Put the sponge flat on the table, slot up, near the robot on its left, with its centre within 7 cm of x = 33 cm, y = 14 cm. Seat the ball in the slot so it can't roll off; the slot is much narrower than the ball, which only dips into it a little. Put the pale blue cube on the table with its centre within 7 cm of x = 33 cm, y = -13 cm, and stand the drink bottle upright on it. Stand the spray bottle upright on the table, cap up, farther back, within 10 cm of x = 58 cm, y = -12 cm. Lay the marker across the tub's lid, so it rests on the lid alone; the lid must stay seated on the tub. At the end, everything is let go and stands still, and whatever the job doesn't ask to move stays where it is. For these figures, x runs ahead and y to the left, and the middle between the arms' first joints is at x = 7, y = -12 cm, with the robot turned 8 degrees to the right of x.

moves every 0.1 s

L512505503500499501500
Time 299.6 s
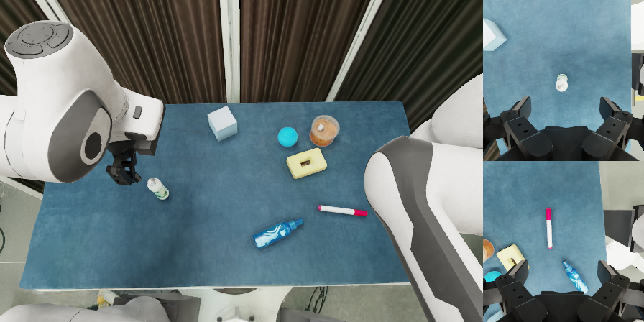C566 R572648300498600497484497401085e555560186 L449644319501600502487502401085e431560201

L525511507500497502500
L546520512500495504500
L565529517499493505500
L578536520498492506500
L584539523497491506500
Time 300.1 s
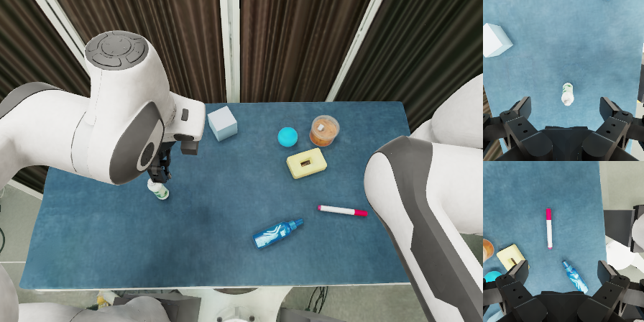C566 R572648300498600497484497401085e555560186 L465650323493600505494504400085e435558209

L585540525497491505500
L584539526496490505500
L582539527496490505500
L579538528497491506500
L579538529497491507500
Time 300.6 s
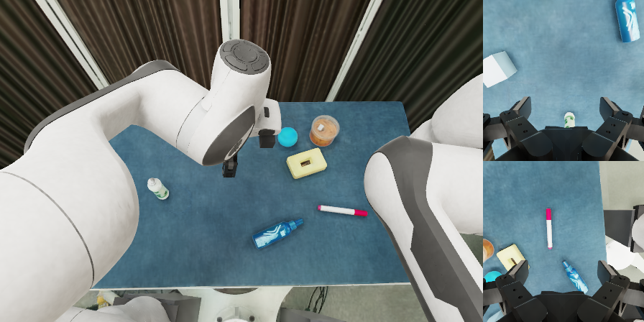C566 R572648300498600497484497401085e555560186 L494663330486599502505503400085e444554236

L580538529497491507500
L581539528497491507500
L581539527496490507500
L581540526496490507500
L581540527496490508500
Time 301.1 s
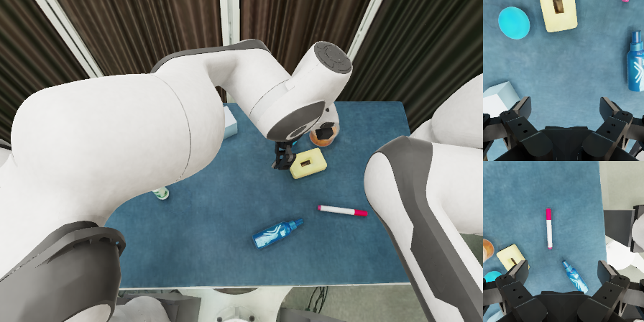C566 R572648300498600497484497401085e555560186 L523675338478598499516502401085e455562267

L580541527496490508500
L579542528496490509500
L574548528497490509500
L570553528498490509500
L551558522499492507500
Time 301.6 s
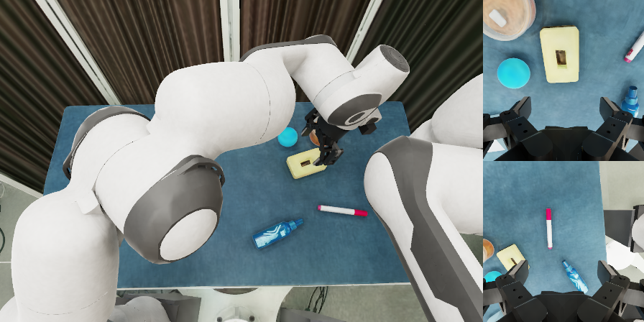C566 R572648300498600497484497401085e555560186 L549689345471595491526499403085e474584287

L533560517499494506500
L513551512500496505500
L500538509501497504500
L496520507502498503500
L497506506503499502500
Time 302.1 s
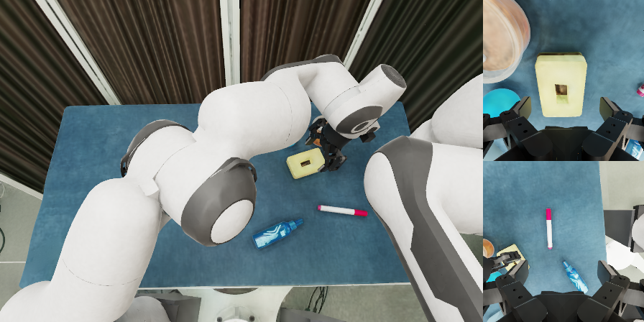C566 R572648300498600497484497401085e555560186 L554706347468594487530497405085e483600293

L500500506503500501500
L501499505503500501500
L501500504503500501500
L500500503503500501500
L500501502
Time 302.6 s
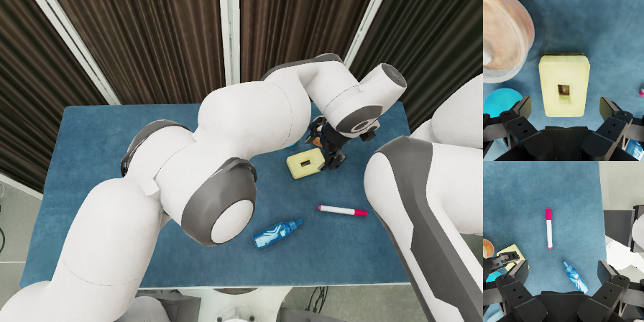C566 R572648300498600497484497401085e555560186 L554706348468594488530499405085e483600293

hold
hold
hold
hold
hold
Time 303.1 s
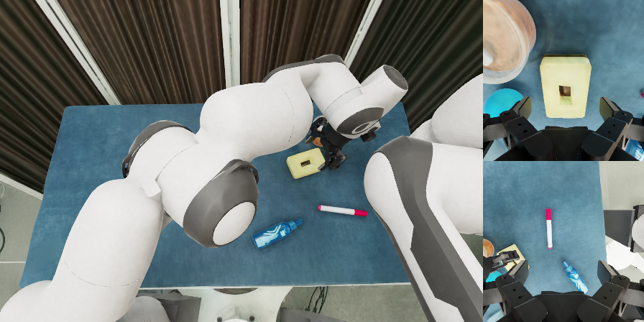C566 R572648300498600497484497401085e555560186 L554706349467594490530500405085e483600293

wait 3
L495510498
L491521496
L487534494
L483542493
L487533494
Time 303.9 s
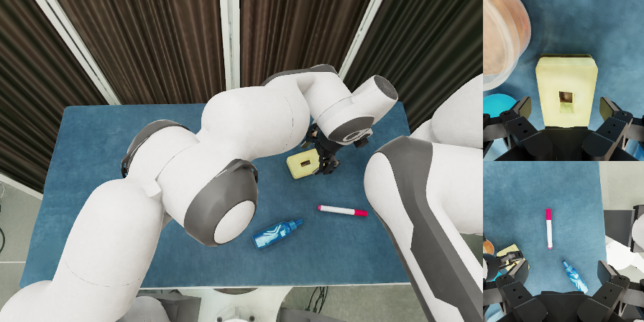C566 R572648300498600497484497401085e555560186 L551714348467594491530501405085e483601293

L492521496
L497509498
L500502500
hold
hold
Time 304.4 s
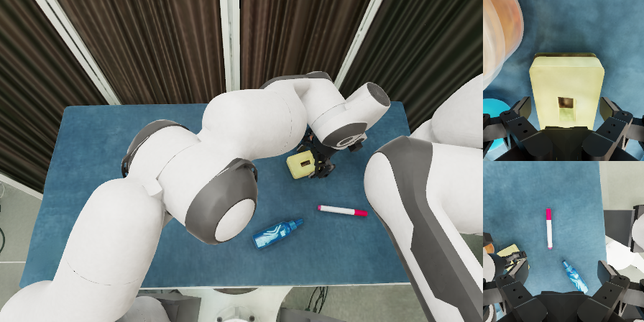C566 R572648300498600497484497401085e555560186 L549718347467594490530501405085e483601294

L501501499499499500460
L501501498499499500460
L501501498499499500460
L501502499499500500460
L500502499499500501460
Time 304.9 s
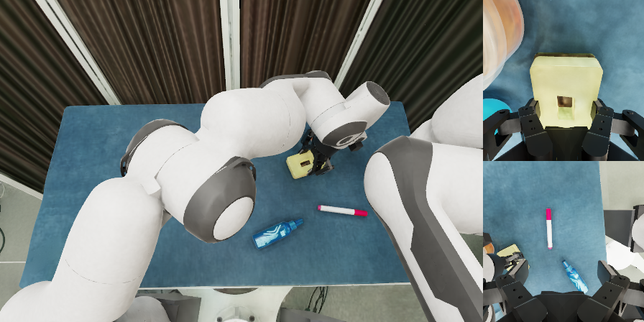C566 R572648300498600497484497401085e555560186 L550717347468594490531500405057e482601294

L500502499499500501460
L500501500499500501460
hold
hold
hold
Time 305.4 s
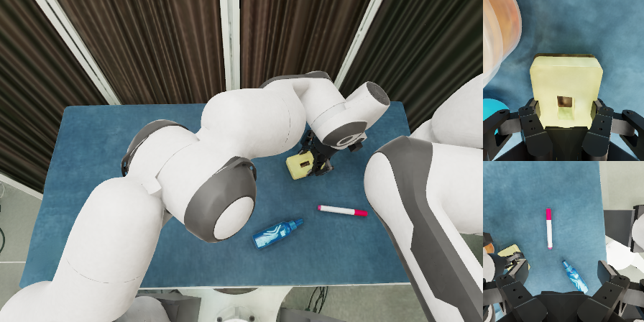C566 R572648300498600497484497401085e555560186 L550718347467594489531500405056e482602294

hold
hold
hold
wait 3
L497487498501499499490
L495473496501498499490
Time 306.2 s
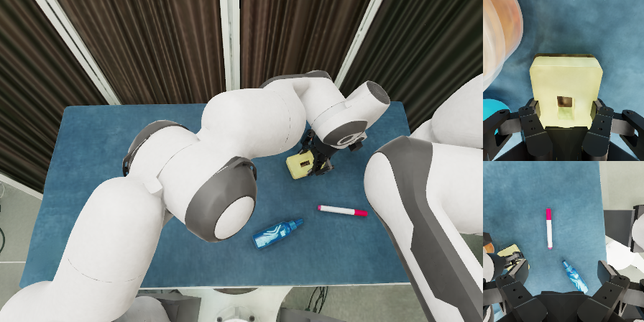C566 R572648300498600497484497401085e555560186 L550717347467594489531500405056e482601294

L477460483501490500490
L459448470500481500490
L437453454499473500490
L421462444499468500490
L412476438500465499490
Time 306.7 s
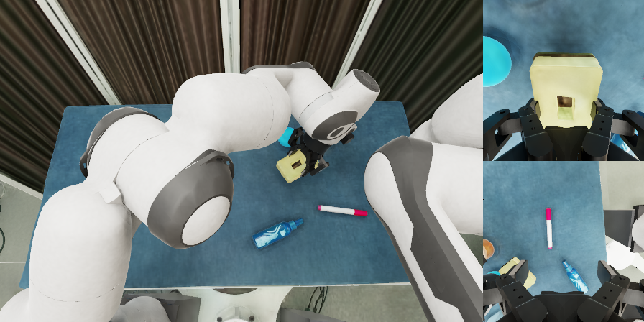C566 R572648300498600497484497401085e555560186 L538705340470594481553500415056e473586289

L409487434500464499490
L410493432501463499490
L411494433501463500490
L412493437502463500490
L411492442503462500490
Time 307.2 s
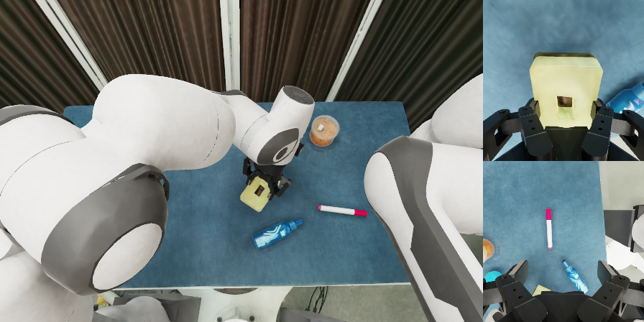C566 R572648300498600497484497401085e555560186 L510705319481593468583499445057e458567276

L409492449503462500490
L406492455504461500490
L405492462504461500490
L405493468504461500490
L406493472504461500490
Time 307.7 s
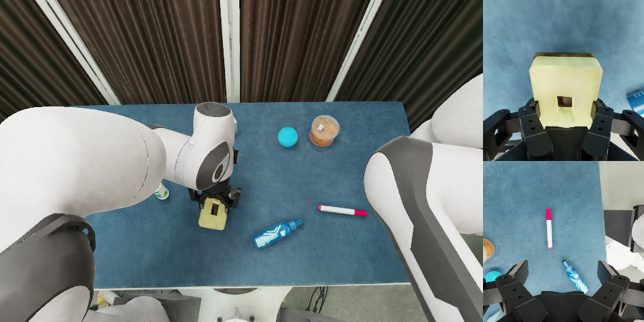C566 R572648300498600497484497401085e555560186 L478704307495593463599500486057e446557260

L407494474504461500490
L409495475504461500490
L411496475504462500490
L416501476504462499490
L420506476503463499490
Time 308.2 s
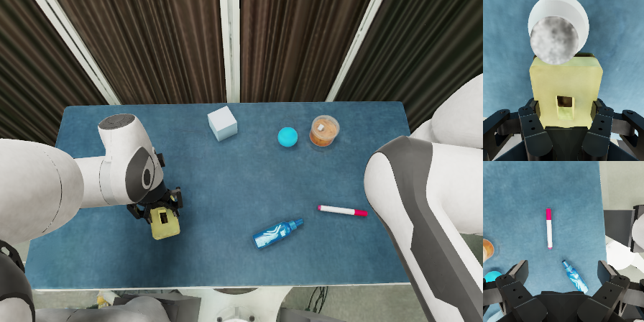C566 R572648300498600497484497401085e555560186 L444704301510593465595502530057e437554249

L434517478503469499490
L448526480503475500490
L469529484502484500490
L485531487501491500490
L496528490500495499490
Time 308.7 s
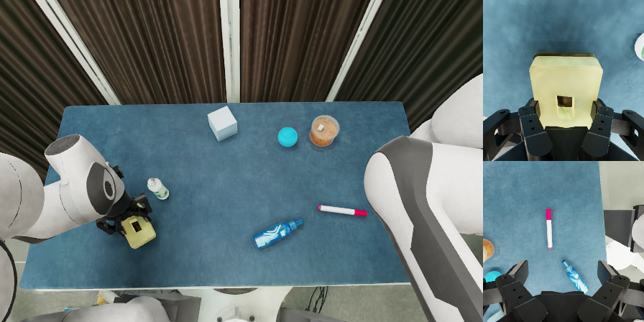C566 R572648300498600497484497401085e555560186 L427711297517594470585501552057e432554252

L501526492500496499490
L502518494500497499490
L502511496501497499490
L503505498501497499490
L503502498502497499490
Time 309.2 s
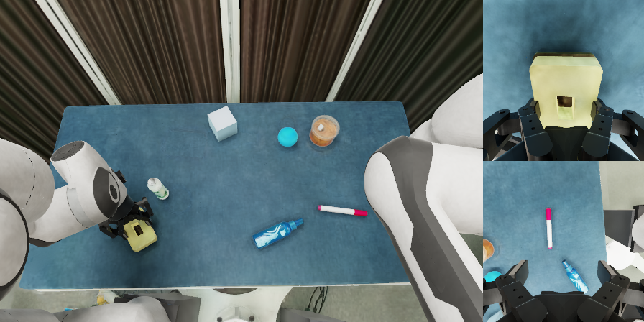C566 R572648300498600497484497401085e555560186 L427716296517594469585502553057e431556259

L503501497502497499490
L504501496502497499490
L503502495
L502501495
L501501495
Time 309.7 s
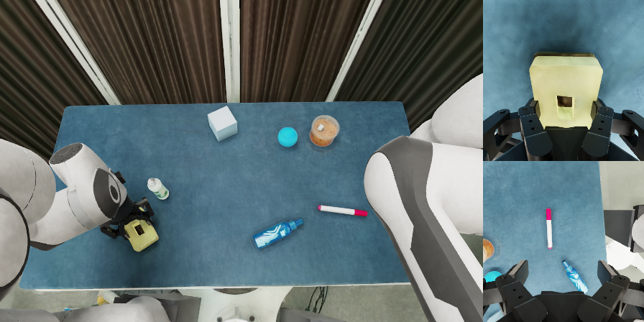C566 R572648300498600497484497401085e555560186 L428717296519594471584500555057e431556259

L501500497
hold
hold
hold
L499498500
L499498500
L499498500
L499498500
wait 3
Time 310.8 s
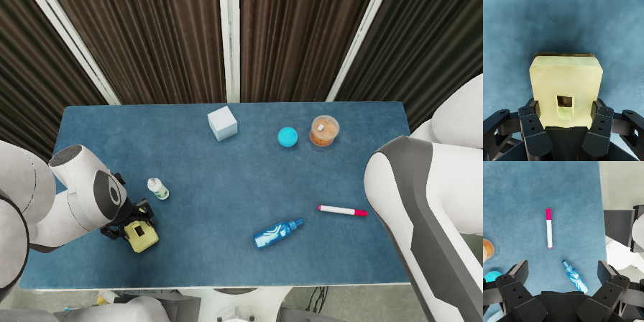C566 R572648300498600497484497401085e555560186 L428717296519594472584500555057e431556259

hold
hold
hold
hold
L500500500499500500528
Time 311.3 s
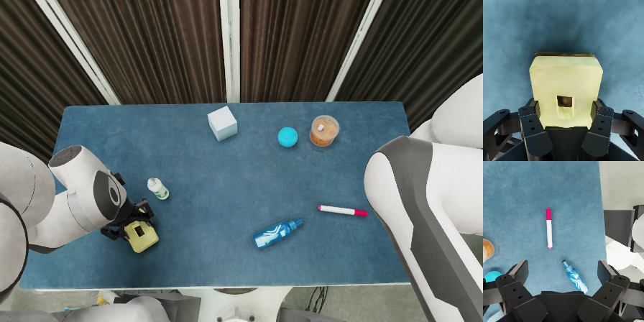C566 R572648300498600497484497401085e555560186 L428717295519594472584500555057e431556258

L500500500499500500528
L500500500499500500528
L500499500499500500521
L500499500499500500509
hold
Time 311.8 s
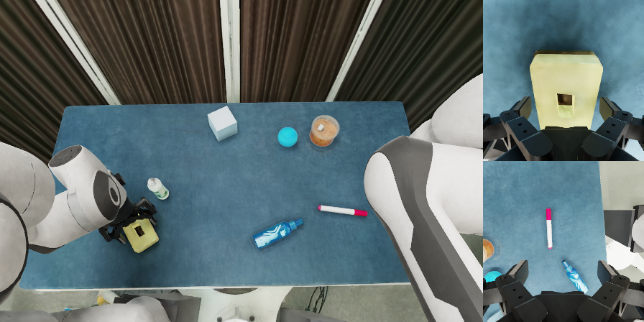C566 R572648300498600497484497401085e555560186 L428717295519594471584500555085e431556258

hold
hold
L499500502
L499500502
hold
hold
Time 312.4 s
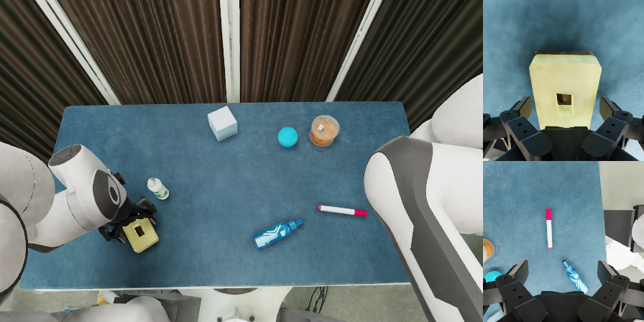C566 R572648300498600497484497401085e555560186 L428716295519594471584500555085e431556258

hold
hold
hold
L497487504
L495473508
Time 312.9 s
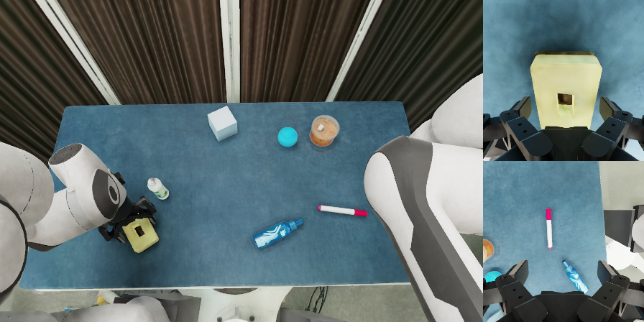C566 R572648300498600497484497401085e555560186 L427715296519594470584501554085e432556256

L492448514
L490427518
L503419519503499500500
L517418518504498500500
L542442520504497500500
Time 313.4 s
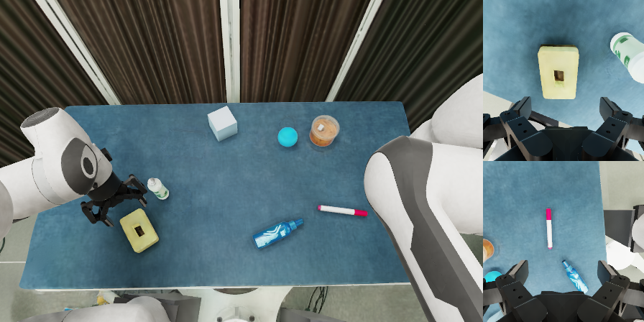C566 R572648300498600497484497401085e555560186 L428691303519593469583501555085e434553236

L563465524503496501500
L581487528502495500500
L590501531500495499500
L591506534499495498500
L589510538499494498500
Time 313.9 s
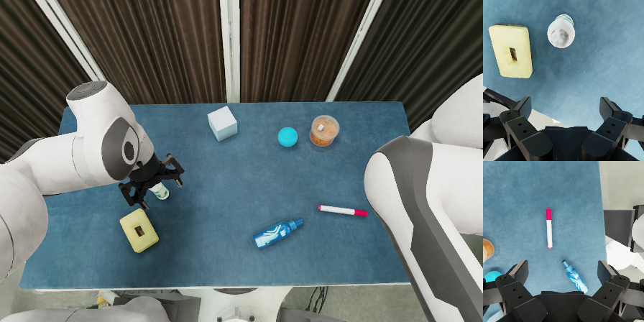C566 R572648300498600497484497401085e555560186 L455682312518595474581501559085e437553232

L587511542499494497500
L587512545498494497500
L585513551498493496500
L584513556498493496500
L581513563498493496500
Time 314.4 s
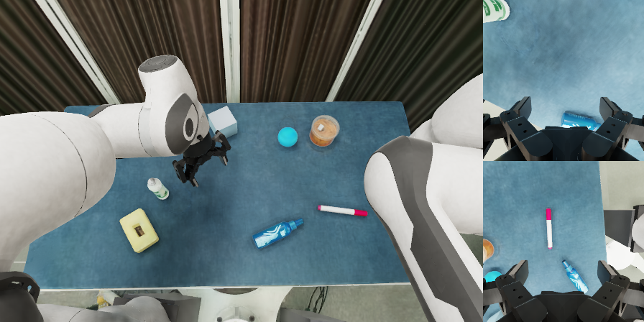C566 R572648300498600497484497401085e555560186 L484682327518595475577502564085e442554249

L578513567498493496500
L575513571498493496500
L571514574499494497500
L569515575499494498500
L569515574498495498500
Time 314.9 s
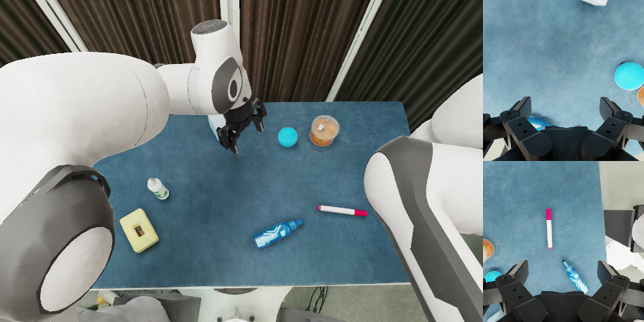C566 R572648300498600497484497401085e555560186 L508683351522595478571500570085e449563272

L569520571497495498500
L569525569497495498500
L561537554498496498500
L552548540498497498500
L536549522
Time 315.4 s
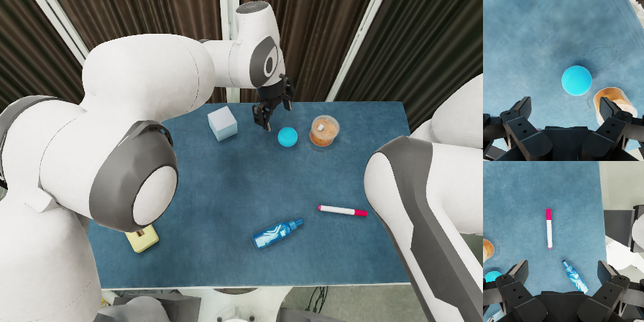C566 R572648300498600497484497401085e555560186 L529690370524594477567501574085e458578291

L523545511
L513530508
L507516508
L504507508
L503503508
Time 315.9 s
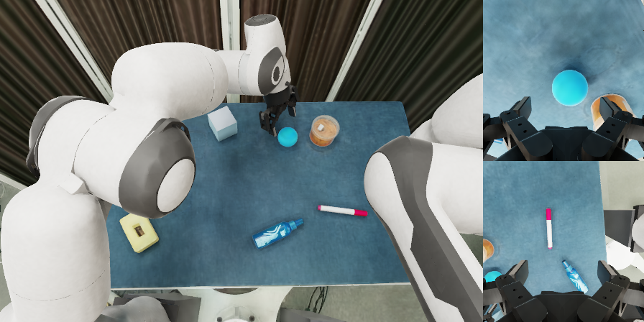C566 R572648300498600497484497401085e555560186 L533699371524594476567502574085e461585296

L503504506
L503505505
L503506504
L503505503
L503505502
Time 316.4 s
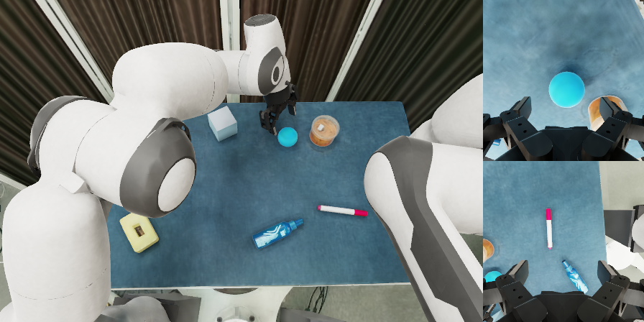C566 R572648300498600497484497401085e555560186 L533699372525594477567501574085e461586296

L502503501
L502501501
L502499500
L502498500
L501498499
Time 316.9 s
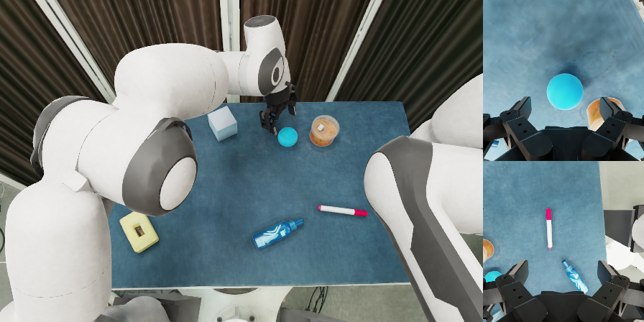C566 R572648300498600497484497401085e555560186 L533700373525594477567500575085e461586296

L501498498
L501499498
L501499498
L500499498
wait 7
L504512494
L509525489
L513540486
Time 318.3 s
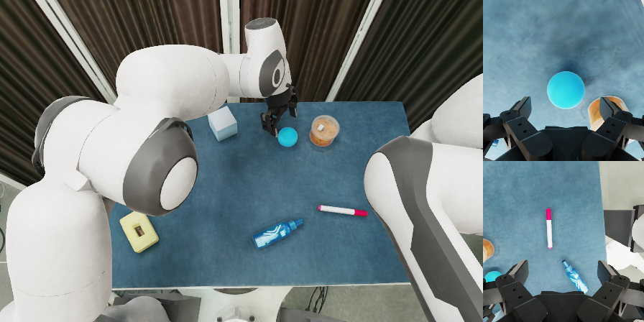C566 R572648300498600497484497401085e555560186 L534702371526594476567501575085e462587297

L516552486
L513542491
L510527496
L506511501
L504501504
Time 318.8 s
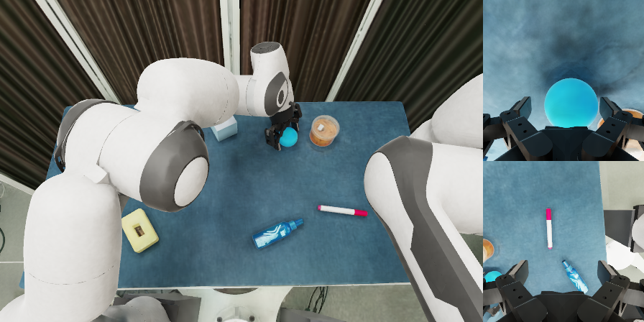C566 R572648300498600497484497401085e555560186 L537715367526593475567502575085e465592299

L503497505
L503498505
L502498503502501500460
L502499501501501501460
L500500500501500501460
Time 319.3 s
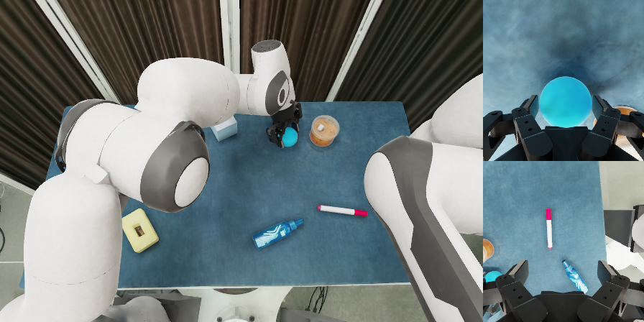C566 R572648300498600497484497401085e555560186 L539714368526594476567500574060e465592299

L499501500501500501460
L498501500500500501460
L498501500500500501460
L498501500500499501460
L498501500
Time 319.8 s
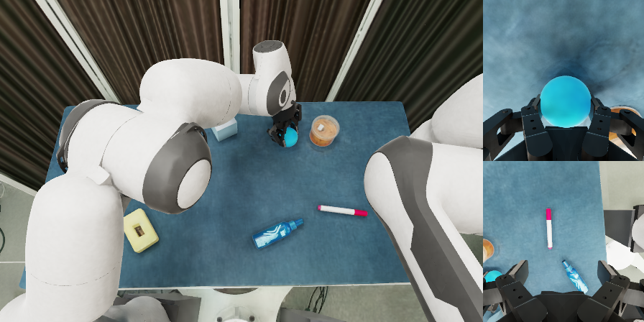C566 R572648300498600497484497401085e555560186 L539714368525594477567500574052e466592299

hold
hold
hold
hold
hold
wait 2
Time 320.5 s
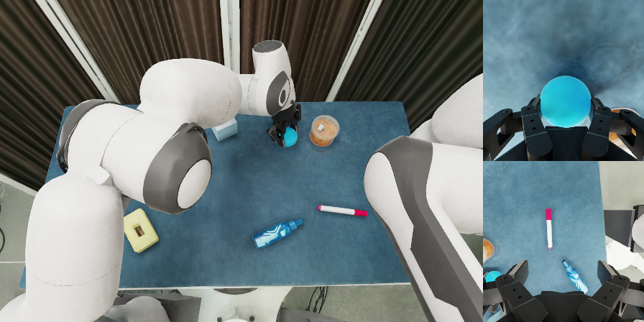C566 R572648300498600497484497401085e555560186 L538714368525594477567500575052e465592299

L498489498
L497479497
L487465487500502500490
L477455477
L463456464499504500490
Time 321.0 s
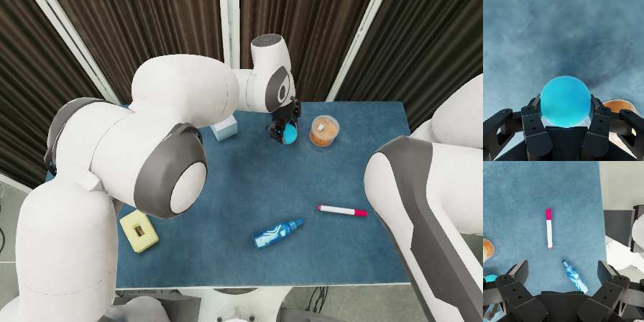C566 R572648300498600497484497401085e555560186 L536707367525594478566500575052e464587295

L452461454499505500490
L443472448498506499490
L440482445499506499490
L441489445499506499490
L444493446500506499490
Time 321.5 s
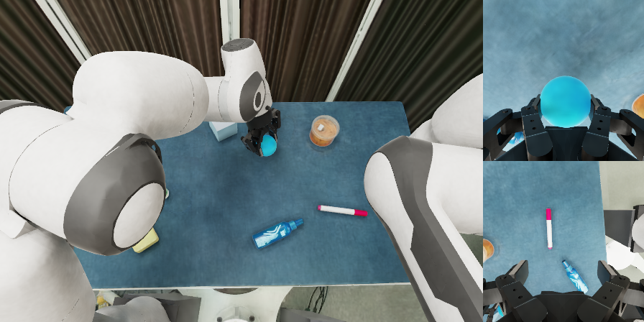C566 R572648300498600497484497401085e555560186 L517699351523594475569502572052e455571283

L446493447501506498490
L447493449502506498490
L446492451502507498490
L444492452502507499490
L444491455502507499490
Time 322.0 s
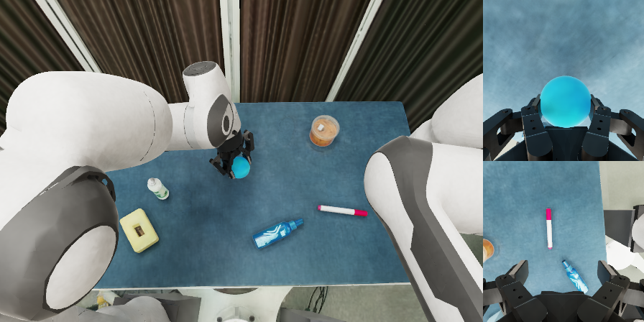C566 R572648300498600497484497401085e555560186 L498698334522594473573502568052e448561269

L443491457502506499490
L443491459502506499490
L442492460502507498490
L441492461502507498490
L441492462502507498490
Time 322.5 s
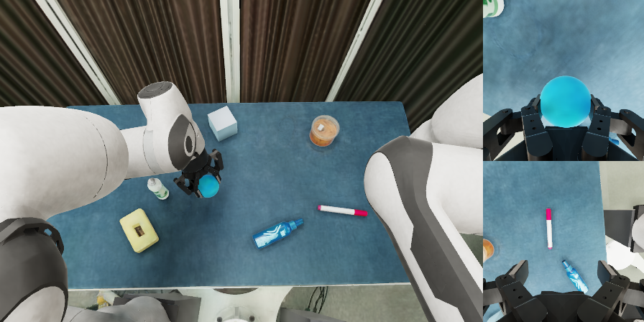C566 R572648300498600497484497401085e555560186 L476697320521594473576502565052e442555255

L441491463502507499490
L440491464501507499490
L438491466501507500490
L435491467501508501490
L434493468501509501490
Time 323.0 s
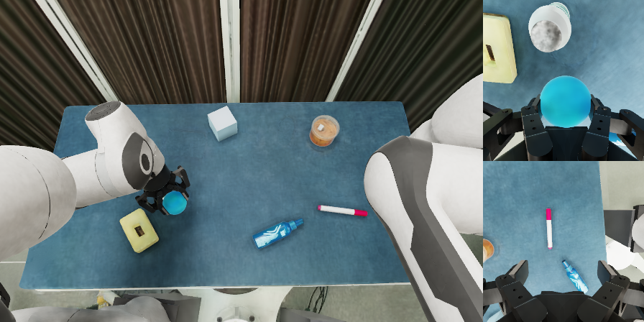C566 R572648300498600497484497401085e555560186 L454696308523593473578499562052e437553242

L434494468501509501490
L436500469501509502490
L437505470500508502490
L448514474500508502490
L458521480500507502490
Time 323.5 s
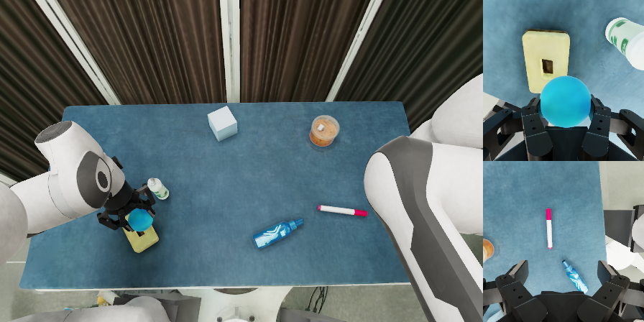C566 R572648300498600497484497401085e555560186 L433698298522594472581499559052e434553235

L472523488501507502490
L482525493500506502490
L488524497499506502490
L491523499498506502490
L492517501498506501490
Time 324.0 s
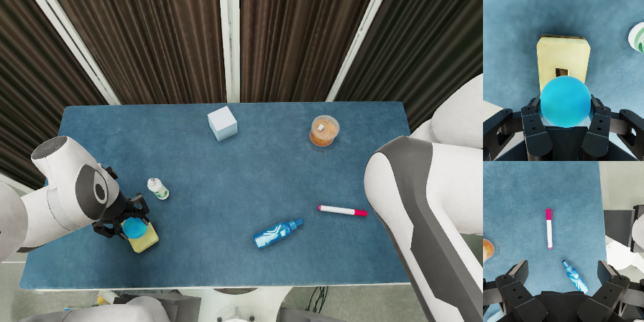C566 R572648300498600497484497401085e555560186 L429704295520594473582499558052e433553240

L494512502499505501490
L495507503499505501490
L495504505500505501490
L496503505500505500490
L496503505500505500490
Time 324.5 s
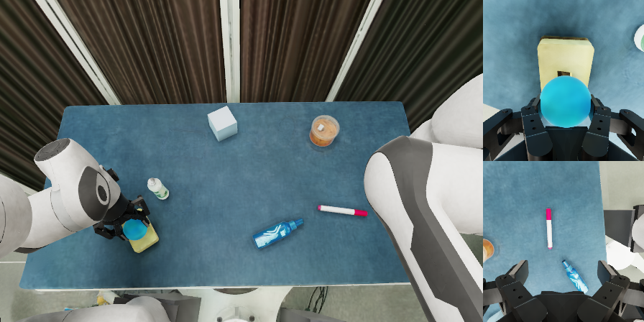C566 R572648300498600497484497401085e555560186 L429706295520594472582499557052e433553243

L496503504499504501490
L496503503499503501490
L497502502
L498501500
L498500499
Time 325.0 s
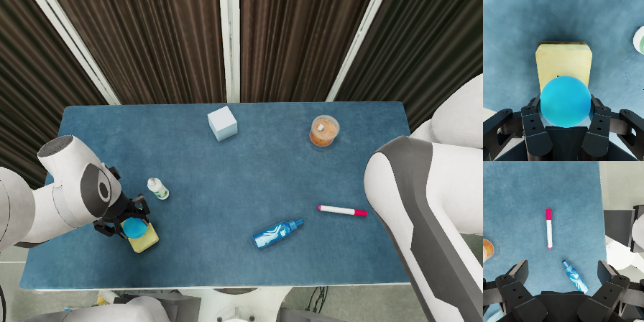C566 R572648300498600497484497401085e555560186 L428707296519594471584500554052e433553245

hold
hold
hold
hold
hold
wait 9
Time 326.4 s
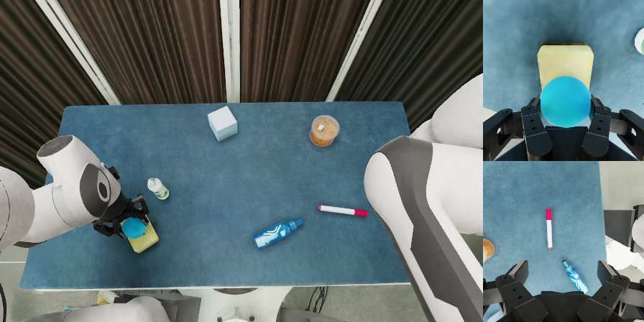C566 R572648300498600497484497401085e555560186 L427707296518594471584500554052e433553245

hold
hold
hold
L501500499500499500533
L500500500500499500533
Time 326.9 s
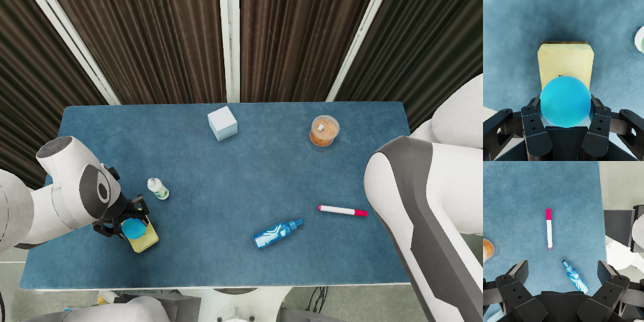C566 R572648300498600497484497401085e555560186 L428707295518594471584500554056e433553244

L500500501500499500533
L500500501500499500524
L500500501500499500513
hold
hold
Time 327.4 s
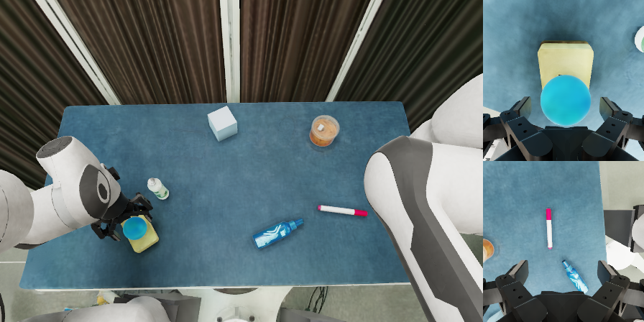C566 R572648300498600497484497401085e555560186 L428707295518594471584500554085e433553244

hold
hold
R501513503500500500494 L498488504
R502526507501500500494 L496477508
R504550513501499499483 L492457514
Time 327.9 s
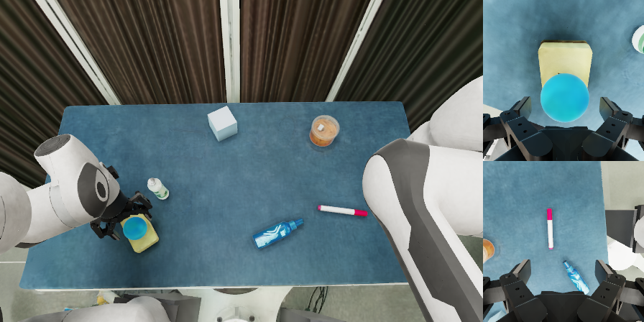C566 R572651301499600499484498401078e555560187 L428704296519594471584500555085e433553241

R506569517501499499488 L487441519
R507584519500499499479 L486437520
R508590520499498499489 L486439519
R508590519498498499482 L488453513
R509589519498498499492 L491466509
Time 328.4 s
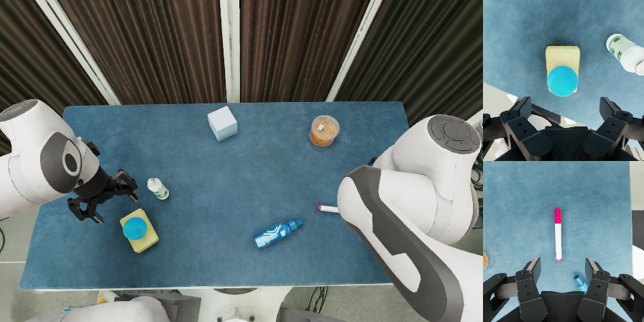C566 R573678307500600502484502401052e558554205 L424683303519594473583499555085e436553226

R508580515498498499491 L493482505
R508573512498497499500 L495493502
R507557507498497500500 L496499500
R506544505 L496501500
R505526505 L496501500
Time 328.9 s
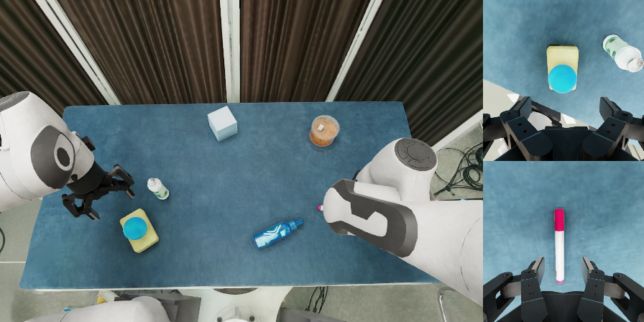C566 R574701309500600500485500401047e562553231 L423680303519594473583499555085e436554223

R504513507 L496501500
R504505508 L497501501
R504502507 L497501502
R503502506 L498501502
R503503505 L499502502
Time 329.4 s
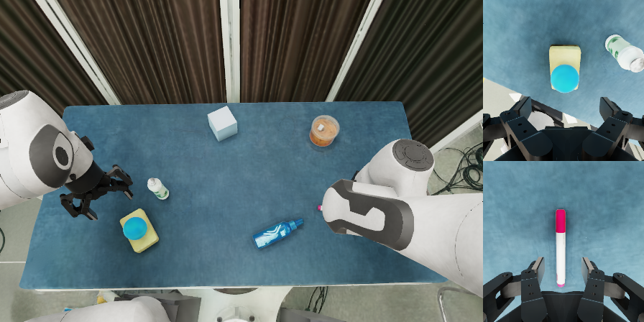C566 R574702309500600500486500401047e562554234 L423680303518594472584500555085e436554224

R503503504 L500502501
R502504503
R501504502
R500503502
R499502501
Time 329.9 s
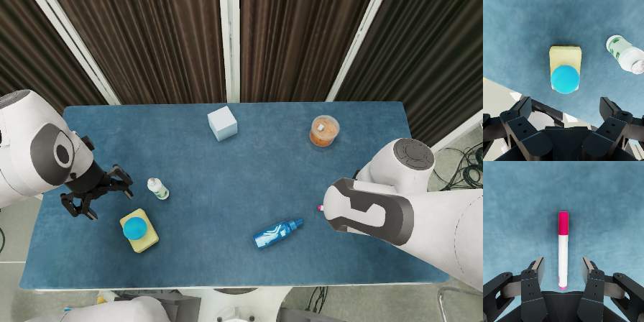C566 R575703310500600500487500401047e562554236 L422680303519594471584500555085e436553226

hold
hold
R499498500
R499498500
R499498500
R499498499
R499499499
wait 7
R499512499
R498526499
R498542498
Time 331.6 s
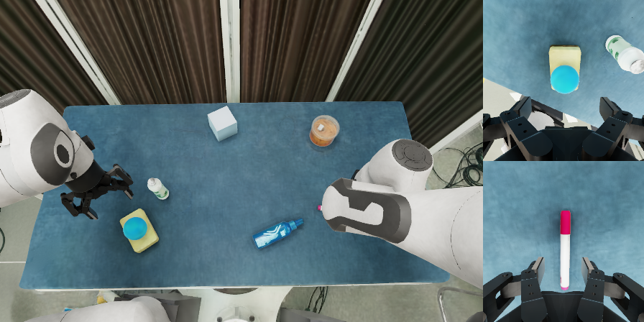C566 R575705311500600501486501401047e563555239 L422680304518594471584500555085e436553225

R498556497
R499548498
R499536499
R499520502
R499509506
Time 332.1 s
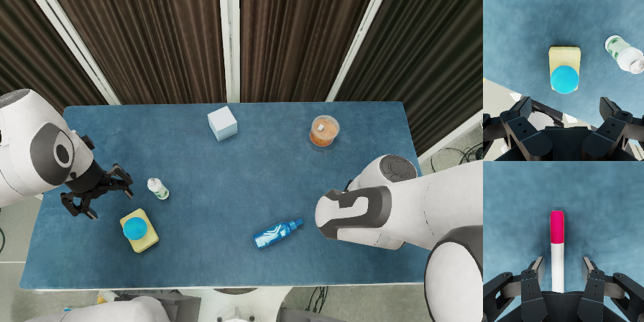C566 R575717309500600500486500401047e564559252 L422680304518594472584500555085e436553225

R499503507
R499503506
R498503504499500500460
R498504501499500500460
R499505500499501500460
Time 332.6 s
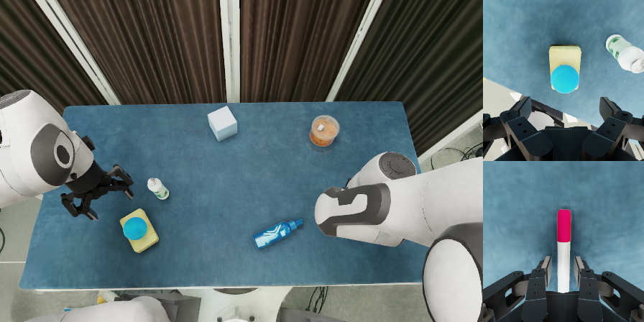C566 R574717311500600501487501401022e564560252 L423680303518594471584500555085e436553225

R499504499499501500471
R500502499499501500485
R500502499499501500485
R500502499499501500485
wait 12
R499489502
R499476504
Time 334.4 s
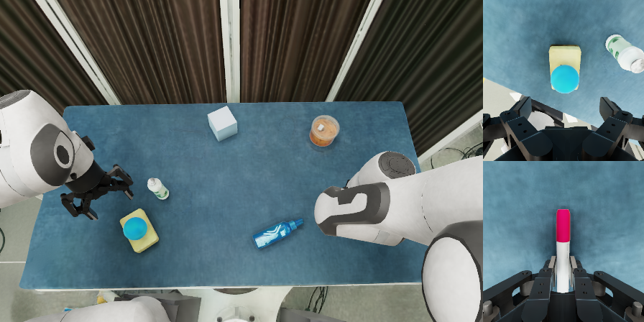C566 R574717311500600500487500401015e564560252 L423680303518594471584500555085e436553225

R497459520
R496442535
R495436553
R495438563
R494450569
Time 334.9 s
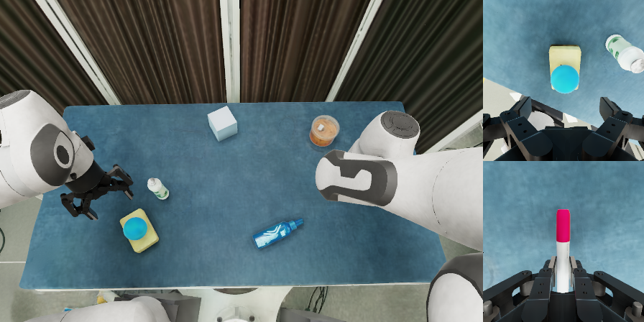C566 R571702327499600499487499401015e562558248 L423680303519594471584500555085e436553225

R495462572
R495472575
R496479578
R497487579
R499491580
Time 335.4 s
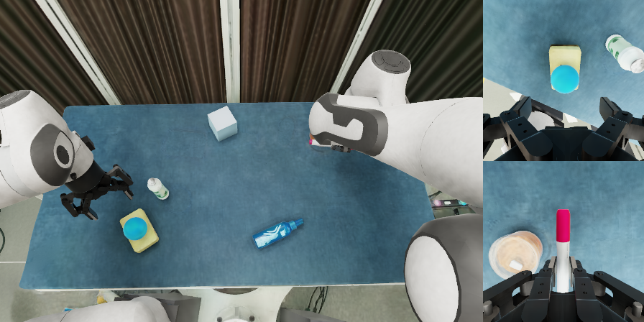C566 R566692355498600501487500401015e561562257 L423680303519594471584500555085e436553225

R501500570499502498490
R503507561499502497490
R505513541499502497490
R507515525499502497490
R509512512500502497490
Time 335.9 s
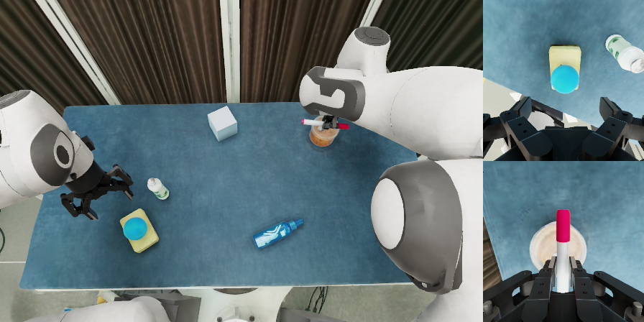C566 R564698372498600499487499401015e561572272 L423680303519594471584500555085e436553225

R510507505500502497490
R510500504501502497490
R510495504502502497490
R510496504502501497490
R510498504502501497490
R510498504502501497490
R510498504502501497490
R510498504502501497490
R510498504502501497490
R510498503502501497490
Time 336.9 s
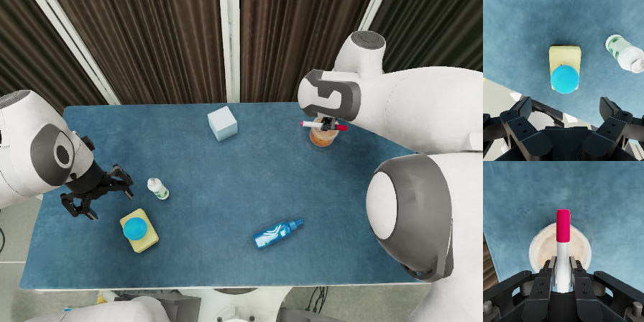C566 R564701373498600499487499401015e561574274 L423680303519594471584500555085e436553225

R509498502
R508498500
R506498499
R504498498
R501498498
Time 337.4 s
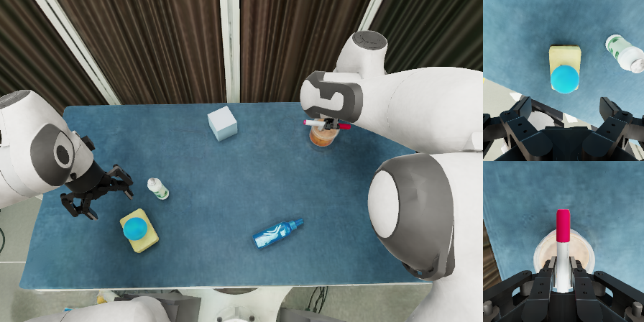C566 R566701374500600500486500401015e562574275 L423680303519594471584500555085e436553225

R500498498
R499498498
R499499498
R499498498
R499499498
R499499498
R499499498
R499499498
R499499498
R499499498
R499499498
R499499498
R499499498
R499499498
R499498498
R499498498500500500524
R499498498500500500524
R499498498500500500524
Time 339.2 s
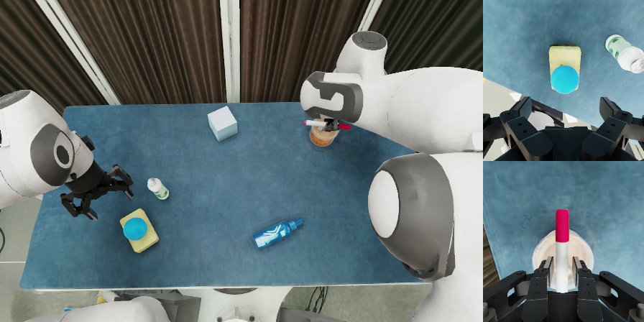C566 R566701373500600500486500401031e562574274 L423680303518594472584500555085e436553225

R499497499500500500514
R499496501
R500496502
R500497502
hold
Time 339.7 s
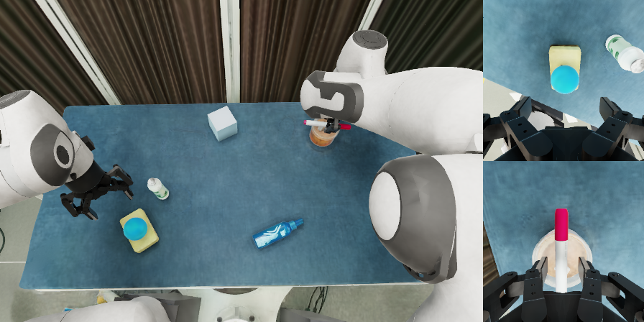C566 R566700373500600500486500401039e562573274 L423680303518594472584500555085e436553225

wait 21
R500487501
R500473501
R496454487501497505500
R491439472502494509500
R483447446502488517510
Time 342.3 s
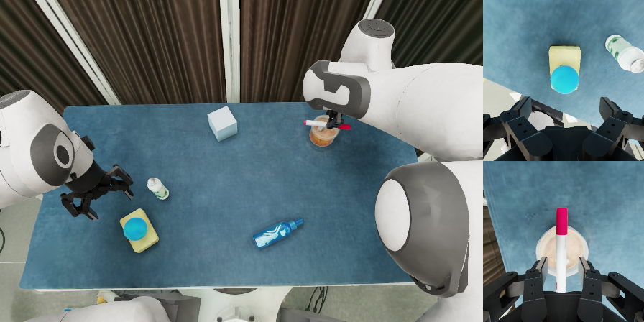C566 R565691372497600499488499401040e562570269 L423680303519594472584500555085e436553225

R477461423502484524510
R475482406502481527516
R476497399501481528507
R475505399501481528512
R474507402500481527506
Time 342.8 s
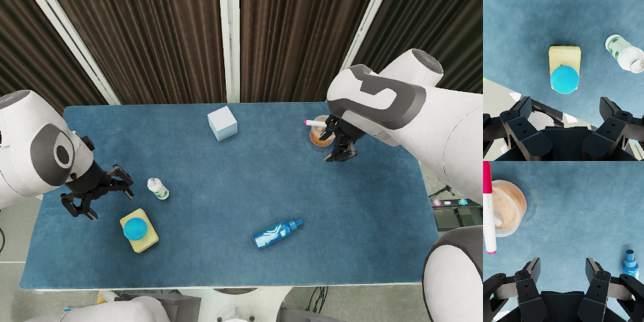C566 R556687342464593492512496401059e564559252 L423680303519594472584500555085e436553225

R472508407500481527512
R471508411499482527507
R468511416498484525510
R466514420498485524505
R464519435500489519506
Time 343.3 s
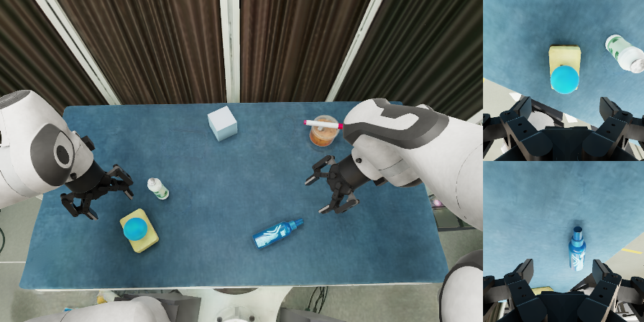C566 R546694310441577474535495407073e565558247 L423680303519594472584500555085e436553225

R463523449501493514500
R468523468502497509500
R472523481503499505500
R481518493504500503500
R489512499504500502500
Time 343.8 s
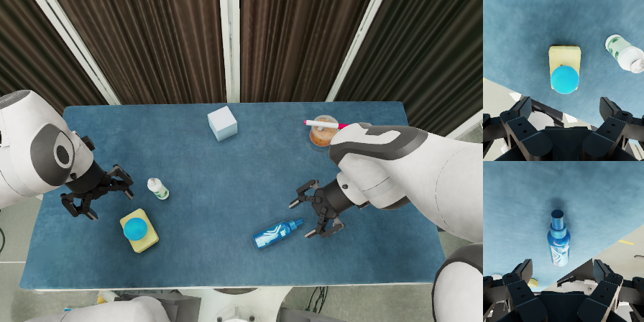C566 R537700298437571469540496409075e564558249 L423680303519594472584500555085e436553225

R494507501504501502500
R497505503505501502500
R497504503505501502500
R497504503505501502500
R498504501503501501500
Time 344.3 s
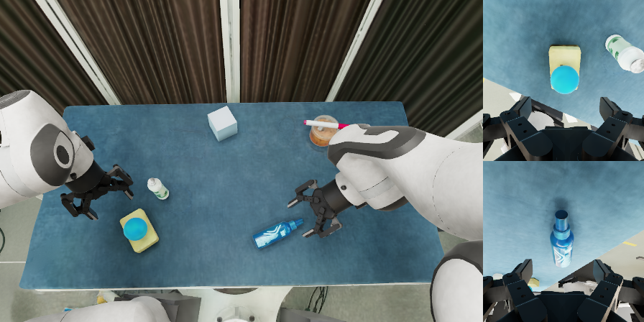C566 R536701299436571471540499408075e564558250 L423680303519594472584500555085e436553225

R498503499
R498502498
hold
hold
hold
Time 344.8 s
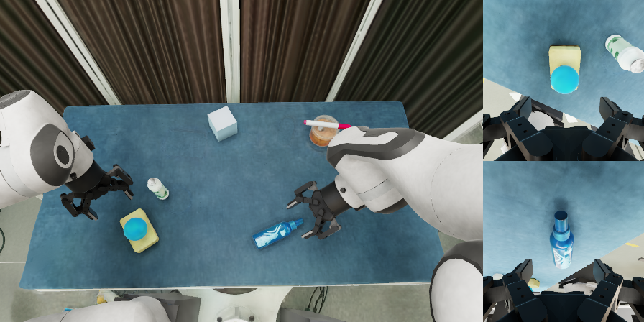C566 R536702298435571472540500408075e564559250 L423680303519594472584500555085e436553225

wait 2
R491507498
R482515495
R474525490
R469533485
R468537484
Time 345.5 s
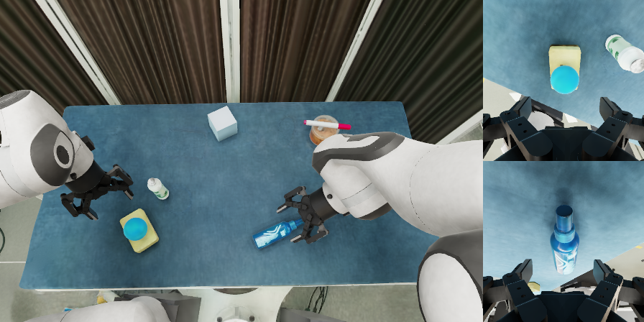C566 R528708296435571473539501408075e563560254 L423680303519594472584500555085e436553225

R469539484
R479528490
R489517495
R497506501
R501500506
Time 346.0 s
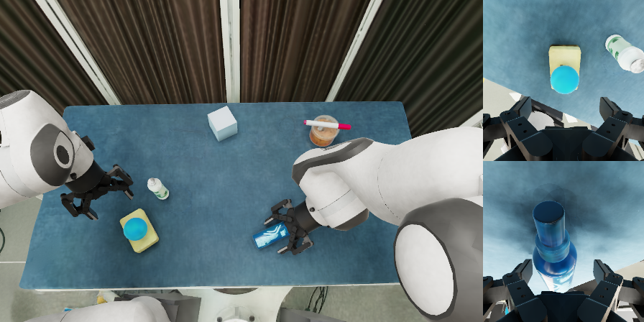C566 R521717291436571471540499408075e561564261 L423680303519594472584500555085e436553225

R501498508
R501498507
R501498504501500501460
R501499502500500501460
R501499500500500501460
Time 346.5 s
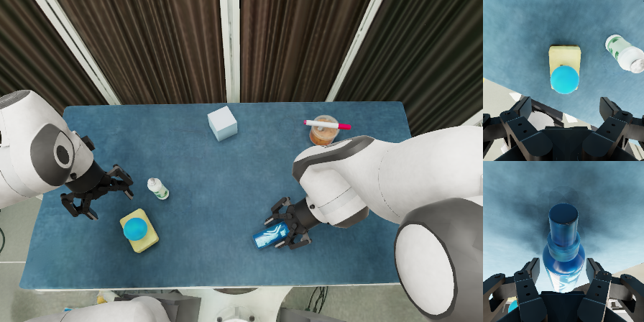C566 R521716293436571472540500408051e561564261 L423680303519594472584500555085e436553225

R501500499500500501460
R500500499499499501460
R499500498499499501461
R499500498499499501461
R499500498499499501461
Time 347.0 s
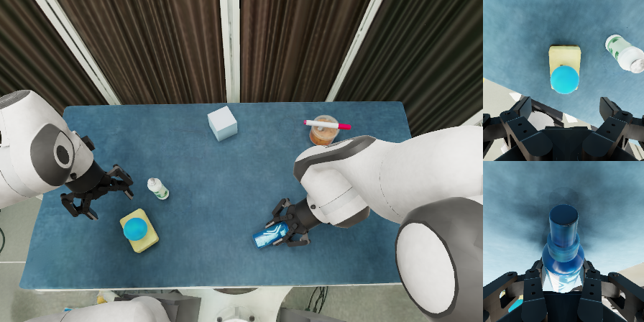C566 R521716293435571472540500408039e562564261 L423680303519594472584500555085e436553225

hold
hold
hold
hold
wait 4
R500487503501499497490
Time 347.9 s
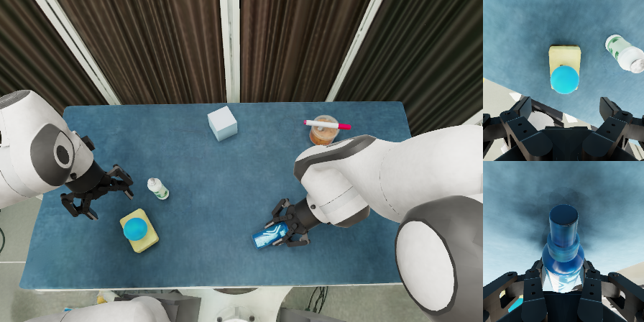C566 R521716293435570471540500409039e561564261 L423680303519594472584500555085e436553225

R499474505502498495490
R495461518506494487490
R490449528510490478490
R483449537515487472490
R478454541519486469490
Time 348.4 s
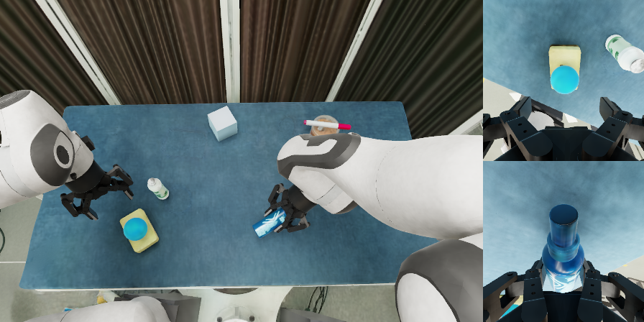C566 R520707302453583470553499415039e557560253 L423680303519594472584500555085e436553225

R478464540522486469490
R480474539523486471490
R483482540524487473490
R483486542524487475490
R482487543525487477490
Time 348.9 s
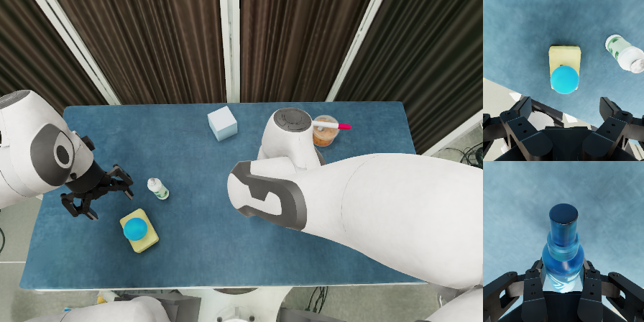C566 R515699318494599491571497429039e551557245 L423680303519594472584500555085e436553225

R478488544526487479490
R475490544527487481490
R473492545527487483490
R472494545527486485490
R470495546528486486490
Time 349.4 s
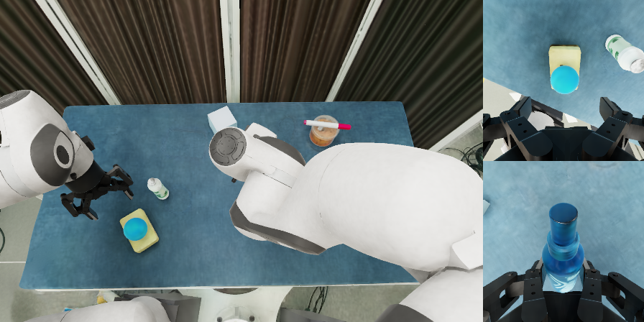C566 R511696334521594527584497446039e548559249 L423680303519594472584500555085e436553225

R470498545528486488490
R470499543528486489490
R471504537525488491490
R472508533522489493490
R475513522516493497490
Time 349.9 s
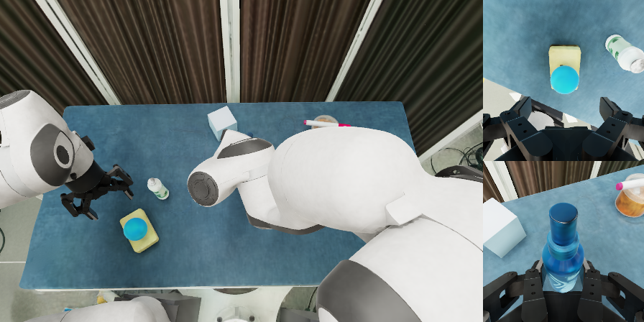C566 R506698349528575560592497461039e542565258 L423680303519594472584500555085e436553225

R479517514511495499490
R483516506506498502490
R485514502504499503490
R486508500502500504490
R486504499502500504490
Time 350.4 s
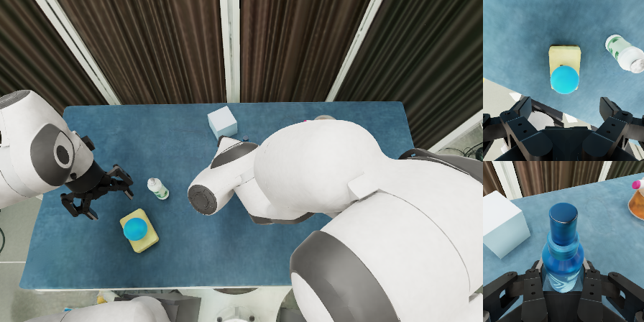C566 R504706352528571564593496464039e538570265 L423680303519594472584500555085e436553225

R486501498502500504490
R486500497503500504490
R486499496503501504490
R486499496502501504490
R486499496502501504490
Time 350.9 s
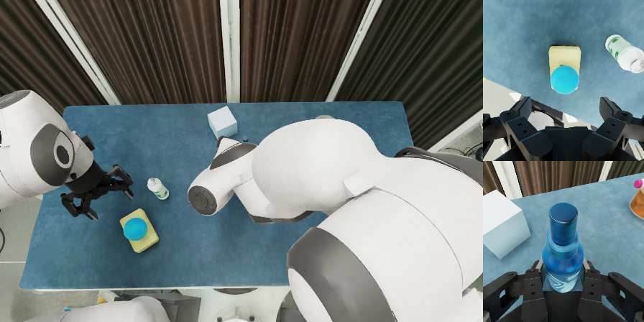C566 R504707353528571565593496464039e537570265 L423680303519594472584500555085e436553225

R487498496501500504490
R487499495501500504490
R487499495501500504490
R488498496501500504490
R490498497501500503490
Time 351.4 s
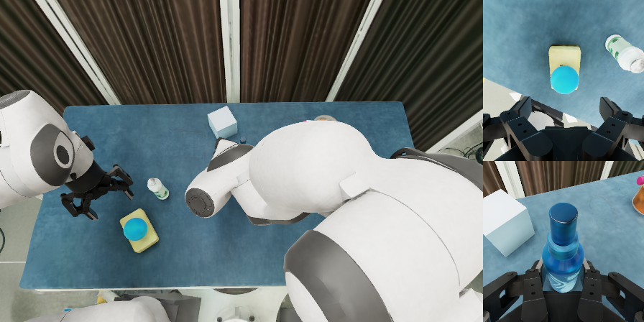C566 R502707352527570566593499464039e537570265 L423680303519594472584500555085e436553225

R495498498
hold
R502499501
R502498501
R501498500
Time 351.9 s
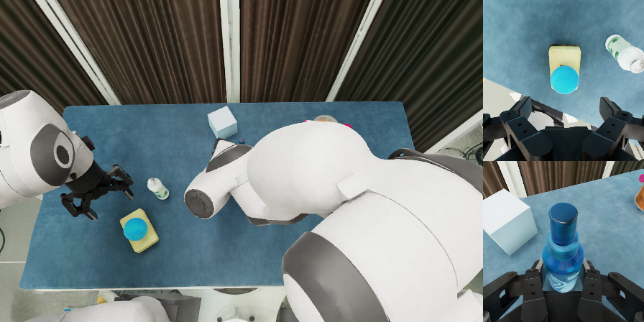C566 R501707352526571566593500464039e536570265 L423680303519594472584500555085e436553225

hold
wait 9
R501498500
R502498500
R502499500
R502499500
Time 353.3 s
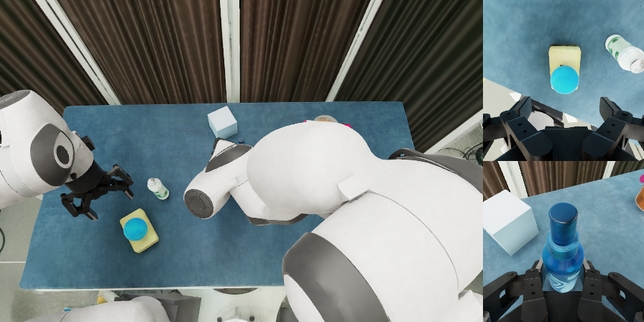C566 R500706352525571566593500464039e536570265 L423680303519594472584500555085e436553225

hold
R501500499500500500535
R501500499500500500535
R501500499500500499535
R501500499500500499527
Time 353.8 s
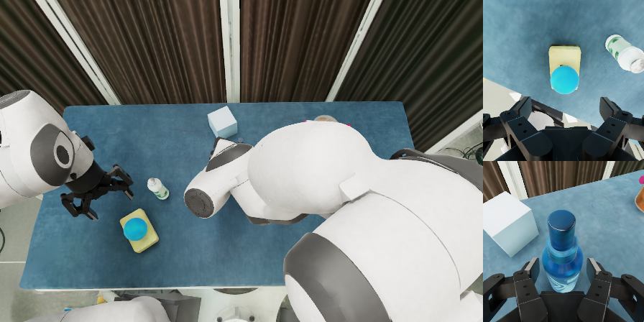C566 R500706352525570566593501464065e536570265 L423680303519594472584500555085e436553225

R501501498499500499515
R501501498
R502502498
R502501498
R501501499
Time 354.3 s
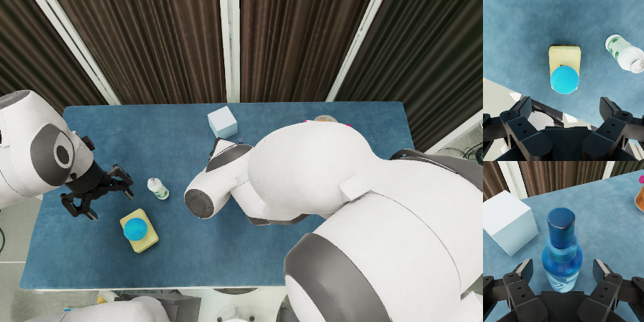C566 R501706352525571566593500464074e536570265 L423680303519594472584500555085e436553225

hold
hold
hold
R497491491
R493481482
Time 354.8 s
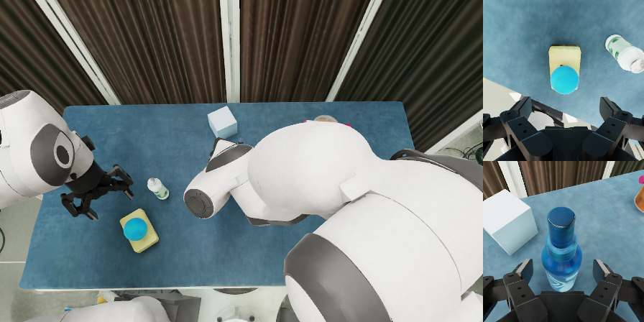C566 R500706351526571566593499464074e537569263 L423680303519594472584500555085e436553225

R487464467
R483449455
R483433456500502501500
R484423461498503502500
R489425491492510505500
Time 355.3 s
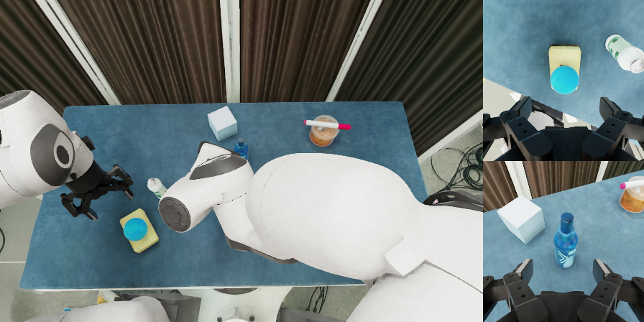C566 R493688338527574561592499461074e541561249 L423680303519594472584500555085e436553225

R493433519487516508500
R494456546481522513504
R491478565478525516500
R487500577477527519506
R483515583477529521500
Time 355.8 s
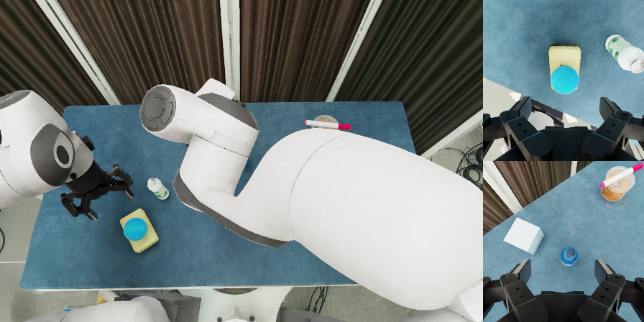C566 R493668350526591533577501436080e544560247 L423680303519594472584500555085e436553225

R479528586477529523505
R477533587478529524500
R478547579482526523500
R479558570486523520500
R482566550491516514500
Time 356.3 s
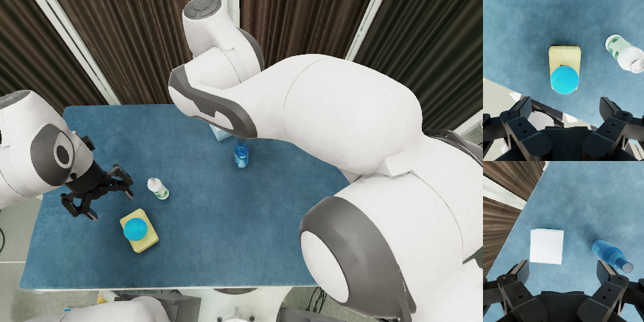C566 R490679375505600504551500414083e541575273 L423680303519594472584500555085e436553225

R484568532495509508500
R485556519498505504500
R486543513500503503500
R489524511501503502500
R491512511501503501500
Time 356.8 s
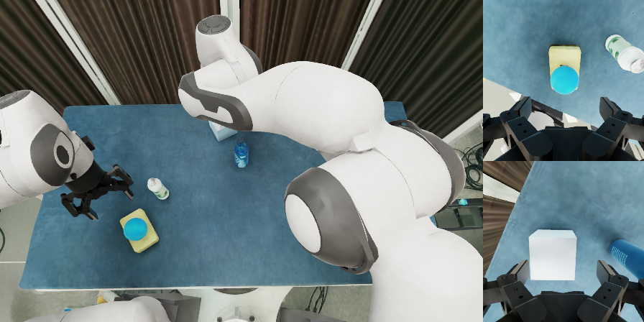C566 R488696378501600498548498413083e540586283 L423680303519594472584500555085e436553225

R492506511502503501500
R493505511502503501500
R493506510501503500500
R494507509501503500500
R494507508501503500500
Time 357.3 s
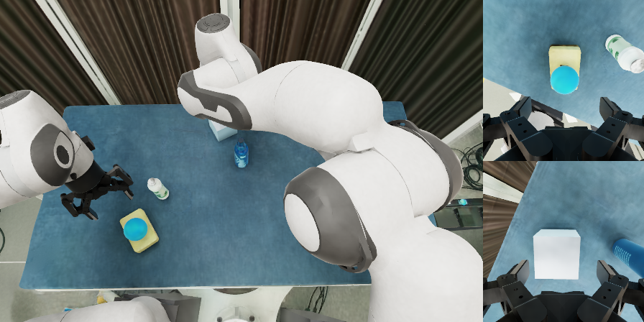C566 R486696379500600499548499412083e540587283 L423680303519594472584500555085e436553225

R496508507
R498506505
R500503504
R501500502
R502498501
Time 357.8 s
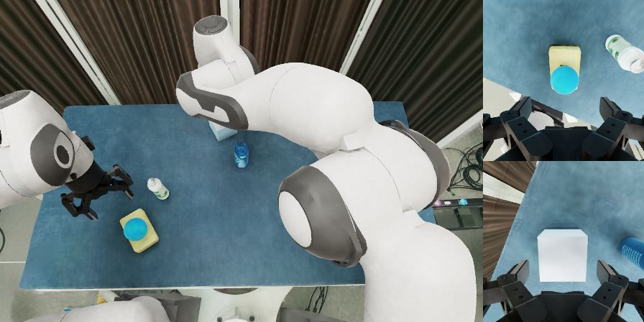C566 R485698381500600500546500411083e539589285 L423680303519594472584500555085e436553225

R502497499
R502498499
R501498498
R501498498
R501498498
R501498498
R501498498
R501498498
R501498498
R501498498
R502499498
R502499497
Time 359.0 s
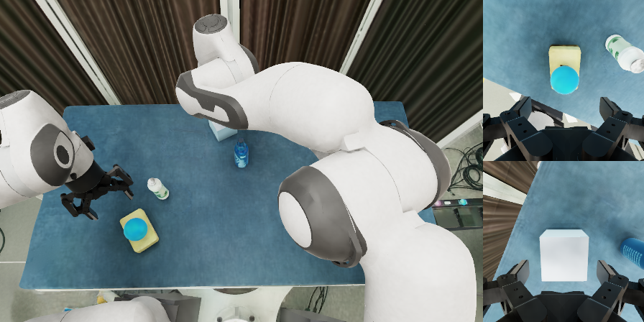C566 R485697381500600500546500411083e539589284 L423680303519594472584500555085e436553225

R502500497
R502501497
R502501498
hold
hold
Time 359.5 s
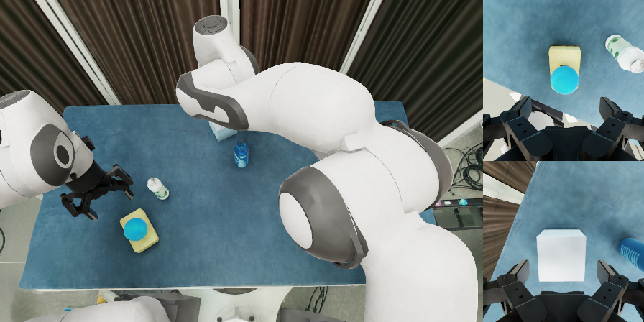C566 R486697381500600500546499411083e539589284 L423680303519594472584500555085e436553225

R499513501
R497527501
R496542501
R496554503
R495546505
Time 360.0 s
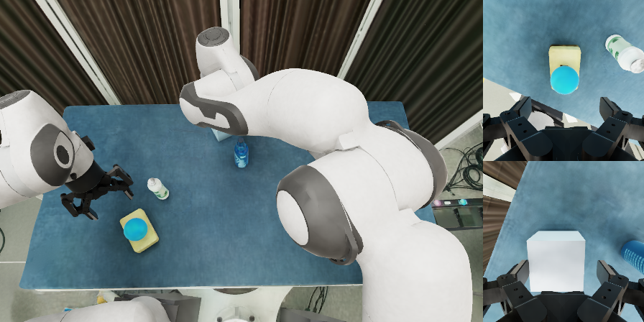C566 R486705379500600500546500411083e538590285 L423680303519594472584500555085e436553225

R496532507
R497522505
R496513507
R496509507
R497509507
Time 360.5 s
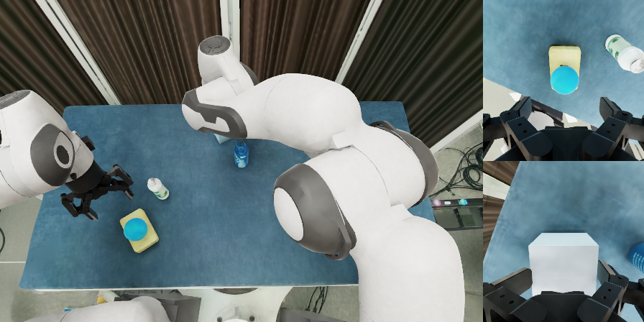C566 R486710379500600500546500411083e538593287 L423680303519594472584500555085e436553225

R497509507500499499460
R497509506500499499460
R498508504500499500460
R500507501499500500460e499506503
R500506501500500500460
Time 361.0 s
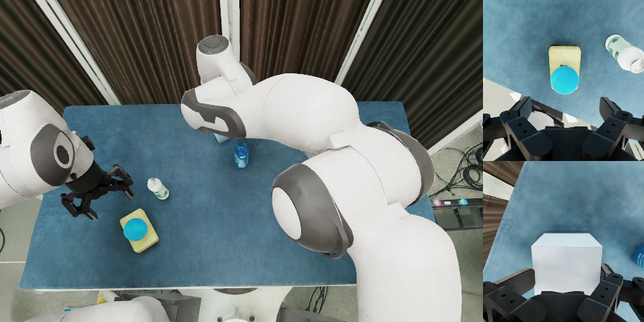C566 R485710380500600500546500411076e537594287 L423680303519594472584500555085e436553225

R500506501500500500460
R500506501
R500506501
R500506501
R500506501
R500506501
R500506501
R500506501
R500506501
R500506501
R500506501
R500506501
R500506501
R500506501500500500514
R500506501500500500510
R500496501500500500510
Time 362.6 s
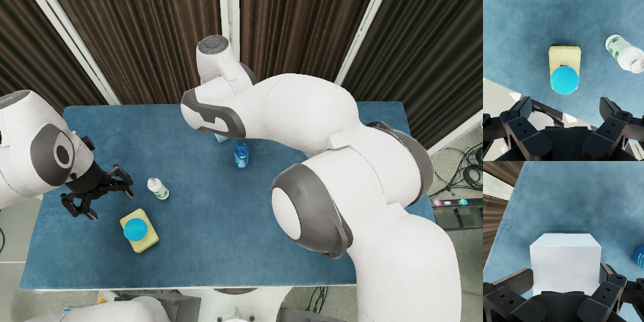C566 R485710381500600500546501411083e537594287 L423680303519594472584500555085e436553225

R500486501500500500505
R501477496
R502469492
R503471491
R504476490
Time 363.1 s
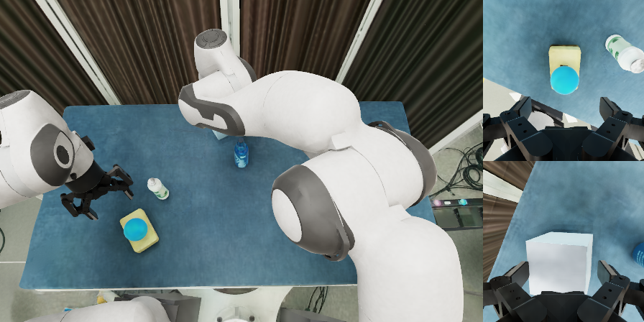C566 R484705382500600502547502412085e537593286 L423680303519594472584500555085e436553225

R504483489
R504489488
R504490489
R503490490
R502490492
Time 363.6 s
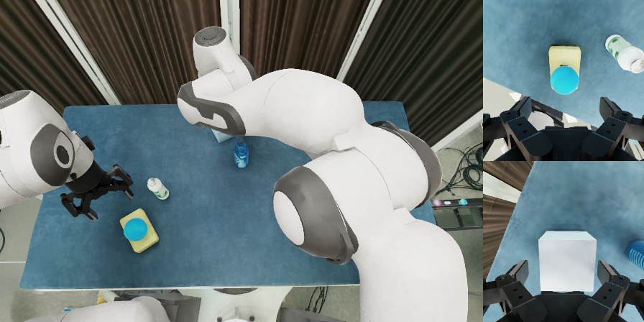C566 R485703380501600501547500412085e537591285 L423680303519594472584500555085e436553225

R502492494
R501496496
hold
R499503500
R498504501
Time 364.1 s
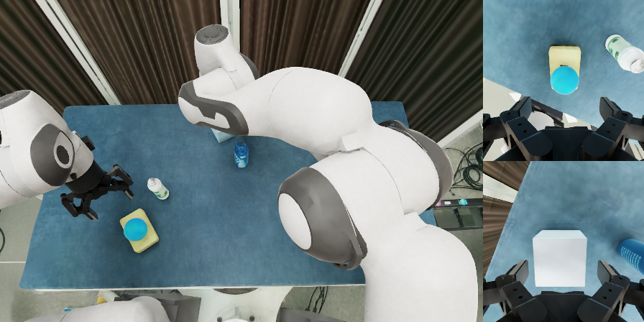C566 R486701379501600500546500411085e538588284 L423680303519594472584500555085e436553225

R497503502
R497502503
R497502504
R498502504
R498502504
R498502504
R498502504
R498502504
R498502504
R498501503
R499501502
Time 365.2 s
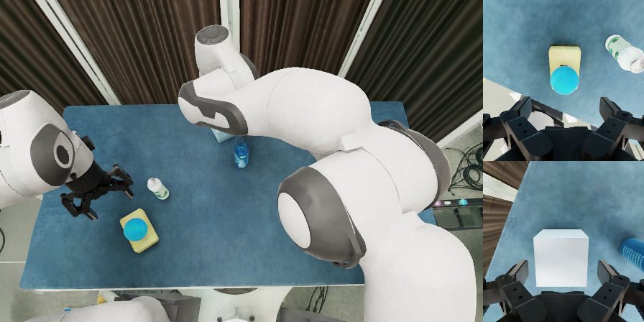C566 R485702379500600500546500411085e538589284 L423680303519594472584500555085e436553225

hold
hold
hold
hold
R500503500
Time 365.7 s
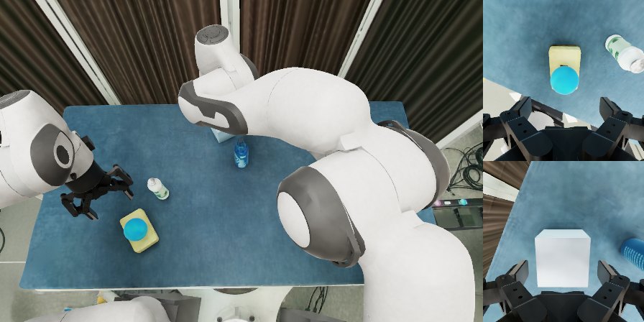C566 R485702379500600500546500411085e538589285 L423680303519594472584500555085e436553225

R500507501
R500511501
R500514501
R500516501
R501516502
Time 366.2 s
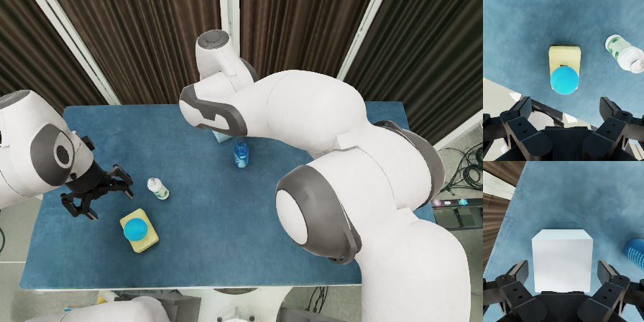C566 R485706379499600500546500411085e538591286 L423680303519594472584500555085e436553225

R501519502
R501522502
R502517502
R503511503
R503504503
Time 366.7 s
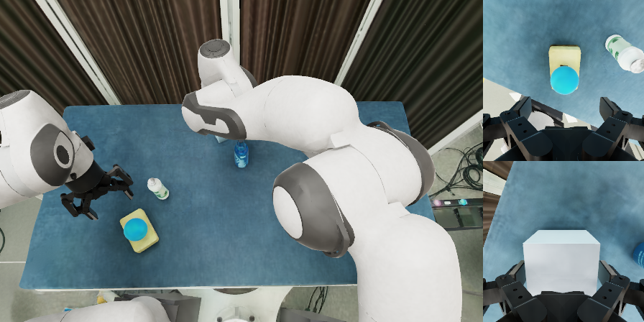C566 R484712379498600499546500411085e538594287 L423680303519594472584500555085e436553225

R504499504
R504498503501499498460
R504499503501499498460
R504499501501499497460
R503500500500500498460
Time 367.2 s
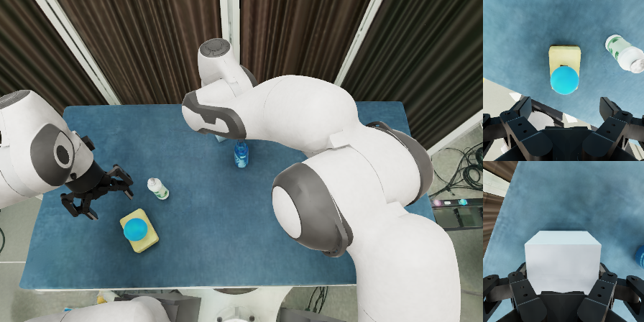C566 R485712380498600500546501411067e537595288 L423680303519594472584500555085e436553225

R503500499500500498460
R503500499500500498460
R503500499
R503500499
R503500499
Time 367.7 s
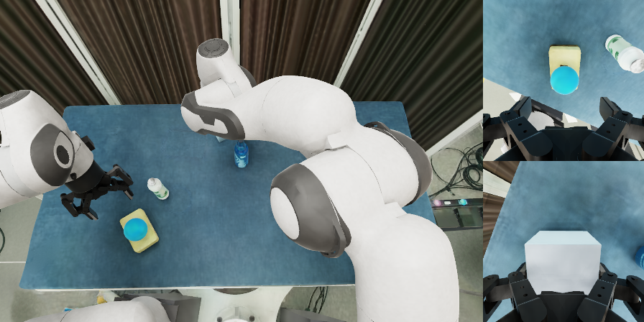C566 R485712380499600500547500412067e537595287 L423680303519594472584500555085e436553225

R503500499
R502500499
hold
hold
hold
hold
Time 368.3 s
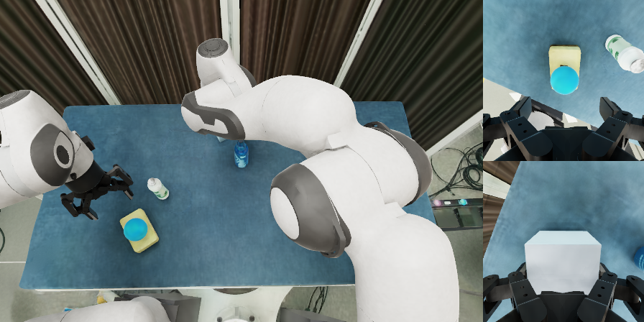C566 R485712380500600500547500412067e537594287 L423680303519594472584500555085e436553225

R497487497
R492475495
R479458483
R465443472
R453444454
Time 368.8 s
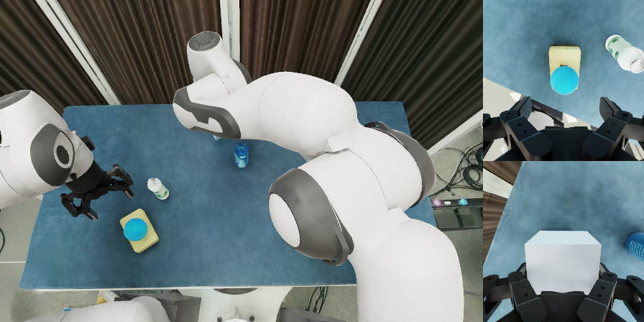C566 R480704377502600500546499411067e535590284 L423680303519594472584500555085e436553225

R447451438
R454463424
R463472416
R482478411
R495481410
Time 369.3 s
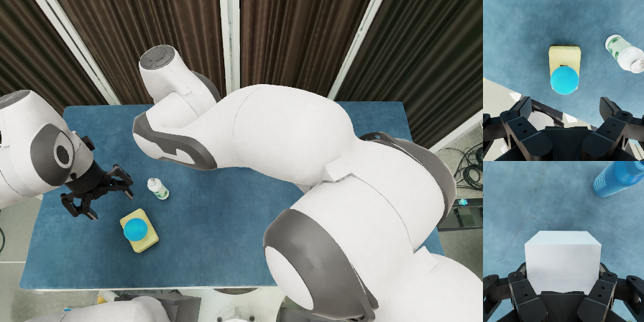C566 R464692352503600499547498412067e533577271 L423680303519594472584500555085e436553225

R513486409501500503490
R526489409501500504490
R537495410500501504490
R545499413500501504490
R552504417501501504490
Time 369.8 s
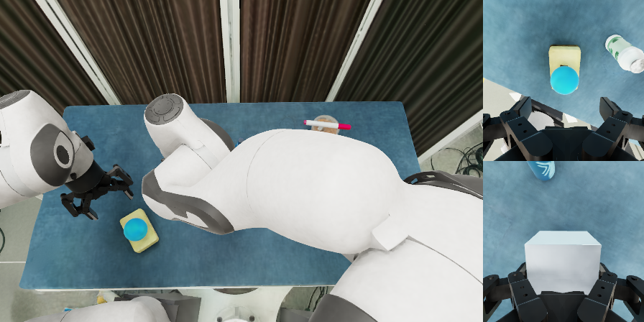C566 R473692323504600499547497412067e539563253 L423680303519594472584500555085e436553225

R556507422501501504490
R558512427501500504490
R559516432502500504490
R550521444502499504490
R542526455502499503490
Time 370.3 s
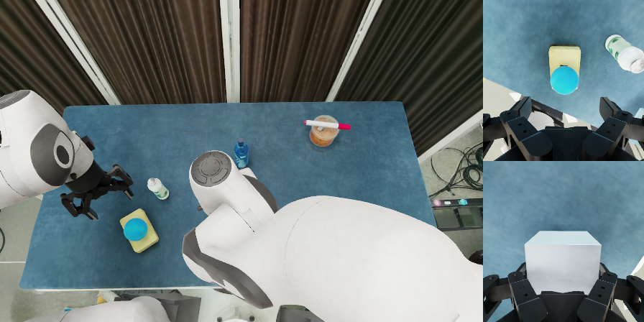C566 R492700299503600498546497411067e545556238 L423680303519594472584500555085e436553225

R528525471502499503490
R516524483502499503490
R507520494502499503490
R502519499502499503490
R499517501501500503490
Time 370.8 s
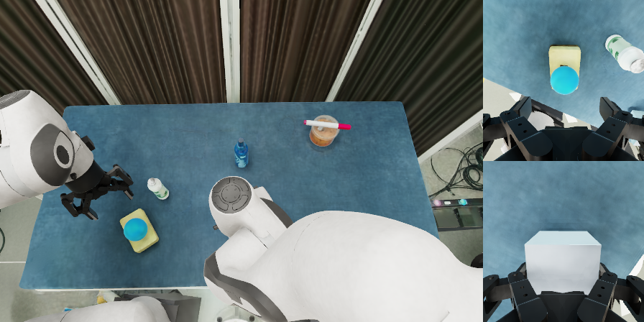C566 R498707293502600499547498412067e545556238 L423680303519594472584500555085e436553225

R498516501
R499514501
R499512502
R499509503
R498506503
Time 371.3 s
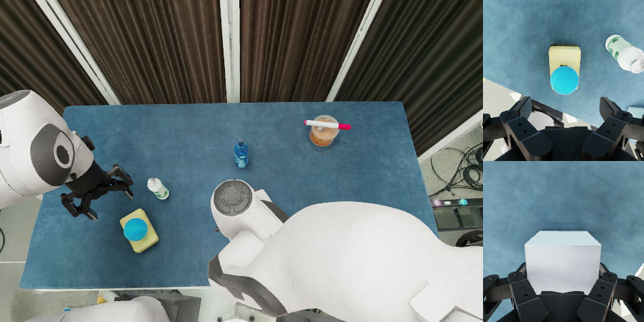C566 R498710292502600499547498412067e544557242 L423680303519594472584500555085e436553225

R498504503
R498504503
R499503503
R500503501
R500502500
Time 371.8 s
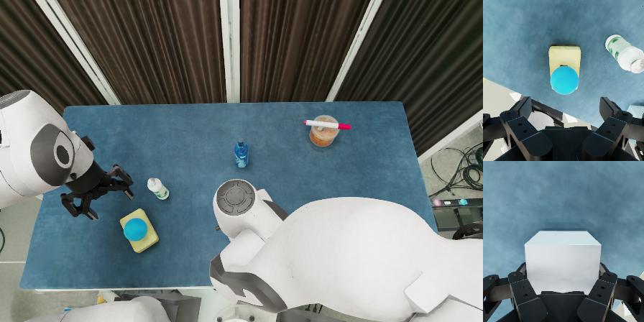C566 R498711293500600500546500411067e544558244 L423680303519594472584500555085e436553225

hold
R499500498
R499499499
hold
hold
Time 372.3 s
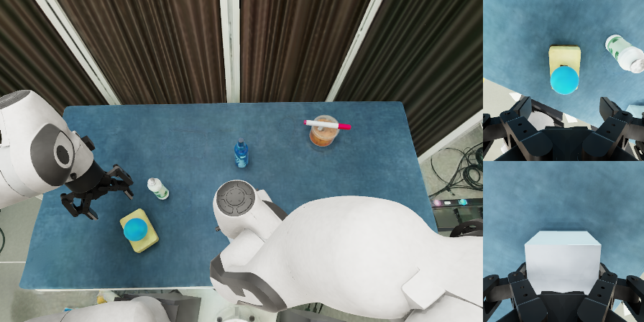C566 R498711293500600500546500411067e544558244 L423680303519594472584500555085e436553225

hold
hold
R500499500500499500518
R500499500500499500518
R500498500500499500518
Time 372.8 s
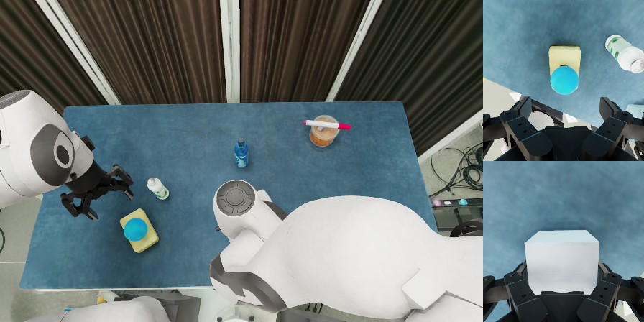C566 R498711293500600500546500411079e544558244 L423680303519594472584500555085e436553225

R500498500500499500512
hold
hold
hold
hold
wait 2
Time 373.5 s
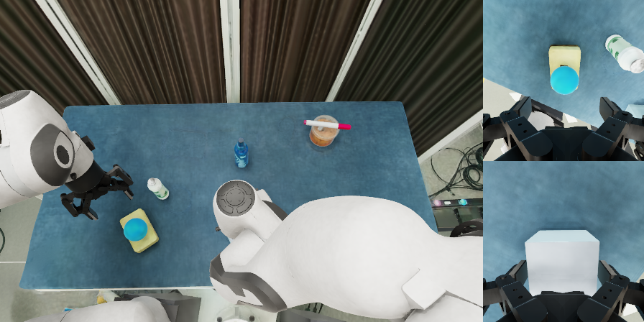C566 R498711293500600500547500412085e544558244 L423680303519594472584500555085e436553225

hold
hold
hold
hold
hold
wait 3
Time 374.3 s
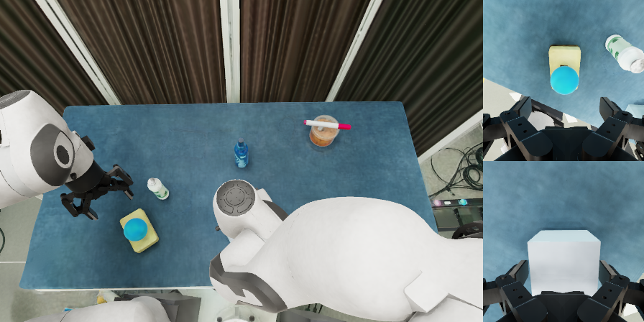C566 R498711293500600500547500412085e544558243 L423680303519594472584500555085e436553225

R501501498
R501487499 L506496508503500502500
R501473499 L513492516506500504500
R509451502 L526486530512500508493
R518433506 L539480540517499511493
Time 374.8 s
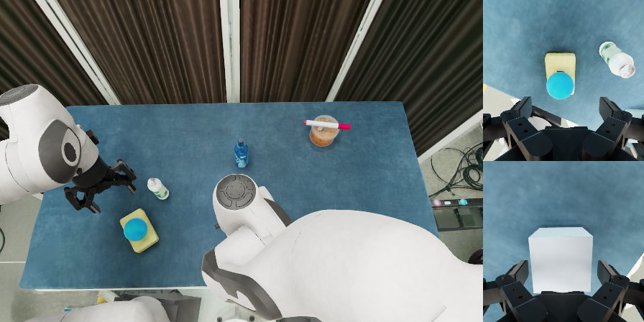C566 R498705293500600497547498412085e546556236 L425679309513596476585501553081e437553225

R537429513503500499500 L549482546521499512489
R553432516504500499500 L554485546523498512495
R568444519503501500500 L542501533518498508495
R577456518 L529517518513497504500
R580465518 L513526505507497501500
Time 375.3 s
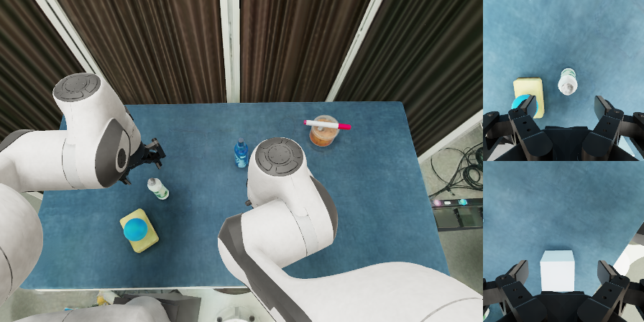C566 R517681300500600499547499412085e557553211 L439677324499600497585502552072e440554224

R579469519 L505529499504497500500
R578470520 L503521497502497499500
R579470521 L504512498501497499500
R579468522502500497500 L504505499501497499500
R580467524501500497500 L504501500502497500500
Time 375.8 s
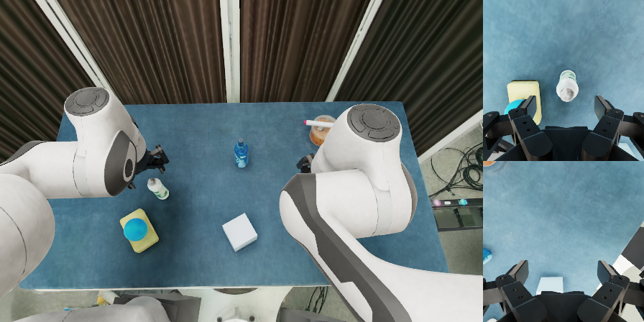C566 R545669307497600499547501411085e561555201 L439684324500600498585502552072e440553229

R579466524501500497500 L503499500502497500500
R579467525500500497500 L503499500502497500500
R572471523500500496500 L503500499
R566475521500500496500 L503500498
R552483517499500496500 L503500498
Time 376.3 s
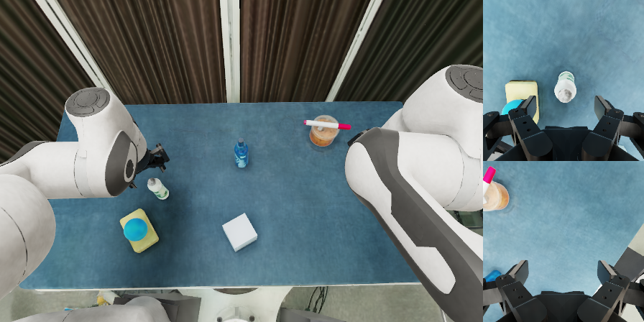C566 R569656314496600502546503412085e562555199 L440684325500600499584501554072e440553229

R543490515498500496500 L502500497
R530498512497500496500 L500499498
R522504510497500495500 L499499498
R517507509497500495500 L499498499
R515509508497500495500 L499498499
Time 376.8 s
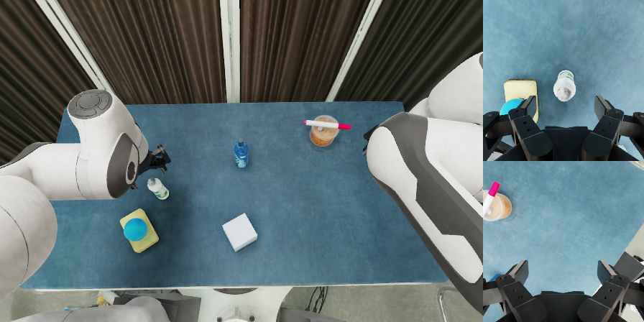C566 R575653315496600502547504412085e562555200 L441684324499600499584501554072e440553229

R514508508497500496500 L499498500
R514507508497500496500 L499498499
R512507508498500497500
R509506506
R504504504
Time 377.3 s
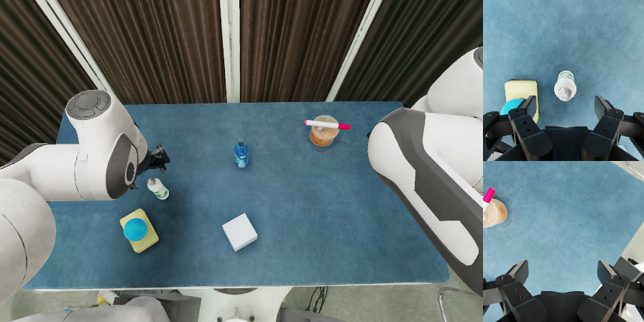C566 R579655317499600499547500412085e562554204 L440684324499600500584501555072e440553228

R500501503
R498499501
R497498500
R497498499
R498498498
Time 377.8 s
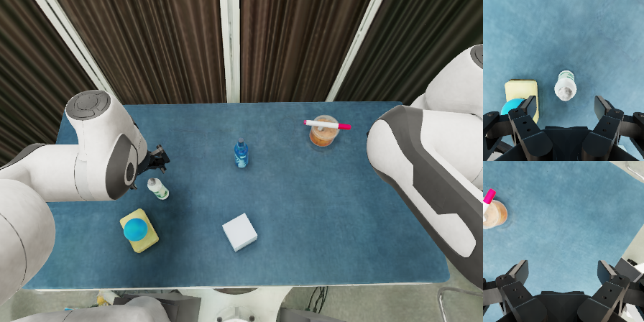C566 R579655318500600499548500412085e563554206 L440684324499600500584501555072e440553228

R498498498
R499498497
R499498497
R499499497
R499499497
R499499497
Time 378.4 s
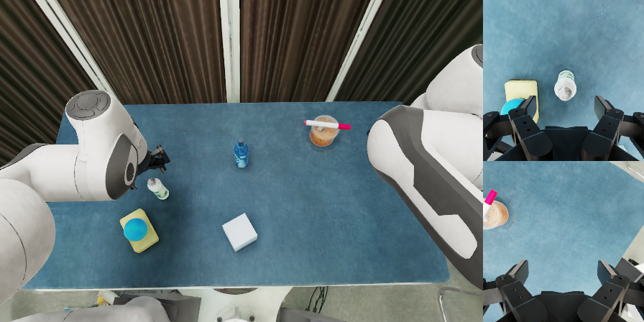C566 R578655318500600500547500412085e563554205 L440684324499600500584501555072e440553227

R499500497
R499501497
R499501497
R500501498
hold
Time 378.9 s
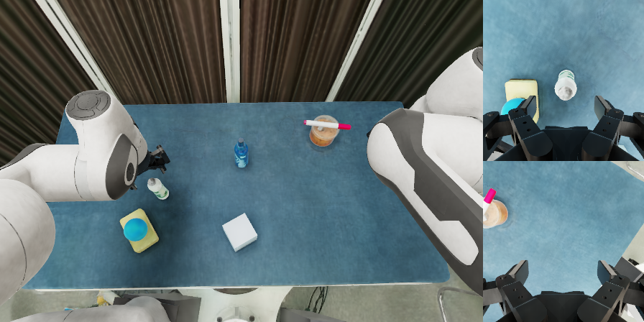C566 R578655317500600500547500412085e563554204 L440684324499600500584501555072e440553228

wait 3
L500511501
L500523501
L500536501
L500548502
L500554502
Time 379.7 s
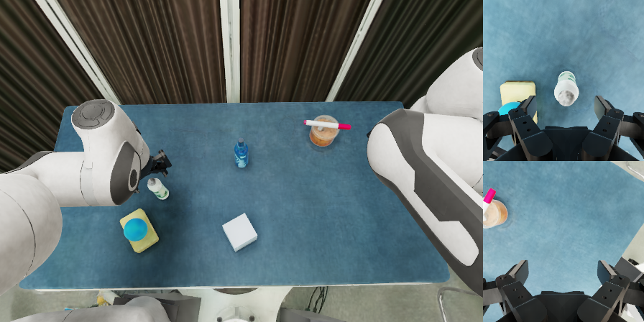C566 R578655317500600500547500412085e563554204 L440691323500600500584500555072e439553234

L500556503
L500542503
L499528504
L498514505
L497505507
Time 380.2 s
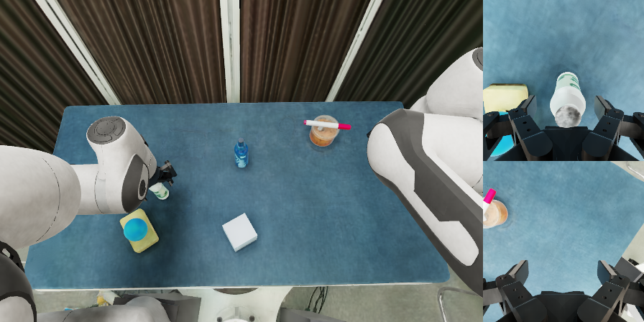C566 R578655317500600500547501412085e563554204 L441703322501600498584500555072e438554248

L497501508
L497501508
L498501506502500501460
L500502504501500501460
L501503501500500500460
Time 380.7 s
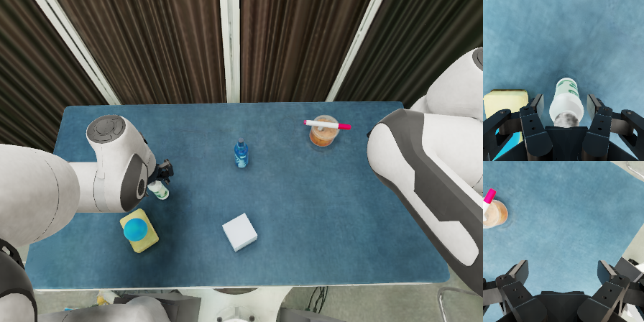C566 R578655317500600500547501412085e563554204 L440702324500600500584500554048e438554248

L501503500499500500460
L501503500500500500460
L500503499499500500466
L500503499499500500466
L500502499499500500466
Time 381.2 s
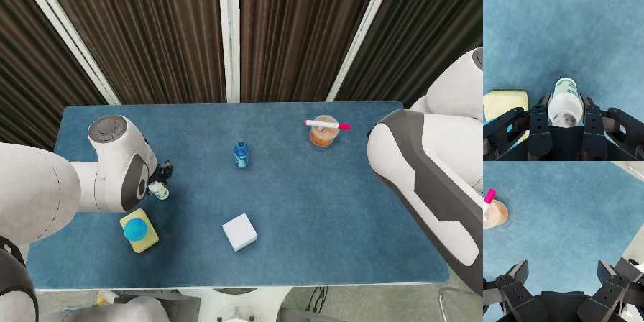C566 R578655317500600500547501412085e563554204 L440703324500600500584500554034e438554248

L500502499
L500502499
L500502499
L500502499
L500502499
L500502499
L500502499
L500502499
L500502499
L500502499
L500502499
L500502499
L502489498
L505476497
L519459489
L533442481
L552437471
L565438462503499499490
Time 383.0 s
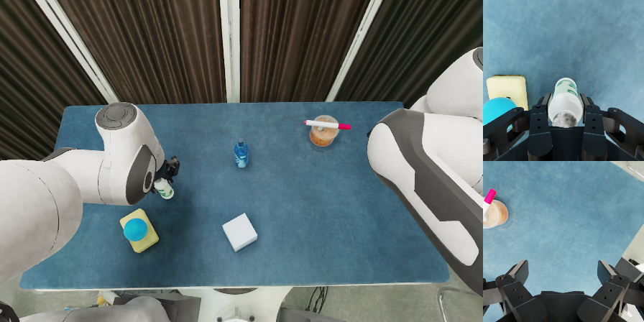C566 R578655317500600500547501412085e563554204 L449692322498600497584503554034e440553236

L572448454504499498490
L573459449503500498490
L571468447503500498490
L569472449502500497490
L569476451501499497490
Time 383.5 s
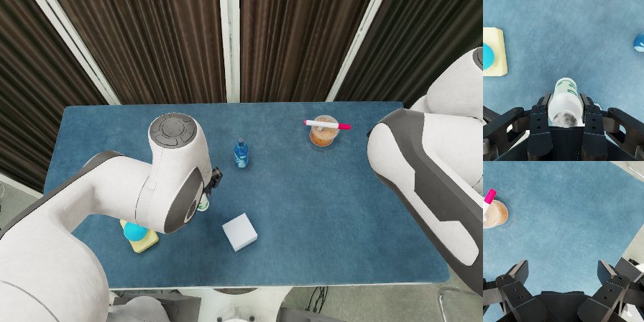C566 R578655317500600500547501412085e563554204 L477680308497600499584503554034e441556214

L568479452501499497490
L561488458500499497490
L554496463500500497490
L536506473499500496490
L522513482498500496490
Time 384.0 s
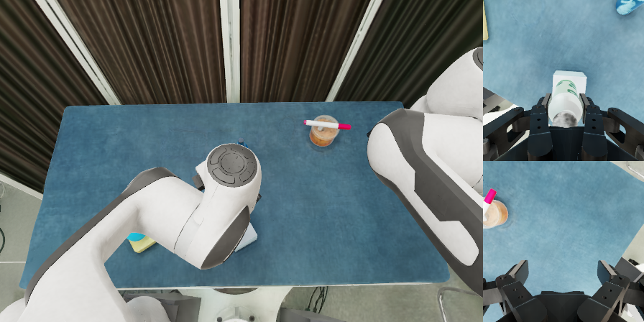C566 R578655317500600500547501412085e563554204 L496678296496600502584502554034e440557209

L513516489498499496490
L508518493497499496490
L505515493498499496490
L503512494498499497490e505499504
L502508494499499497490
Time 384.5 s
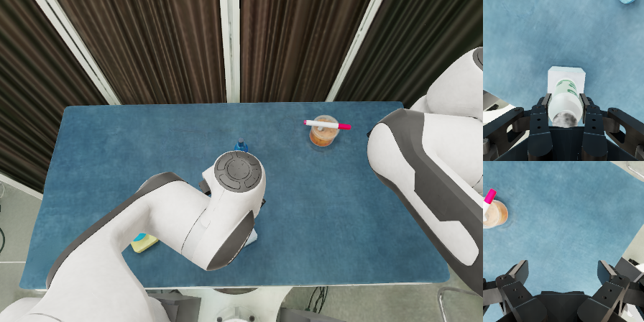C566 R578655317500600500547501412085e563554204 L498684295497600500585502553034e443556214

L501506495499499497490
L501503496500499497490
L500501496500499497490
L500500496500499497490
L500499496500499497490
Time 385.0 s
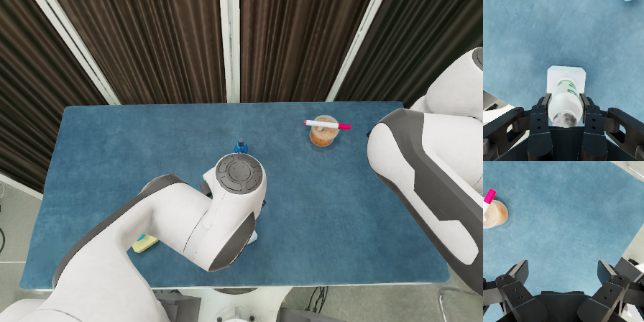C566 R578655317500600500547500412085e563554204 L498685295497600500584502554034e444556215

L500499496500499497490
L500499496
L499499497
L498499497
L497499497
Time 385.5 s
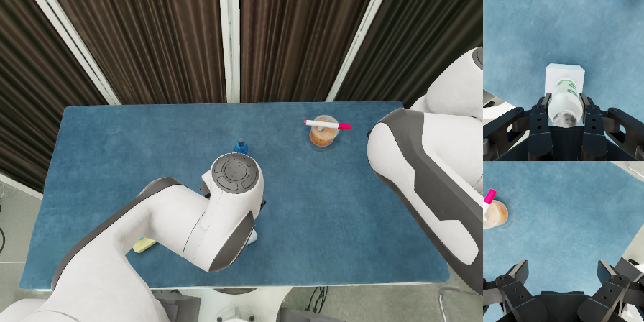C566 R578655317500600500547500412085e563554204 L499685294500600500584500555034e444556215

L497499497
L498499498
L498499498
L499499499
hold
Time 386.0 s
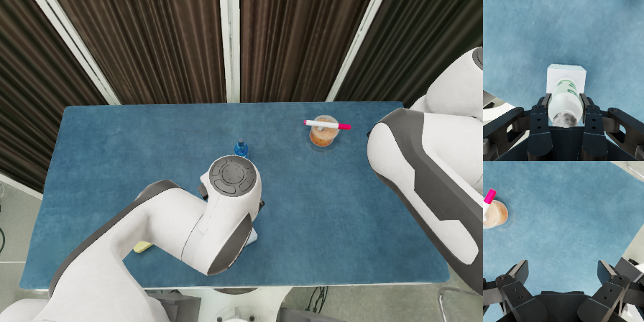C566 R578655317500600500547500412085e563554204 L498685294500600500584500555034e443556213

hold
hold
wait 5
L500498500499500500536
L500498500499500500536
L500498500499500500536
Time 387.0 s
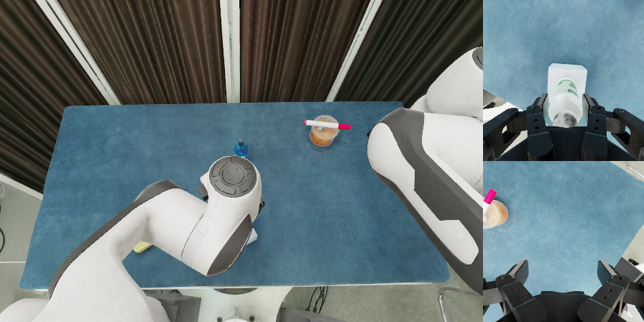C566 R578655317500600500547500412085e563554204 L498685293500600500584500554049e443556213

L501498501500500500527
L501489501500500500515
L502481501
L501464502
L501450502
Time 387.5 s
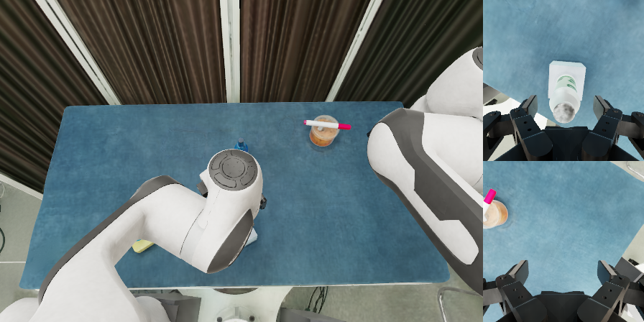C566 R578655317500600500547500412085e563554204 L499680293500600498584501555070e441558209

L499442502
L498440503
L496448503503501501500
L495456504503501502500
L494474505502501503500e500507487
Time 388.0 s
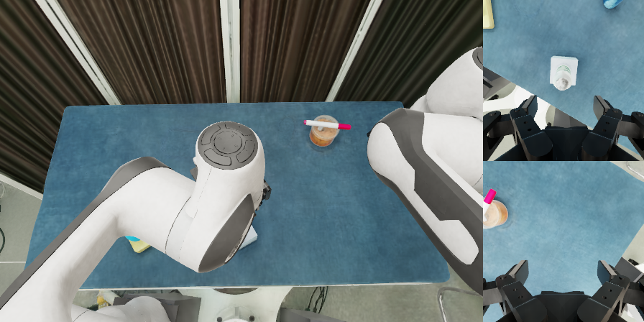C566 R578655317500600500547500412085e563554204 L500659292503600499584498555070e436563197

L495489505501501503500e504503495
L494499506501500503500
L494503507501500503500
L494504508501500503500
L494504508501500503500
L494504507501500503500
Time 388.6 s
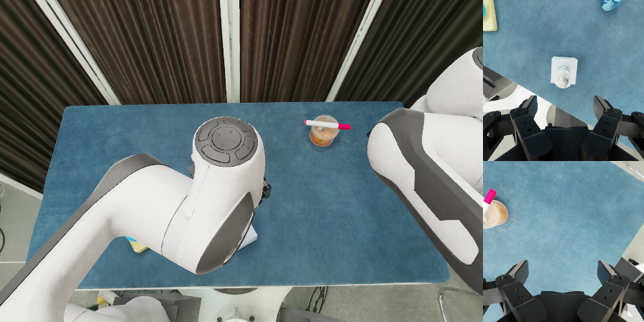C566 R578655317500600500547500412085e563554204 L499657293502600500584499554070e435564195

L496504505
L499503503
L501502502
L502502501
L502501501
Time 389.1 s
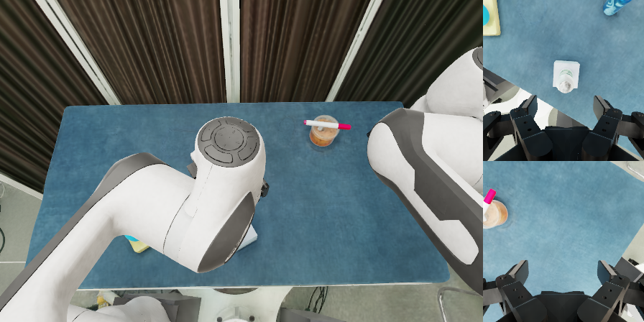C566 R578655317500600500547500412085e563554204 L498657293500600500584500554070e437564194

L502501501
L502500501
L503500502
L502499501
L502499501
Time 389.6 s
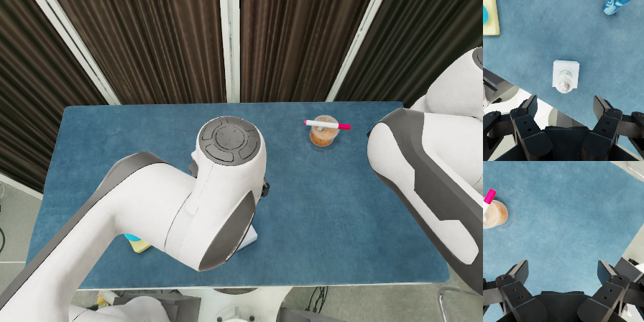C566 R578655317500600500547500412085e563554204 L498658294500600500584500554070e437563195

hold
hold
hold
hold
hold
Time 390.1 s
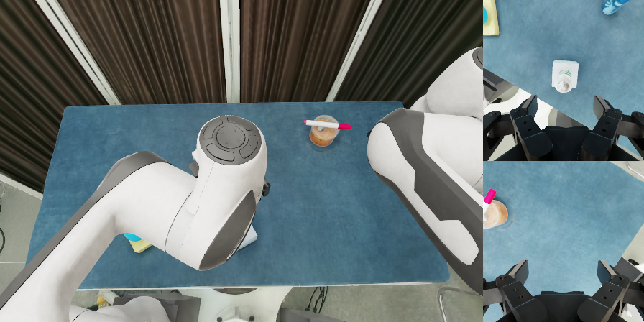C566 R578655317500600500547500412085e563554204 L499658294500600500584500554070e437563195

hold
hold
hold
hold
hold
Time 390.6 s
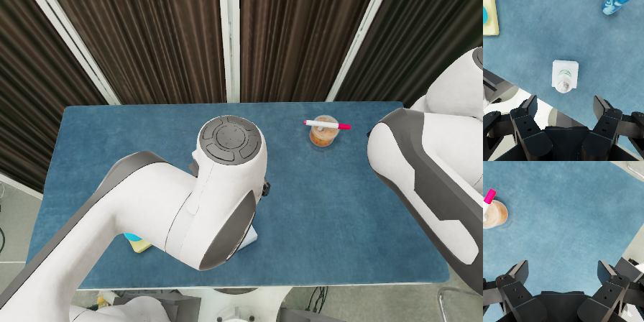C566 R578655317500600500547500412085e563554204 L499658294500600500584500554070e437563195

hold
hold
hold
hold
hold
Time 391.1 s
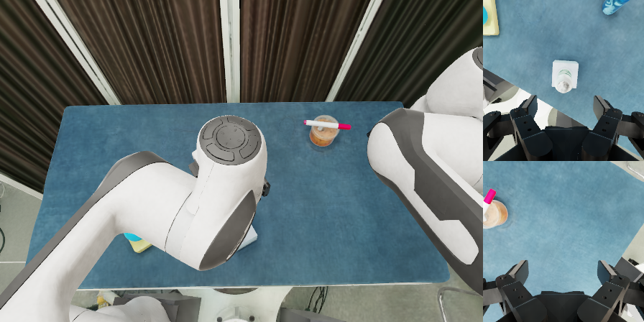C566 R578655317500600500547500412085e563554204 L499658294500600500584500554070e437563195

done
